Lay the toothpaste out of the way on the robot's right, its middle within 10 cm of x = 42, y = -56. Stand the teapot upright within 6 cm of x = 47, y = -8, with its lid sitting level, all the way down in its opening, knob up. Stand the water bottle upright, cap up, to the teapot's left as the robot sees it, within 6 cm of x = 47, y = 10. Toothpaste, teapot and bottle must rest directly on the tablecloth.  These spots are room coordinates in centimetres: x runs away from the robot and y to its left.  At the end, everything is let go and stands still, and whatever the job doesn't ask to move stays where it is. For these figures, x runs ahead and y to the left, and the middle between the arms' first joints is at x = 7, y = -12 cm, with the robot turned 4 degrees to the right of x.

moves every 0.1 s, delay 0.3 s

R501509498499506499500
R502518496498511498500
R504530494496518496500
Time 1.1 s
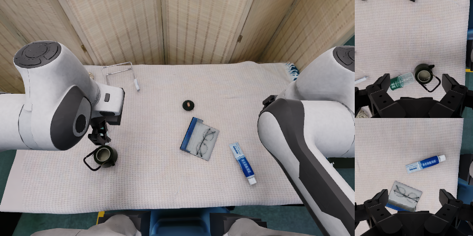C566 R572642299500600503499503400085e570560179 L452643303501600502496502400085e444560183

R505540492495522494500
R505547492494525493494
R506550493494526493494
R506550494494526493492
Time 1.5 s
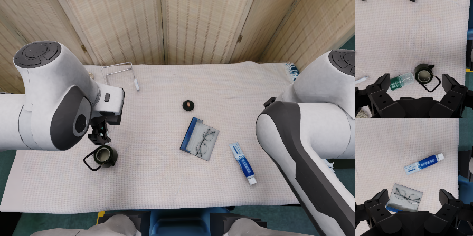C566 R572645298502600502489502401085e568560179 L452643303501600502496502400085e444560183

R506550494493526494500
R506549494493526494495
R506549494493526494500
R506549494493526494495
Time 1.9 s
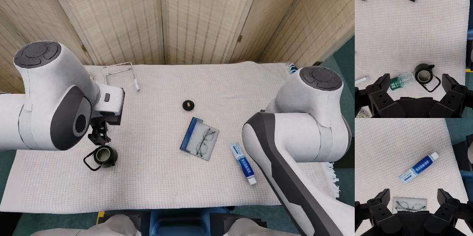C566 R573657295507600496464499407078e564558183 L452643303501600502496502400085e444560183

R506549494493526493500
R506549494493526493500
R506549493493526493500
R506549493493525493500
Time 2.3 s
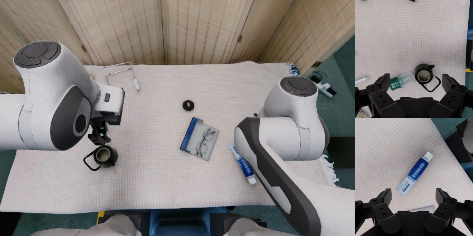C566 R575669293510599488440496420073e562555192 L452643303501600502496502400085e444560183

R507548493493524493500
R506537495495517495500
R505534496495515495500
R505530497496514495500
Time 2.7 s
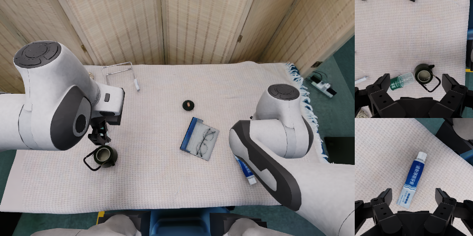C566 R575679291511597481423496436072e561553203 L452643303501600502496502400085e444560183

R505528497496513495500
R504525498496511496500
R503523499496509496500
R503520500497508496500
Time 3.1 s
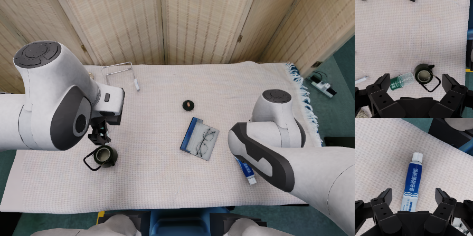C566 R577689289510596474412497453072e563552214 L452643303501600502496502400085e444560183

R503518502497507497500
R502517502497506497500
R503517502497506497500
R503517502498505497500
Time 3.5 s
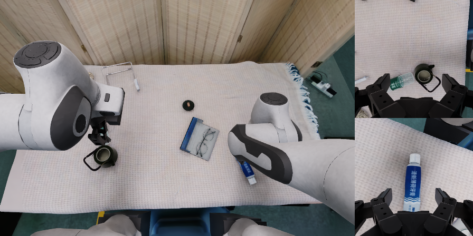C566 R577694287510595471407498463072e565552219 L452643303501600502496502400085e444560183

R502514502498504498500
R501512502498502498500
R501509503
R501508503
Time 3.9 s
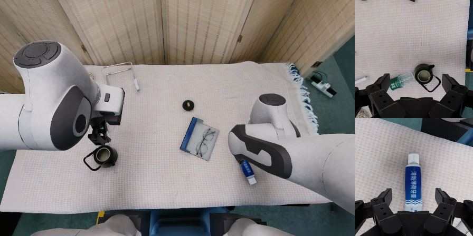C566 R578697287509595469405499468072e566552223 L452643303501600502496502400085e444560183

R502507503
R502507503
R501507503
R500506502
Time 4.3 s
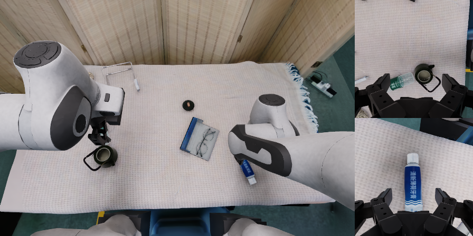C566 R578697287509594468405499470072e567552225 L452643303501600502496502400085e444560183

R500503501
hold
hold
R501498500
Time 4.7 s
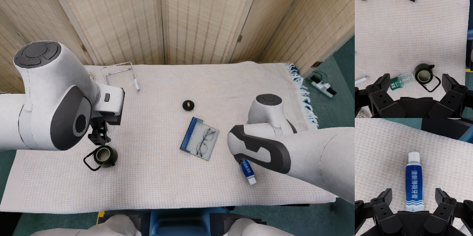C566 R578699287510594467405500470072e568553227 L452643303501600502496502400085e444560183

R501498499
R501498499
R500498499
R500498499
R500498499
R500498499
R500498499
R501508495
R502517492
R503528488
R503537484
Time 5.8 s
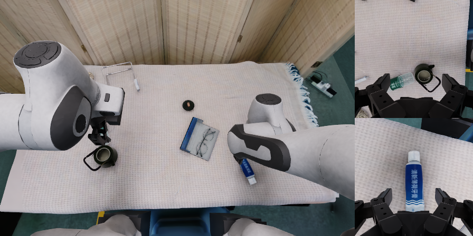C566 R578700288510594467405500470072e568553229 L452643303501600502496502400085e444560183

R501537485
R500534487498501502500
R500527491498501503500
R501522494
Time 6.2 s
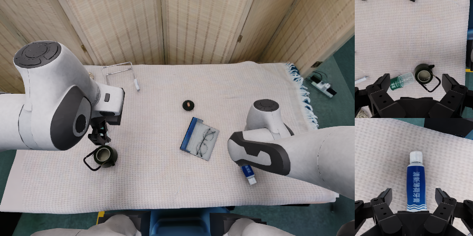C566 R579705285513594469405503469072e569553231 L452643303501600502496502400085e444560183

R502516496
R502512497
R502509497
R501507498
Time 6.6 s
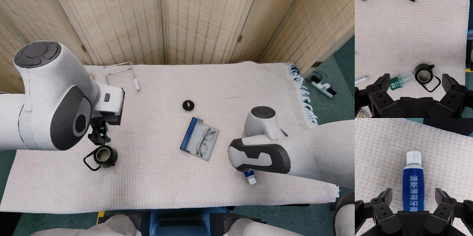C566 R579711283512594468405501468072e572555237 L452643303501600502496502400085e444560183

R501507498
R501507498
R501507498
R500506498
R499504499500500500460
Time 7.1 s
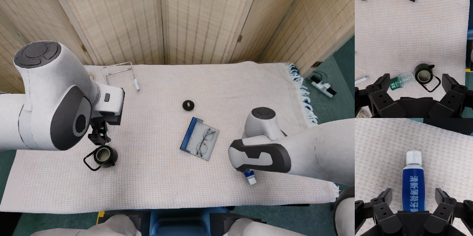C566 R579712283511594468405501469072e573555238 L452643303501600502496502400085e444560183

R499501501500500500460
R499499502500500500460
R500498502500500499460
R500497502500500499460
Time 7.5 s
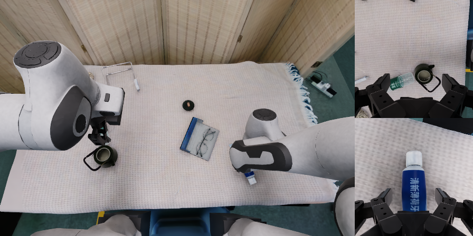C566 R580714282510594467405499470072e574556240 L452643303501600502496502400085e444560183

R499498501500500500464
R499498501500500500464
R499498501500500500464
R499498501
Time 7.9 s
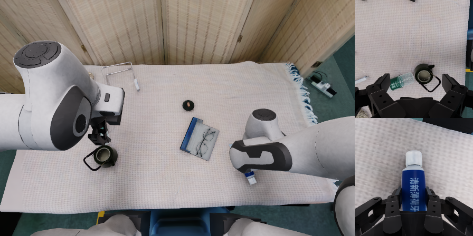C566 R580714282510594467405500470036e574556240 L452643303501600502496502400085e444560183

R500498501
hold
R501498499
R501485499
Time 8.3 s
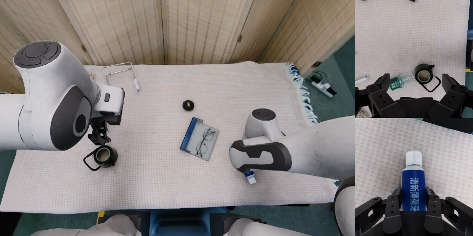C566 R579714282510594467405500469036e574556240 L452643303501600502496502400085e444560183

R500472498
R500453499
R500438500
R500447500502497500490
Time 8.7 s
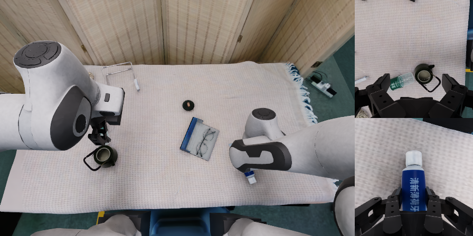C566 R579713282510594467405500470036e574555239 L452642303501600502496502400085e444560183

R500463498503497500490
R499482495503497501490
R497495492
R497502490
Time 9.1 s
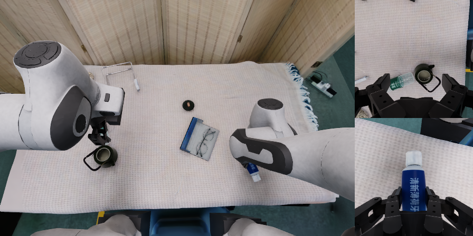C566 R580700284511593466404501471036e569553228 L452642303501600502496502400085e444560183

R497502491
R498501494
R499499498
R501498501
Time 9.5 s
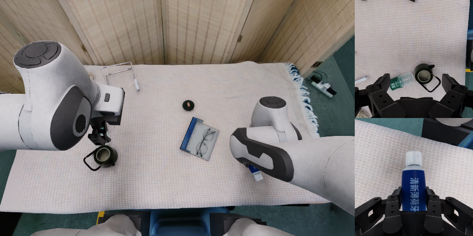C566 R580697283511594467405501470036e566552222 L452642303501600502496502400085e444560183

R501497502
R502498501
hold
hold
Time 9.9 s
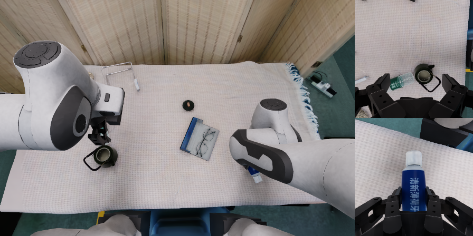C566 R579698282510594467405499469036e566552221 L452642303501600502496502400085e444560183

hold
hold
hold
hold
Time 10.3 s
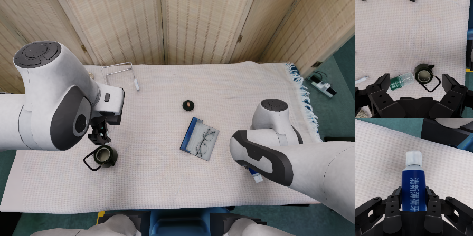C566 R579697282510594468405500469036e565552220 L452642303501600502496502400085e444560183

hold
R510501506
R521501511
R533500517
R542500522
R548501526
R549504527
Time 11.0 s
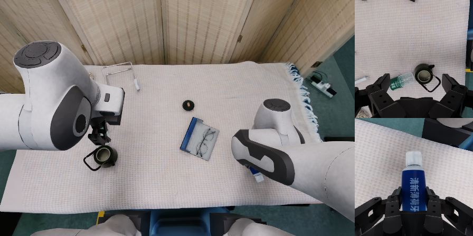C566 R582697283510595469405500470036e566552220 L452642303501600502496502400085e444560183

R549507527496500499490
R549508527496499499490
R549509526496499499490
R549510526496499499490
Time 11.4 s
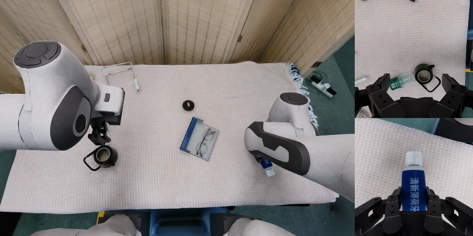C566 R592695288510595471405500470036e568552223 L452642303501600502496502400085e444560183

R548517524496499499490
R546523522496499499490
R536522516496499499490
R528528513496499499490
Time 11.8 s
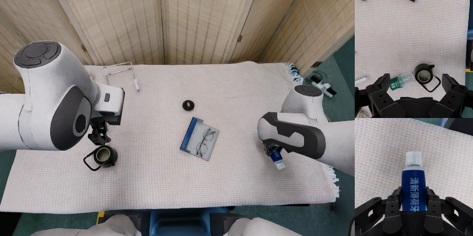C566 R605695295509595471405500470036e575553231 L452642303501600502496502400085e444560183

R522530510496499499490
R519530509497498498490
R518527508497499498490
R516524506498499497490
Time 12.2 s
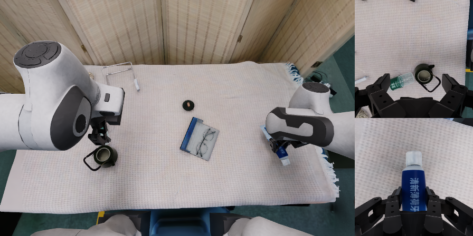C566 R613700299508595470404499471036e581556239 L452642303501600502496502400085e444560183

R515522505498500497490
R514519504498500496490
R513518504498500496490
R512515504498501496490
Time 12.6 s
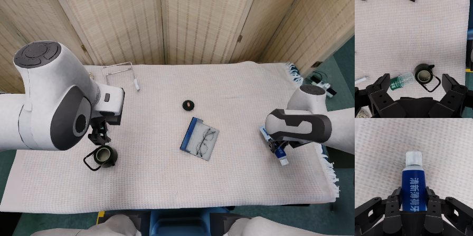C566 R614706300507595469405497469036e585558244 L452642303501600502496502400085e444560183

R512514504498501496490
R512514504498501496490
R512514503498501496490
R512515503498501496490
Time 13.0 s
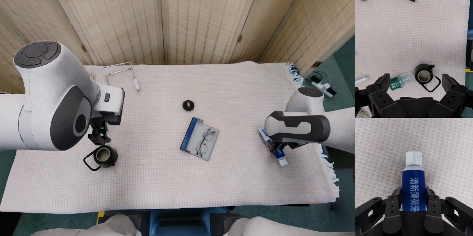C566 R614708300507595469405497468036e586559246 L452642303501600502496502400085e444560183

R512514503498501496490
R512512503498501496490
R512510504498501496490
R512509504498501495490
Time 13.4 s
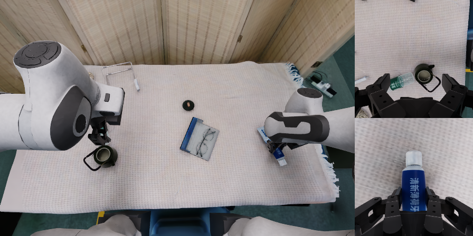C566 R614710300507595469405497468036e587560247 L452642303501600502496502400085e444560183

R512508504498501495490
R511508503498501495490
R509508503498501497490
R505507503
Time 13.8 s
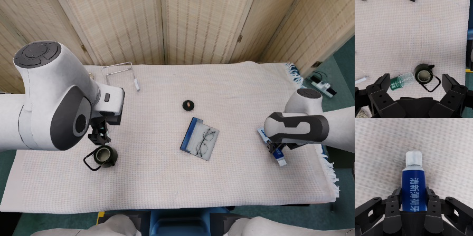C566 R615711301507595469405497468035e588561248 L452642303501600502496502400085e444560183

R502504502
hold
R499498500
R499496499
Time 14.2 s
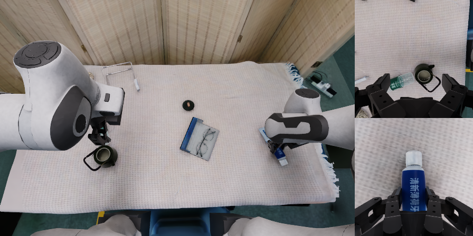C566 R618713301510594468405499469035e589562250 L452642303501600502496502400085e444560183

R500496498
R500496498
R500496497
R500496497
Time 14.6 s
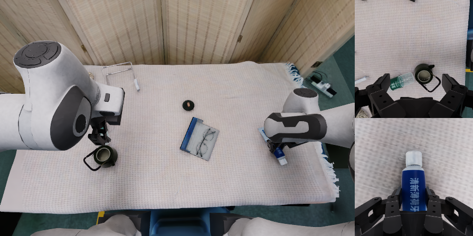C566 R617714302510594467405500469035e589563252 L452642303501600502496502400085e444560183

R500496498
R500496498
R500496498
R500497498
R499498498
R499499498
R498500498
R498501498
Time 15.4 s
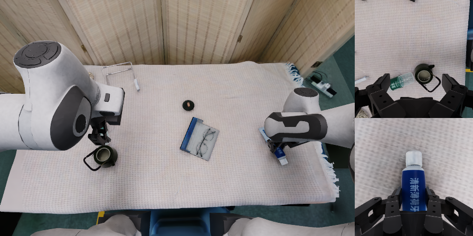C566 R618713302510594467405500469035e589563251 L452642303501600502496502400085e444560183

R499501498
hold
hold
hold
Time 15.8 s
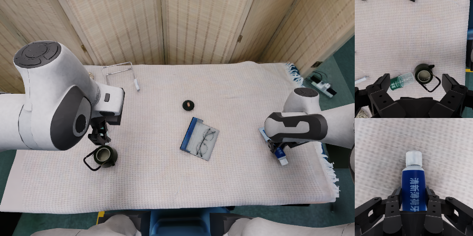C566 R618713301510594467405500469035e589562251 L452642303501600502496502400085e444560183

hold
R500500501501500500528 L494511500500504498492
R500501501501500500528 L488522500500509495492
R500501501500500500528 L482535500501514492485
R500501501500500500523 L479544499501516491492
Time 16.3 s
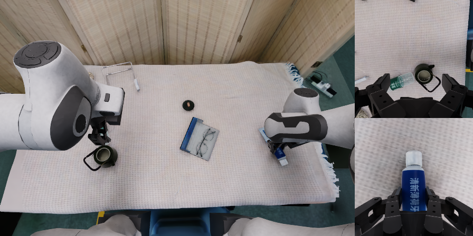C566 R618713301510594467405500469035e589562251 L452643303502600502496502400084e444560183

R500501501500500500511 L479549499500517490485
L481550500500518490492
R500492501 L482550501500518490485
R500483500 L483550502500518490492
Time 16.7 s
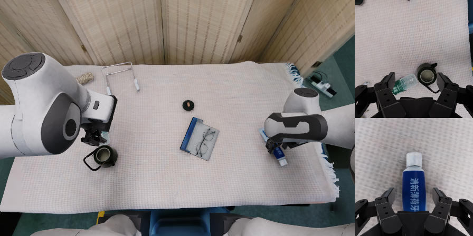C566 R618712301511594467405500469064e589562251 L446650303508600503484504401068e442560184

R499468500 L484549502500518490487
R498456499 L485547503499517490494
R496460498 L490536503499513492494
R494457497500500502521 L490537504499513492500
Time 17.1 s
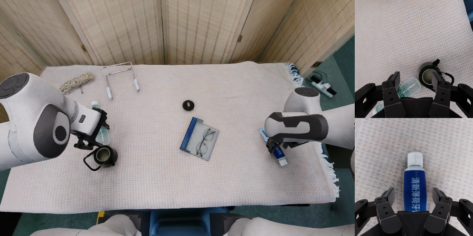C566 R618711302511594468405501469064e588561249 L439663302518598502467507406053e438558189

R492457497499500502521 L488538505500514492500
R491469496499500503521 L491530506500511494500
R491480497499499503509 L488531506500510494500
R490492498499499503500 L489528507500510495500
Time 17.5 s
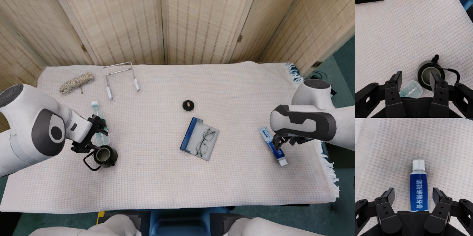C566 R620699302512594468405502470070e584557242 L434673301526597498454511412046e434555198

R490499497498500503500 L489527507500510494500
R490502498498500503500 L490523507499508496500
R491501499498500503500 L490522507499507497500
R493501500 L492519507499506498500
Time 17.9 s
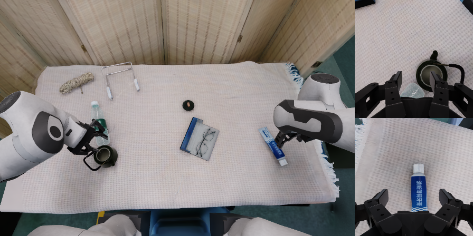C566 R620692302513594469405503470085e580555237 L431681300532595496446515417046e432554207

R496500501 L493518507500506498500
R498500501 L493516506500505498500
L493515506500504498500
R501500502 L493515506499504498500
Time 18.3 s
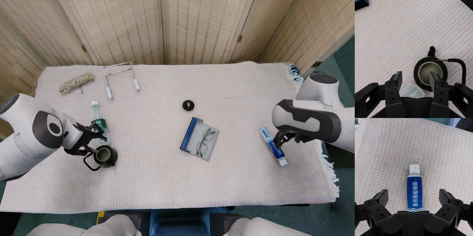C566 R618693301511594468405501470085e580555237 L428686300535593494441517421046e432553215

R501500502 L494515506499504498500
R501500502 L495513506499504499500
R501500502 L496511505
R501500502 L498508505
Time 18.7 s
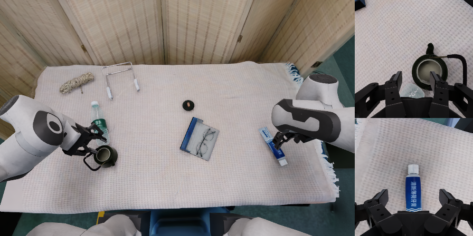C566 R617693301510594467405500470085e580555237 L427688301537593493438519423046e432553219

L499506504
L499505504
L499505504
L499505503
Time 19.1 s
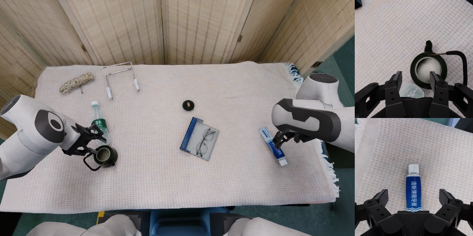C566 R617692301510594468405500469085e580555237 L426690301537592491436519425046e433553223

L499504502
L499503501
hold
hold
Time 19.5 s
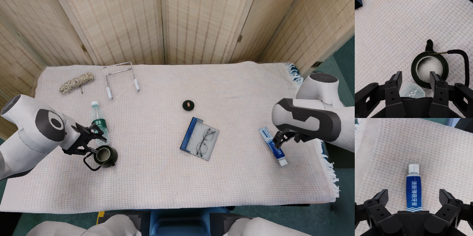C566 R617692301510594468405500469085e580555237 L426691302538592491436519425046e433553225

hold
L501498500
L501498500
L501498500
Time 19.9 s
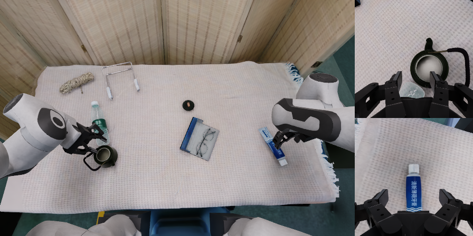C566 R617692301510594467405500469085e580555237 L426692302537592490436518426046e434553227

L501498500
L501498500
L501498500
L505508500
L509518499
L512529498
L512540495
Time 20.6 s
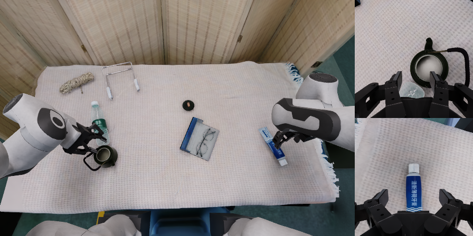C566 R617693301510594467405500469085e580555237 L426692302537592491436518425046e434553228

L509541493498501503500
L505537493497501504500
L503530494497501504500
L503523495498501503500
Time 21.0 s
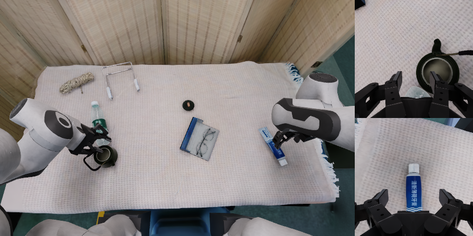C566 R617693301510594467405500470085e580555237 L430697303540591494438523425046e436553232

L502515497
L501510498
L500507498
L500506499
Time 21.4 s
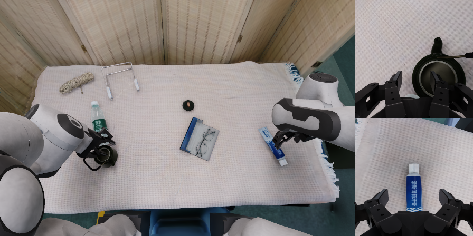C566 R617693301510594467405500470085e580555237 L431704302539592492437521425046e440555241

L500506499
L500506499
L500505498499501502460
L500505498499501501460
L499503498499500501460
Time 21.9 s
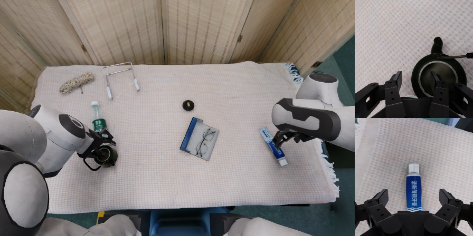C566 R617693301510594467405500470085e580555237 L431705302539592492437520425046e440555242

L499501499499500500471
L499500500500500500484
L499500500500500500484
L499500500500500500484
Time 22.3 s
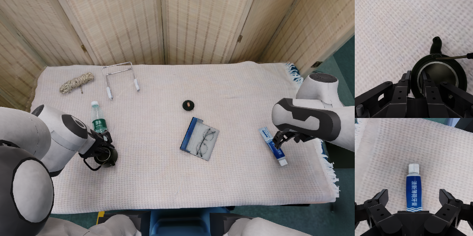C566 R617693301510594467405500470085e580555237 L432706301537592491436519426016e441555243

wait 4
L499490500
L499480500
L499465500
L501450501
L506452502502498497490
L509459501503497496490
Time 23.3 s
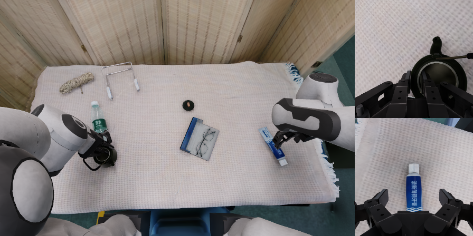C566 R617693301510594467405500470085e580555237 L431706301537593491435518426016e441555243

L509472498502498496490
L508482494501499497490
L508488491
L508489491
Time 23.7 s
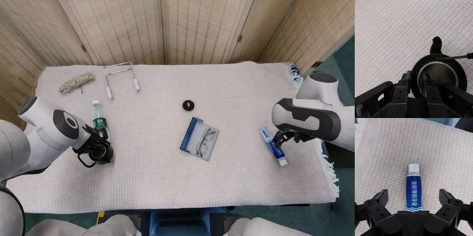C566 R617693301510594467405500470085e580555237 L429697303536593491435517426016e437553234

L507488494
L506488498
L504488502
L502491503
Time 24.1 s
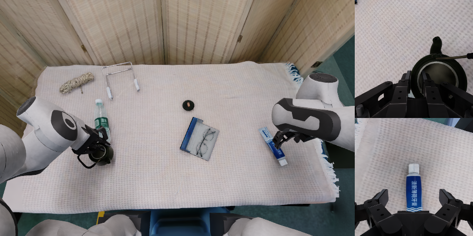C566 R617693301510594467405500470085e580555237 L430697301536593489435517426016e436553231

L500495503
L499499501
L498502500
L498503500
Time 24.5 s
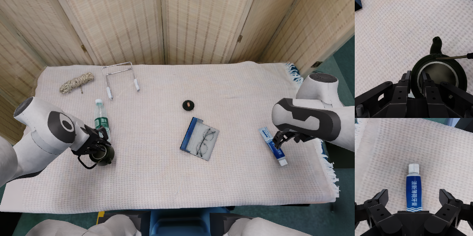C566 R617693301510594467405500470085e580555237 L432694301538592491436519426016e434553227

L498503500
L498503501
L498503501
L498503501
L498503501
L498503501
L498503501
L510503505
L522502509
L535502514
L546501518
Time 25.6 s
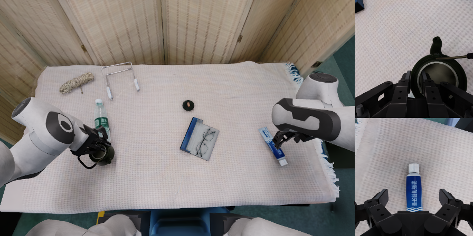C566 R617693301510594467405500470085e580555237 L432693301538592492436520426016e434553225

L550502520
L551503521
L549503521
L548503522
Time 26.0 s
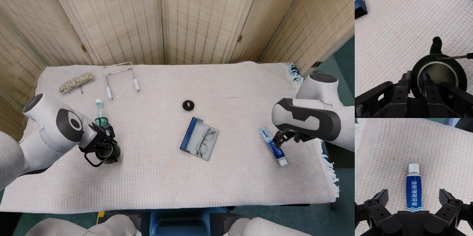C566 R617693301510594467405500470085e580555237 L438693303538592490435519427016e435553226

L547502523
L547502524501497500490
L548502524501497500490
L548502524
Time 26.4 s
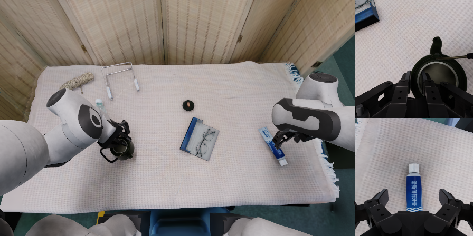C566 R617693301510594467405500470085e580555237 L454693307537592490434519427016e439553230

L549502524
L549502525
L549502525
L549503525
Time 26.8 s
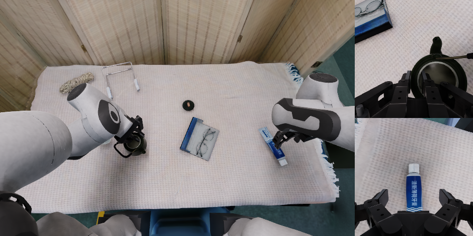C566 R617693301510594467405500470085e580555237 L466693311537592490434518427016e443553233

L549505524
L548507524501497500490
L536506520501497500490
L529513517501497500490
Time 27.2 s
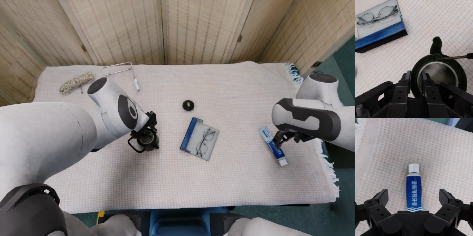C566 R617693301510594467405500470085e580555237 L481693316537592489434518427016e449554239

L523518515501497499490
L520521514502497499490
L517518513502498499490
L513517512503499499490
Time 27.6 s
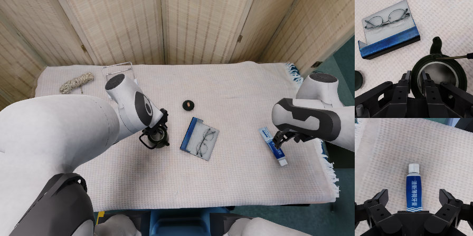C566 R617693301510594467405500470085e580555237 L491695320536593489434517427016e455556243

L510514511503499498490
L508512510503499498490
L507511509503499498490
L507508509503499498490
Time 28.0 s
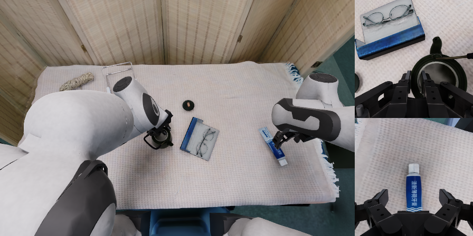C566 R617693301510594467405500470085e580555237 L494701321536593488435516425016e459558248

L507507509503499498490
L506506509503499498490
L506506509504500498490
L506507509504500498490
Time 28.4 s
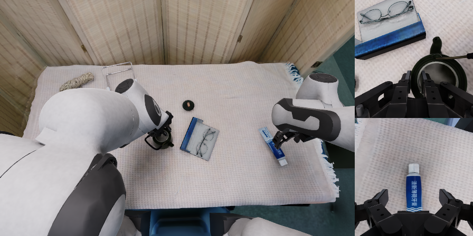C566 R617693301510594467405500470085e580555237 L494704321536593488435515425016e461559250

L506505509503499498490
L505503509503499498490
L505501510503499498490
L505500509503499498490
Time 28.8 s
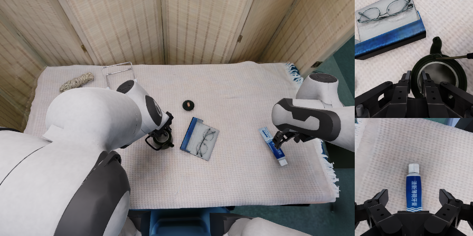C566 R617693301510594467405500470085e580555237 L494706321536593488435516426016e463560252

L505500509503499498490
L505500509503499498490
L504500507503499498490
L503501505
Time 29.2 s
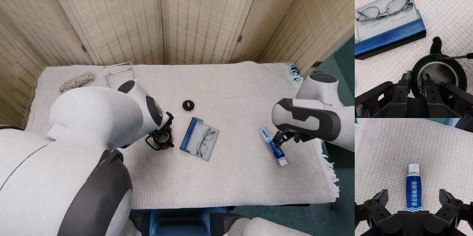C566 R617693301510594467405500470085e580555237 L494706321535593488435515426016e463561252

L501501503
hold
hold
hold
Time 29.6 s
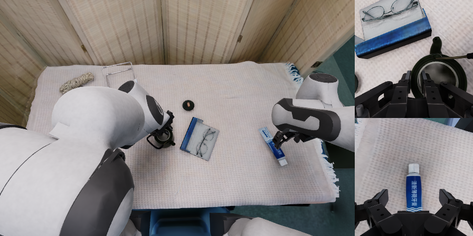C566 R617693301510594467405500470085e580555237 L496706323537592491436519425016e463561253

hold
hold
L500499499500500500533
L500499499500500500533
L500499499500500500533
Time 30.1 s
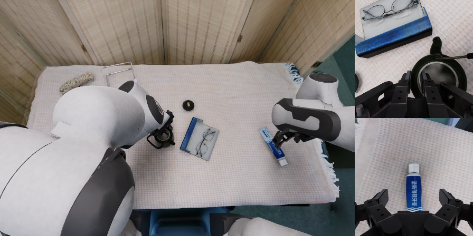C566 R617693301510594467405500470085e580555237 L496706323537592491436519425016e464561253

L500499499500500500522
L500499498500500500510
hold
hold
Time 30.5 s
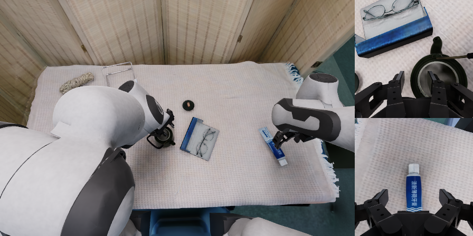C566 R617693301510594467405500470085e580555237 L496706324537592491436519425043e464561253

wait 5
L496492499
L493484500
L487470501
L481458501
L481457499
L484453501498501500500
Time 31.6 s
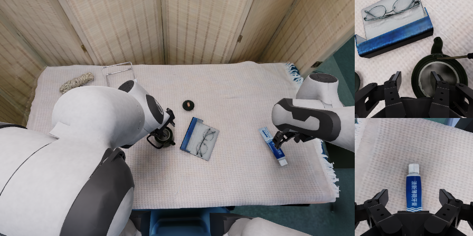C566 R617693301510594467405500470085e580555237 L496705324538592492436520426049e463561252

L486453503498502501500
L490464502497502502500
L501479510499506504500
L511493518501511507500
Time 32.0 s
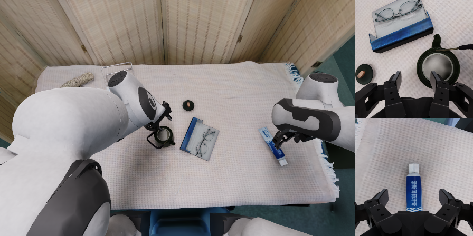C566 R617693301510594467405500470085e580555237 L492694327538592493435521427049e457557247

L519504525502515510494
L525512530502517512494
L528519533502518514491
L527524536502518515500
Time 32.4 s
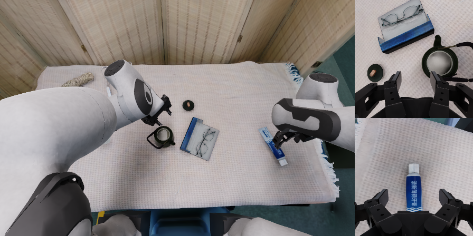C566 R617693301510594467405500470085e580555237 L493686330536593494430522432048e454556243

L526525538503518515494
L525525539503518514500
L524523539504518514500
L523521539504518514500
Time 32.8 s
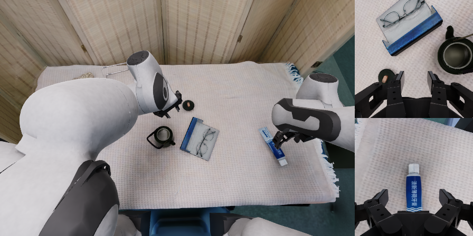C566 R617693301510594467405500470085e580555237 L502688338526596494417519447039e461559249

L515517530502513511500
L513516527502512511500
L509514525502511510500
L508512524502511510500
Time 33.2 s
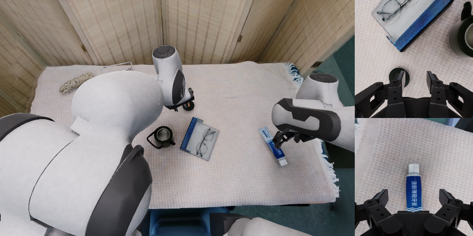C566 R617693301510594467405500470085e580555237 L510693347516599496408513463036e470565257

L506511520501510509500
L504510518501509508500
L502510516501508508500
L501509515500507508500
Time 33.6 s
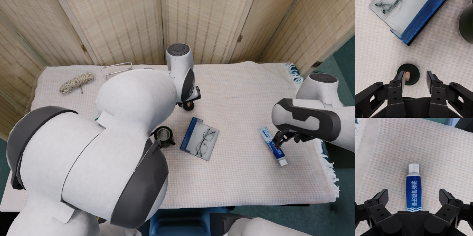C566 R617693301510594467405500470085e580555237 L515695352510600498404509472036e474569261

L501509514500506508500
L501508514500506507500
L500509514501506507500
L499508513500506507500
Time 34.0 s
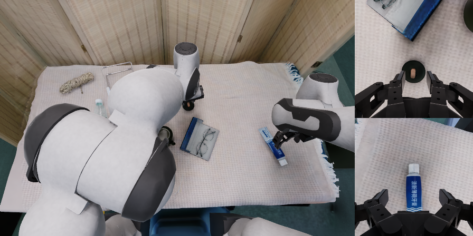C566 R617693301510594467405500470085e580555237 L518697355506600499403506478036e477572263

L497508511500505507500
L495507509500503506500
L494506507500502506500
L493505506499502505500
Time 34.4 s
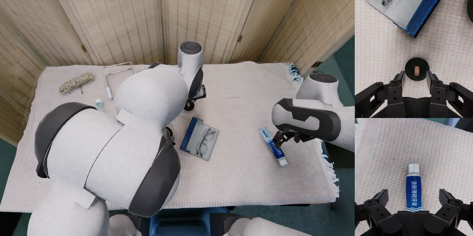C566 R617693301510594467405500470085e580555237 L520697357505600500402505482036e479573264

L493504506499502505500
L493504506499502505500
L494504507500501505500
L495504506500500503500
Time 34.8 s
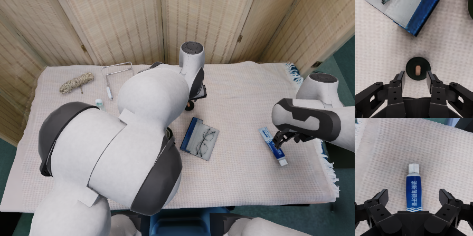C566 R617693301510594467405500470085e580555237 L520698358504600500401504483036e479574264

L496503504
L498501501
hold
L500498499
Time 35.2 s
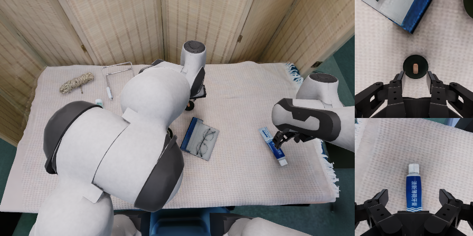C566 R617693301510594467405500470085e580555237 L519699359500600500401500486036e480575265

L500498499
L500498498
L500498498
L500498498
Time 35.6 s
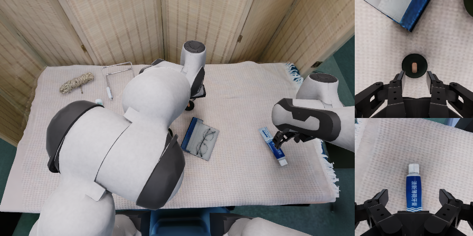C566 R617693301510594467405500470085e580555237 L519699360500600500401499485036e480576266

L500498498
L500498498
L500498498
L501510499
L501521499
L502528499
L502533500
L503532502
L503528504
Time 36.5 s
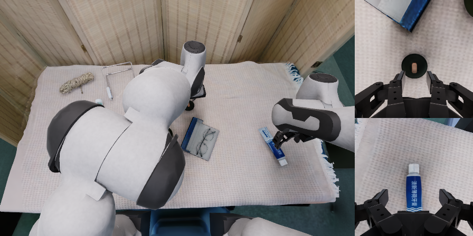C566 R617693301510594467405500470085e580555237 L519701360499600499401499485036e481577266

L504520505
L504513505
L505508506
L505506506501499497500
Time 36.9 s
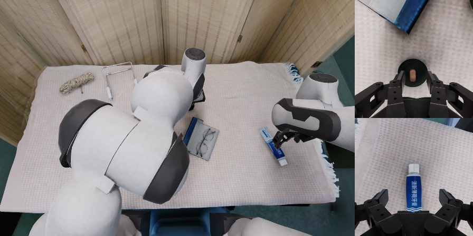C566 R617693301510594467405500470085e580555237 L518708358497600499401497485036e483579268

L505506506501499497500
L505506506501499497500
L505506505
L504505504
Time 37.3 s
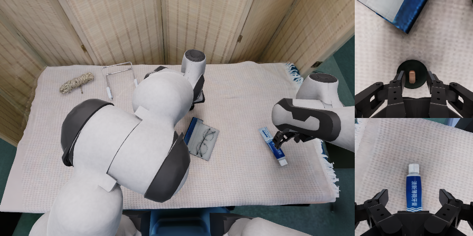C566 R617693301510594467405500470085e580555237 L518709359497600499401497485036e483580269

L503504502500500499464
L503502501500500499464
L502500500500500499466
L501499499500501500481
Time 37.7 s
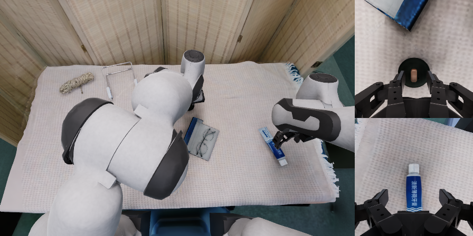C566 R617693301510594467405500470085e580555237 L519710360499600500401499485035e483581270

L499500498500501500490
L499500499500501500490
L499499499500501500490
hold
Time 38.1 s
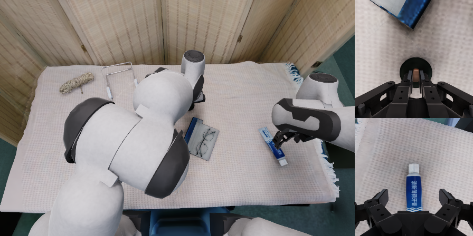C566 R617693301510594467405500470085e580555237 L520710360500600500401500484010e483581270

hold
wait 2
L499489499
L499479499
L499464499
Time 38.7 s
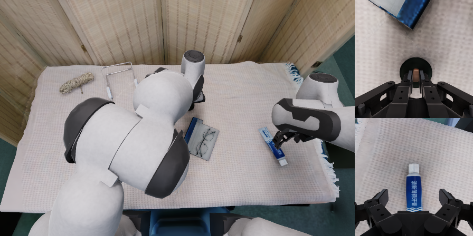C566 R617693301510594467405500470085e580555237 L520710360500600500401500485010e483581270

L498451498
L497456496
L495467495
L494480494
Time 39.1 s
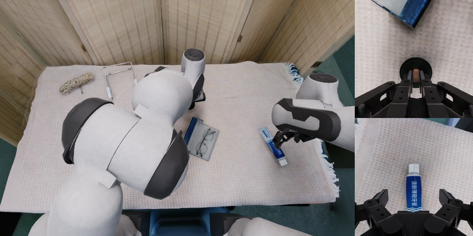C566 R617693301510594467405500470085e580555237 L520707361501600500401501485010e482580269

L493491493499500504490
L492495493499500504490
L492495493499500504490
L492495495500500503490
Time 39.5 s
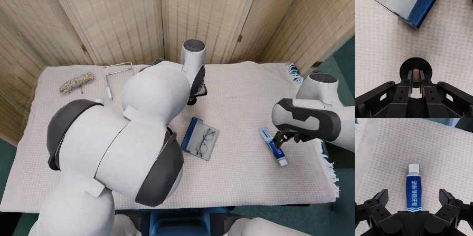C566 R617693301510594467405500470085e580555237 L521699362503600501401503484010e480577267

L494494496
L496495496
L498496496
L499497497
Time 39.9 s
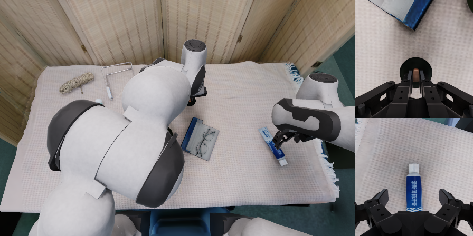C566 R617693301510594467405500470085e580555237 L520699361500600500401500486010e480576267

hold
hold
L501501501
L501502502
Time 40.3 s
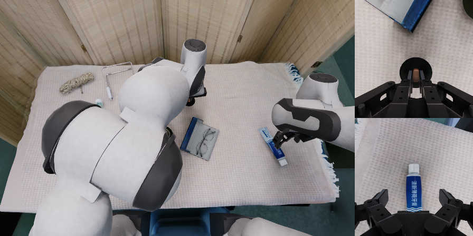C566 R617693301510594467405500470085e580555237 L519697360500600500401500485010e479575265

L501501502
L501501502
L501501502
L501501502
L501501502
L501501502
L495493493
L489485485
L482477475
L476470466
L472468459
L470470455
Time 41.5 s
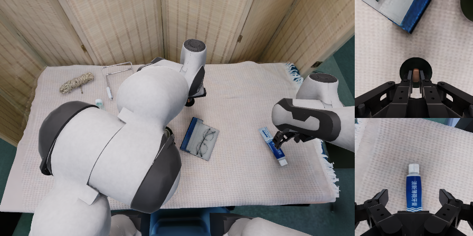C566 R617693301510594467405500470085e580555237 L518696359499600500401499485010e478573264

L469475453
L469480452
L470486453
L470491453
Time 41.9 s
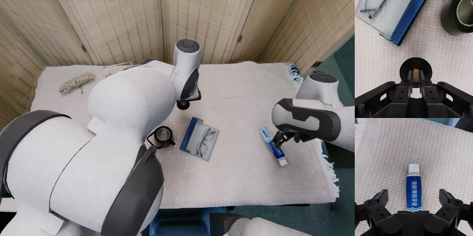C566 R617693301510594467405500470085e580555237 L511689350499600499401498485010e472566256

L470494454
L472496456
L480496466
L483497471
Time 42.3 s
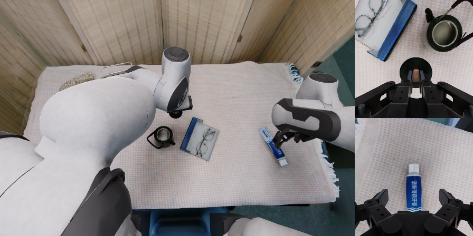C566 R617693301510594467405500470085e580555237 L502685337498600499401498485010e463559247

L485498476
L486500479
L487500482
L490499486
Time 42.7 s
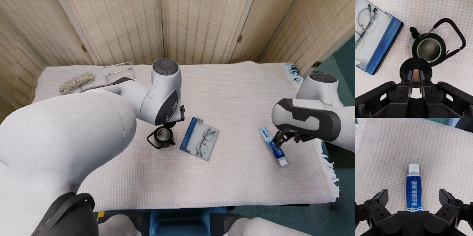C566 R617693301510594467405500470085e580555237 L496686327498600498401498485010e456555240

L492498489
L492498491
L492498492
L492499493
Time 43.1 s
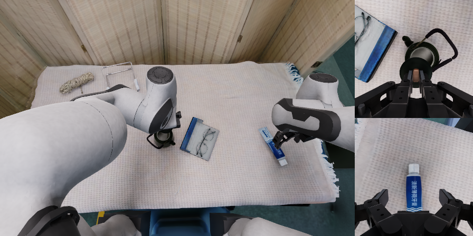C566 R617693301510594467405500470085e580555237 L493687322498600498401498485010e453554237

L492499493
L492499494
L494497496
L495496498
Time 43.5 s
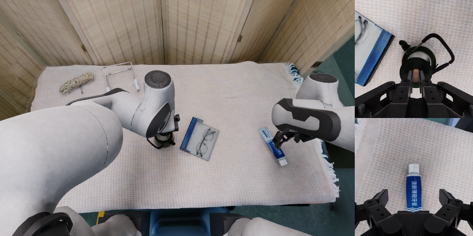C566 R617693301510594467405500470085e580555237 L491688319498600498401498485010e452554236

L497495499
L497495500
L497496501
L498496500
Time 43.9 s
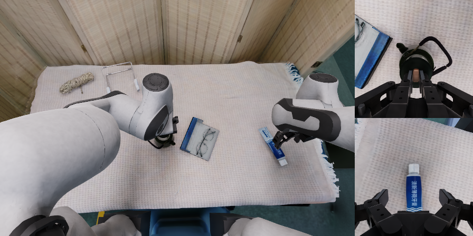C566 R617693301510594467405500470085e580555237 L490688318499600498401498485010e451553235

L498497500
hold
hold
hold
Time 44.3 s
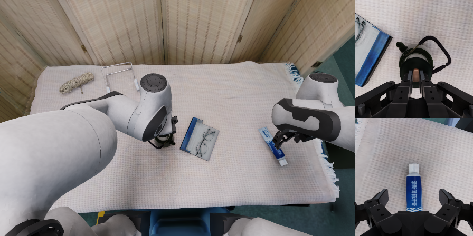C566 R617693301510594467405500470085e580555237 L489687318500600500401500485010e450553234

hold
hold
hold
hold
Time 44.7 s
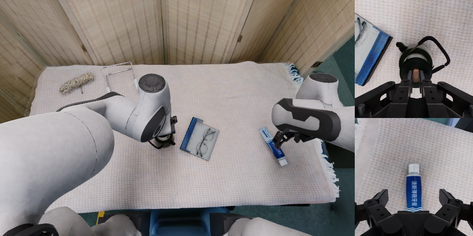C566 R617693301510594467405500470085e580555237 L489687318500600500401500484010e449553233

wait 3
L501510501
L501517501
L500522501
L500525501
L501524502
L502522503
L503517503
L504516502
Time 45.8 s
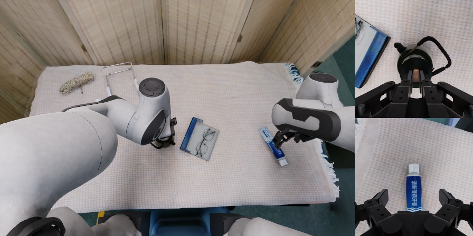C566 R617693301510594467405500470085e580555237 L489690317500600501401500484010e451553235

L505515502
L505513502
L505513501
L505513501
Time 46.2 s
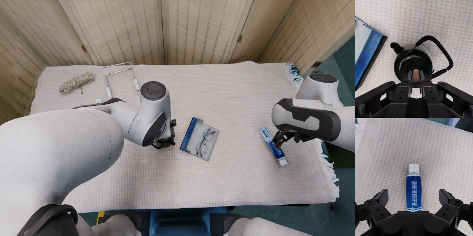C566 R617693301510594467405500470085e580555237 L488694317499600502401499484010e453554238

L505511501
L505510501
L505509501
L505508501
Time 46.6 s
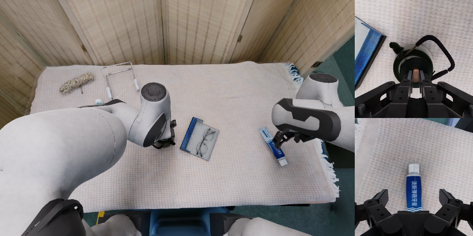C566 R617693301510594467405500470085e580555237 L488696318498600502401499484010e454554239

L505507501
L505507501
L505507502
L504505502
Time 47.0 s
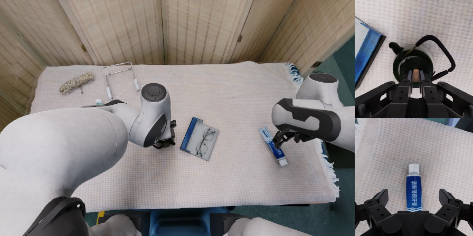C566 R617693301510594467405500470085e580555237 L488696317499600501401499484010e455555239

L503503503
L502500504
L501498504
L501498502
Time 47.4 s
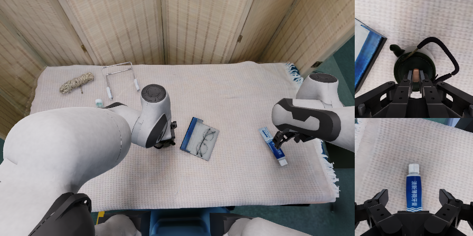C566 R617693301510594467405500470085e580555237 L489698317500600500401500485010e456555240

hold
L499499498
L499499498
L499499498
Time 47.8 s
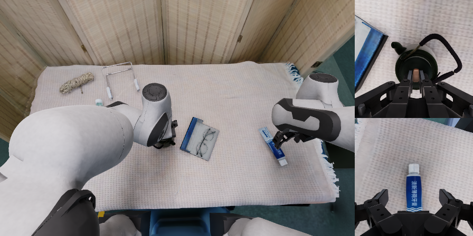C566 R617693301510594467405500470085e580555237 L489698318500600501401500485010e457555241

L499499498
L499499498
L499499498
L499499498
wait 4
L500499500500500500528
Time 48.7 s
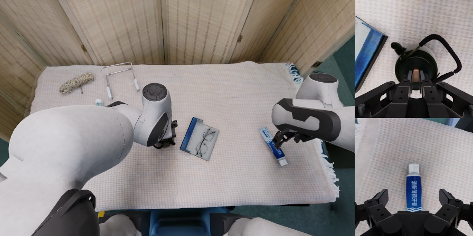C566 R617693301510594467405500470085e580555237 L489698318500600500401500485010e457555241

L500499500500500500528
L500499500500500500528
L500499500500500500517
L500499500500500500505
hold
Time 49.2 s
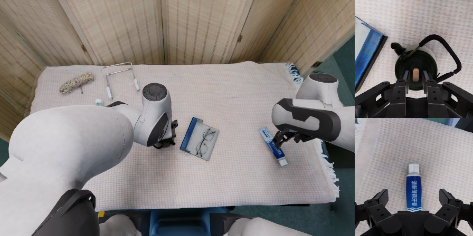C566 R617693301510594467405500470085e580555237 L489698318500600500401500485028e457555241

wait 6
L500491499
L500484499
L500469500
L499458500
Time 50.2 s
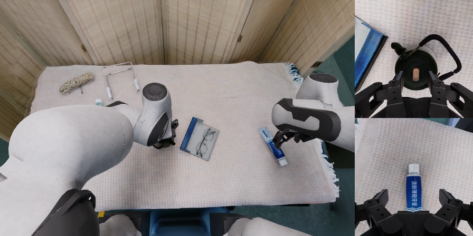C566 R617693301510594467405500470085e580555237 L489698318500600500401500485038e456555241

L497463500
L490461502
L482461503501498502500
L481470504
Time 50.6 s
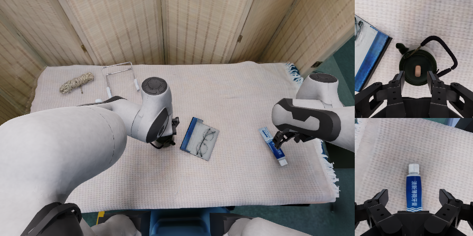C566 R617693301510594467405500470085e580555237 L490691318501600498401501485038e453554237

L471481508499497502506
L463493511498497501506
L455503513497497502512
L451508515496497501507
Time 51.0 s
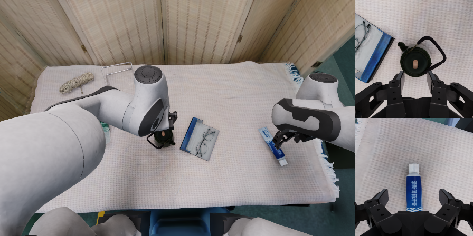C566 R617693301510594467405500470085e580555237 L488680318502600498401502485039e446552230

L451510515496497501512
L453511516495497501506
L455513517495497500512
L456515519494497500507
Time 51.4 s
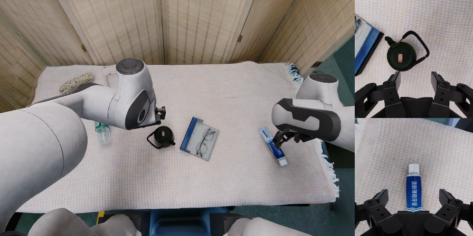C566 R617693301510594467405500470085e580555237 L476679321503600494402502481051e443552230

L456517520494497500513
L455518521494496501507
L455519521494496501512
L454519521493497501506
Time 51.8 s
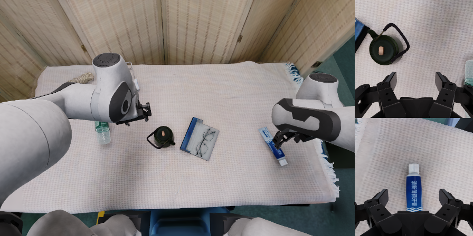C566 R617693301510594467405500470085e580555237 L463680323505599490402503478064e442553231

L454519520493497501512
L453519521493497501507
L453519521493497502507
L452519520493497501500
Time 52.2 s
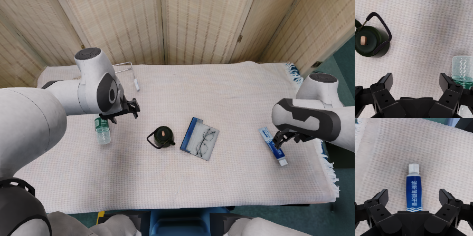C566 R617693301510594467405500470085e580555237 L450682327507599485403503475077e444554237

L452519520493496501500
L451519520493496501500
L451520520493496501500
L452520520493497501500
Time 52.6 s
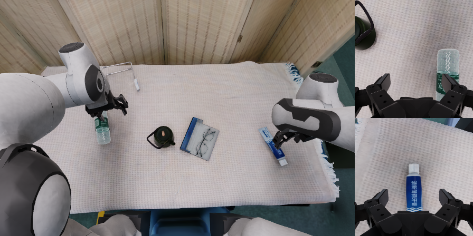C566 R617693301510594467405500470085e580555237 L438684330509597479404503471084e446556245

L464518516495498501500
L467518515495498501500
L471517514496498501500
L472516513496498501500
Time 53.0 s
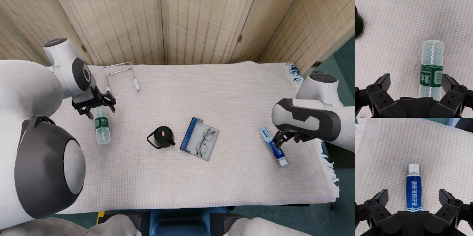C566 R617693301510594467405500470085e580555237 L425686334511596475405502468084e447559254

L475515511496499501500
L477515510496499501500
L480515509497499501500
L482515508497499501500
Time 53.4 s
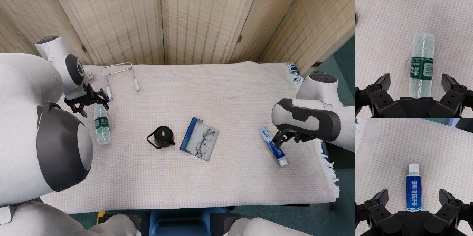C566 R617693301510594467405500470085e580555237 L418688337512595472406502466084e447563260

L483515507497499501500
L483515507497499500500
L483515507
L483515507
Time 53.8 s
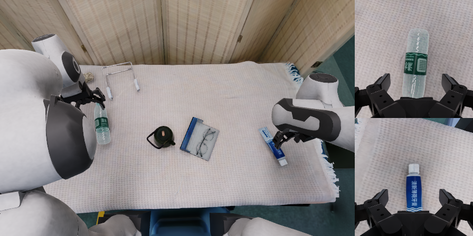C566 R617693301510594467405500470085e580555237 L414688338512595470406501465084e447565263

L486514506
L490513505
L493513504
L494513504
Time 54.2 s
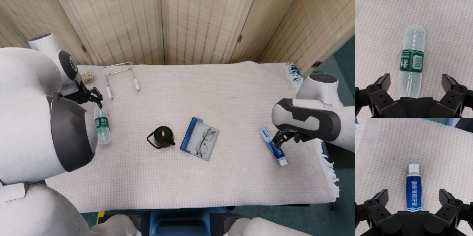C566 R617693301510594467405500470085e580555237 L411689339512594469406501465084e446566266

L494512503
L496509502
L498505502
hold
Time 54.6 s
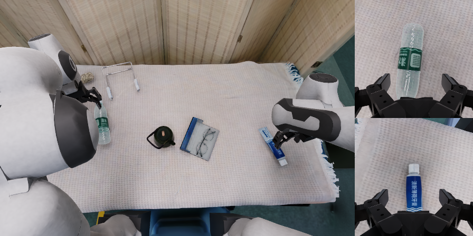C566 R617693301510594467405500470085e580555237 L409690339512594469407500464084e446567268

L501498501
L501497500
L501497499
L501497498
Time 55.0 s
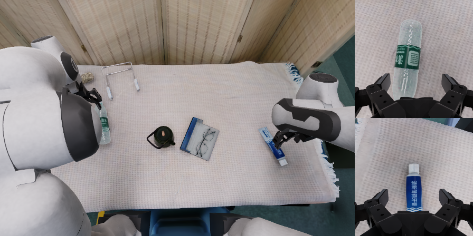C566 R617693301510594467405500470085e580555237 L408693340512594467406500465084e446569270

L501497498
L501498498
L501498498
L501498498
L501498498
L509501503500505500500
L518505507500510500500
L520511506500510500500
L517517504500509501500
L508522499500506502500
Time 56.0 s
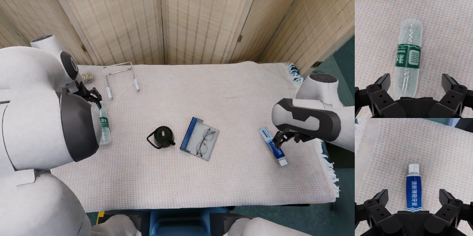C566 R617693301510594467405500470085e580555237 L409693341512594468406500466084e446569270

L501528494499504503500
L497538489499503503500
L497545487499502503500
L498545488499502503500
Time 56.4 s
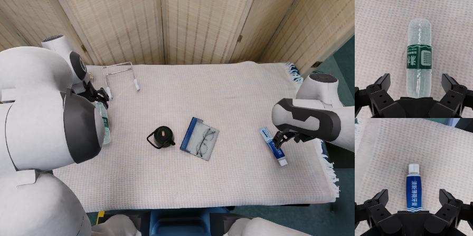C566 R617693301510594467405500470085e580555237 L415695342512594468404502472084e447570271

L499541490
L499533494
L498526497
L497519499e497507508
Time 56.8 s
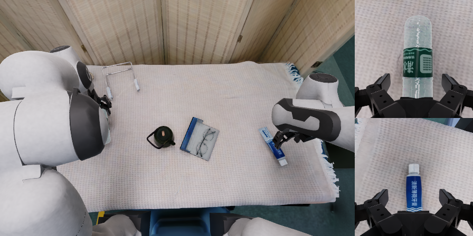C566 R617693301510594467405500470085e580555237 L415702338510594467404501474084e448571272

L497514500e496506506
L497511501
L496510500
L496509500
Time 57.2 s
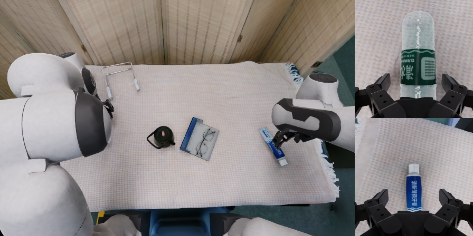C566 R617693301510594467405500470085e580555237 L416709336510594466403500474084e448573274

L496508500
L496508500500501502460
L496507499500501502460
L497505499499501501460
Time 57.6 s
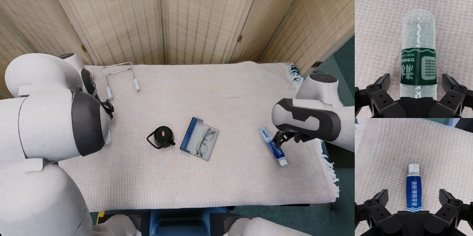C566 R617693301510594467405500470085e580555237 L416710337510594467404501474084e447573275

L497503499499501501460
L498501500499501501460
L498501499499501501460
L498501499499501501460
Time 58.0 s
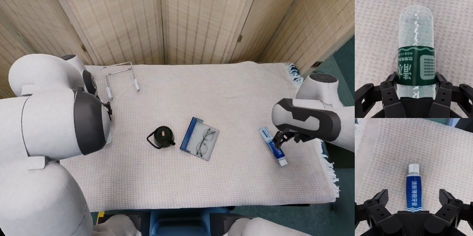C566 R617693301510594467405500470085e580555237 L416711337509594467403500474056e447574275

L498501499
L498501499
L498501499
L498501499
L498491500
L498481500
L498466500
L499452499
L501454499
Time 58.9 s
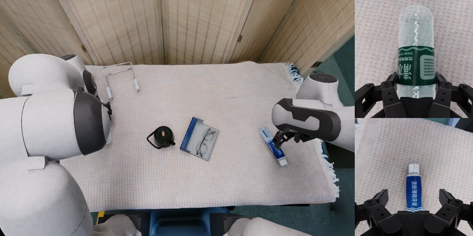C566 R617693301510594467405500470085e580555237 L416711337509594467403500474055e447574275

L502462498
L503474497
L503483495499497501490
L503488494498497501490
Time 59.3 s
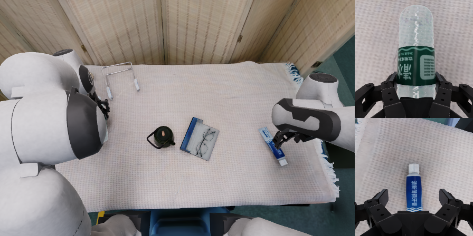C566 R617693301510594467405500470085e580555237 L414704338508594467403500477055e447571273

L503489495
L502491496
L501493498
L500497498
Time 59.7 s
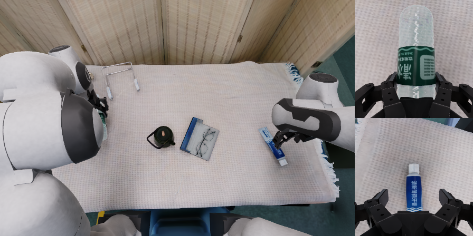C566 R617693301510594467405500470085e580555237 L415701337508594467403500475055e446570270

L500500498
L500502498
L500502499
hold
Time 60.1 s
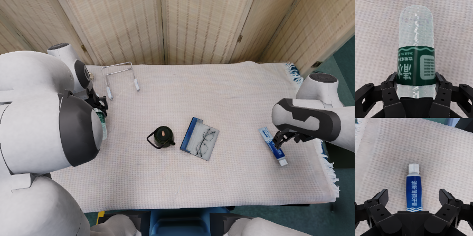C566 R617693301510594467405500470085e580555237 L415699337508594466403499474055e447569269

hold
L500501502
L500501502
L500501502
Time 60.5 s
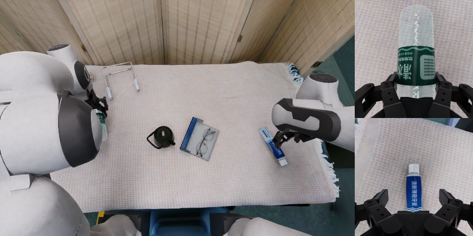C566 R617693301510594467405500470085e580555237 L415699336509594466404499474055e447568269

L500501502
L500501502
L500496502502497504490
L501492501502493509490
L503487499503488514490
L505482496504484517490
L507480494505482519490
L507479492505482519490
L507480491505482519490
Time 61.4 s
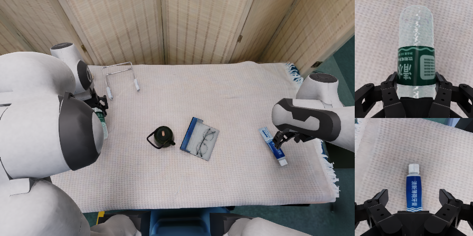C566 R617693301510594467405500470085e580555237 L415697337502595468406490467055e448567267

L506481491506481518490
L506482491506481519490
L505483491506481519490
L506483491505481519490
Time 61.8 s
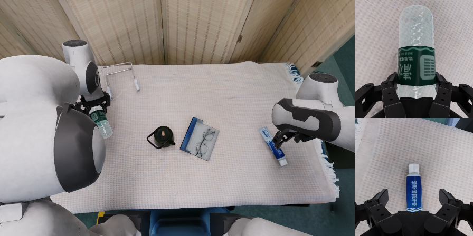C566 R617693301510594467405500470085e580555237 L417691337487595471418473450055e451563260

L507483490505481519490
L508483488504481519490
L508483487503481519490
L509484486503480519490
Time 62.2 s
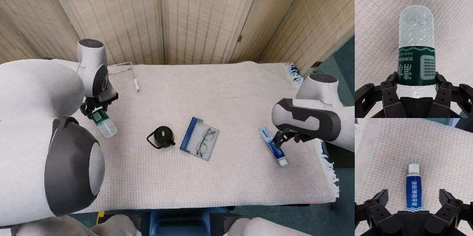C566 R617693301510594467405500470085e580555237 L419687335472592473436462434056e453560255

L509484486503480520490
L509485487504480520490
L509485488504480521490
L509486489504481521490
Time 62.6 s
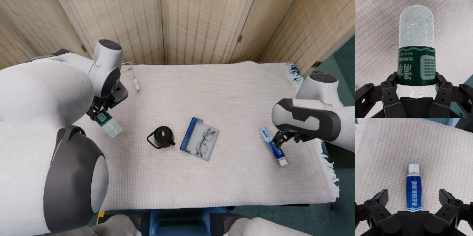C566 R617693301510594467405500470085e580555237 L423683333460587471458454422056e455559253

L508487491503481521490
L508489492503481522490
L508491494503480523490
L508495496502480524490
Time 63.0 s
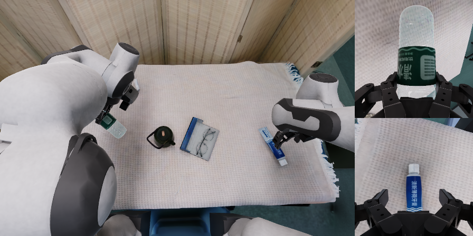C566 R617693301510594467405500470085e580555237 L428681328450580466483453413056e458559252

L509497497502480525490
L511500497501480525490
L514502497501480524490
L517504496502479523490e537530529
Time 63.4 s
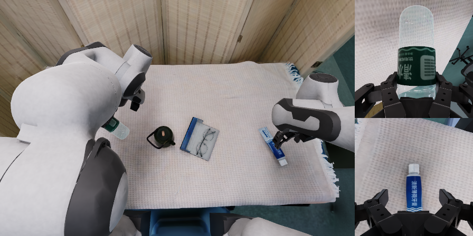C566 R617693301510594467405500470085e580555237 L431678324443572460509457410056e462561252

L519504495502478523490e536531529
L520505494502478522490
L521505494502478521490
L521506494502478521490
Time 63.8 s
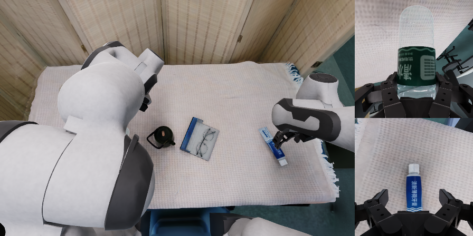C566 R617693301510594467405500470085e580555237 L434677321436559452534465412056e470565257

L521507494502477521490
L522509494502478521490
L522511494501478522490
L522518494501481519490
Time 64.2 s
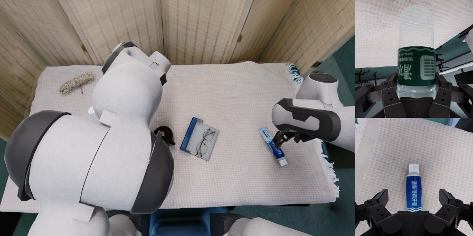C566 R617693301510594467405500470085e580555237 L438677318435549442556479420056e477571262

L522522495500484515490
L519522497499488510490
L515521499498492506490
L513519500498494503490
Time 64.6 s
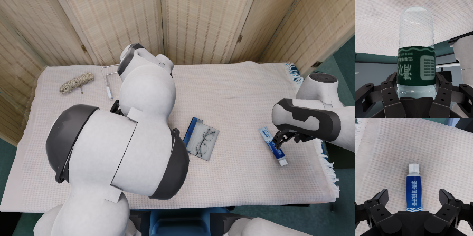C566 R617693301510594467405500470085e580555237 L442678315438540432572493430056e482577266

L512518500498495501490
L511517500498496501490
L511516501499496500490
L510516501499496500490
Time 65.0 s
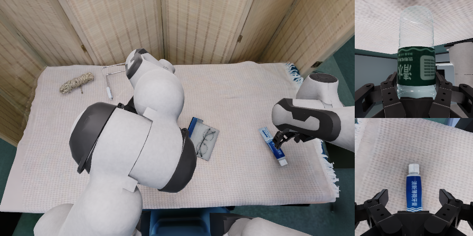C566 R617693301510594467405500470085e580555237 L444683314439535429576500435056e486583270

L510517502499496499490
L509517502499496499490
L508518503499496499490
L508517503499497499490
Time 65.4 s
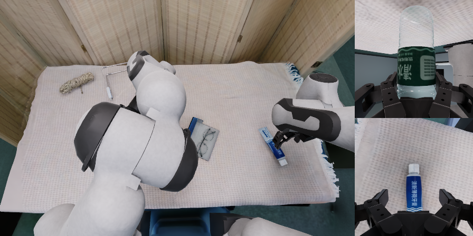C566 R617693301510594467405500470085e580555237 L445685313439534428577501436056e487585270

L508516503499497499490
L508514503499497499490
L508513503499496499490
L508513503499496499490
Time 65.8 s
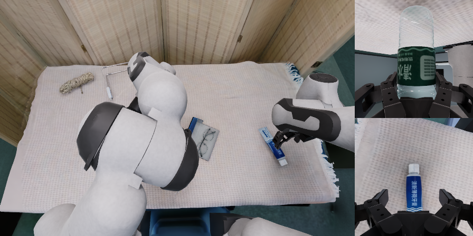C566 R617693301510594467405500470085e580555237 L445686313439534428577501436056e488586271

L506511503499497500490
L503507502
L502503501
hold
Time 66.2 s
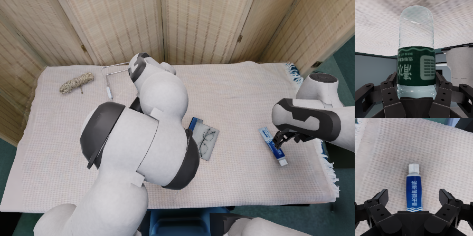C566 R617693301510594467405500470085e580555237 L446688313441535427577500437056e488587271

hold
hold
hold
hold
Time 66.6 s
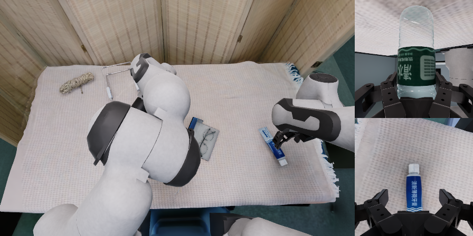C566 R617693301510594467405500470085e580555237 L447690314441533426578501438056e489590273

hold
L500500499500500498529
L500500499500500498529
L500500499500500498529
L499499499500501499522
L498497500500501500509
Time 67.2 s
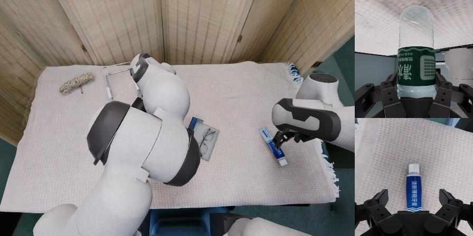C566 R617693301510594467405500470085e580555237 L447690314442533426579500438059e489590273

L498496500
L498496499
L498496499
L498496499
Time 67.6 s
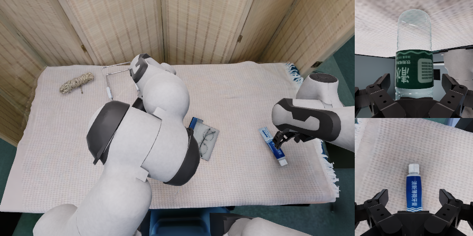C566 R617693301510594467405500470085e580555237 L447691314443534426579499439084e489590273

L498496499
L498496499
L498496499
L503490506
L508484512
L517473522
L525464532
L530458540
L533457544
L530461544
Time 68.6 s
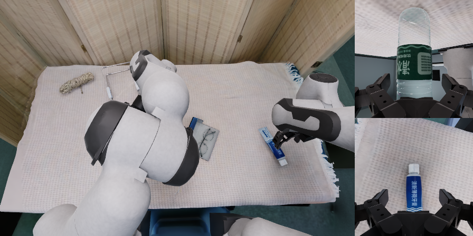C566 R617693301510594467405500470085e580555237 L450687317443535426579499439084e489589273

L527466543498501503500
L517482533497500504500
L508496522497500504500
L503507513496500504500
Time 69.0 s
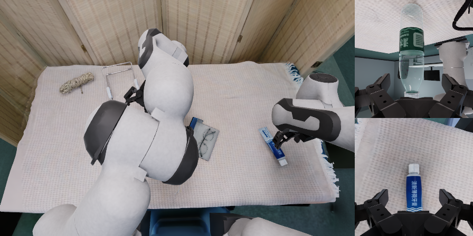C566 R617693301510594467405500470085e580555237 L459673327443538427579498438084e488590274

L500510508496500504500
L501508505496500503500
L502506505497500503500
L503505505498501502500
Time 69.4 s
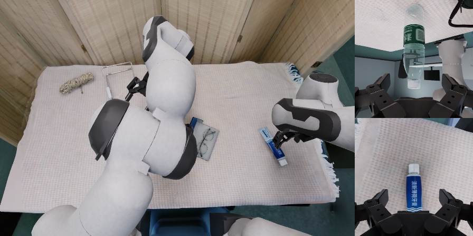C566 R617693301510594467405500470085e580555237 L462668332443538427579499438084e488593276

L503503506
L502501504
L501498503
L500497501
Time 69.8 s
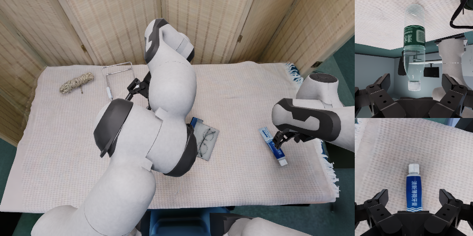C566 R617693301510594467405500470085e580555237 L462670333443534426579499439084e489597278

L499497500
L498498499
L498499498
L499499498
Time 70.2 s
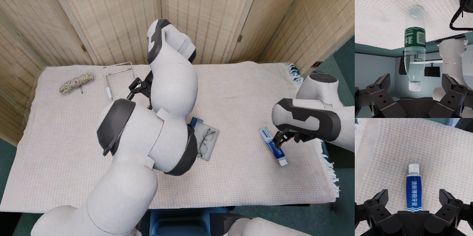C566 R617693301510594467405500470085e580555237 L463670334442534426578500438084e489599279

L500499498
L500499498
L500499498
L500499498
L500499498
L500499498
L500499498
L500499498
L500500498
L500500498
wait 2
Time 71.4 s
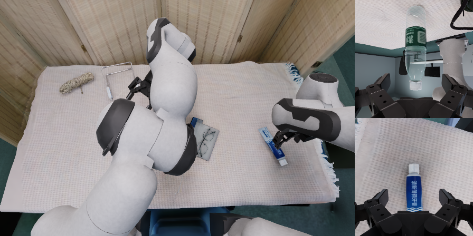C566 R617693301510594467405500470085e580555237 L463670334442534426578500438084e489598279

hold
hold
hold
hold
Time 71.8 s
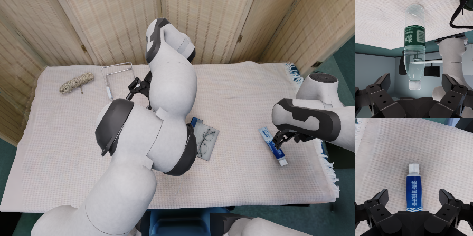C566 R617693301510594467405500470085e580555237 L463670333442534426579499438084e489598279

done
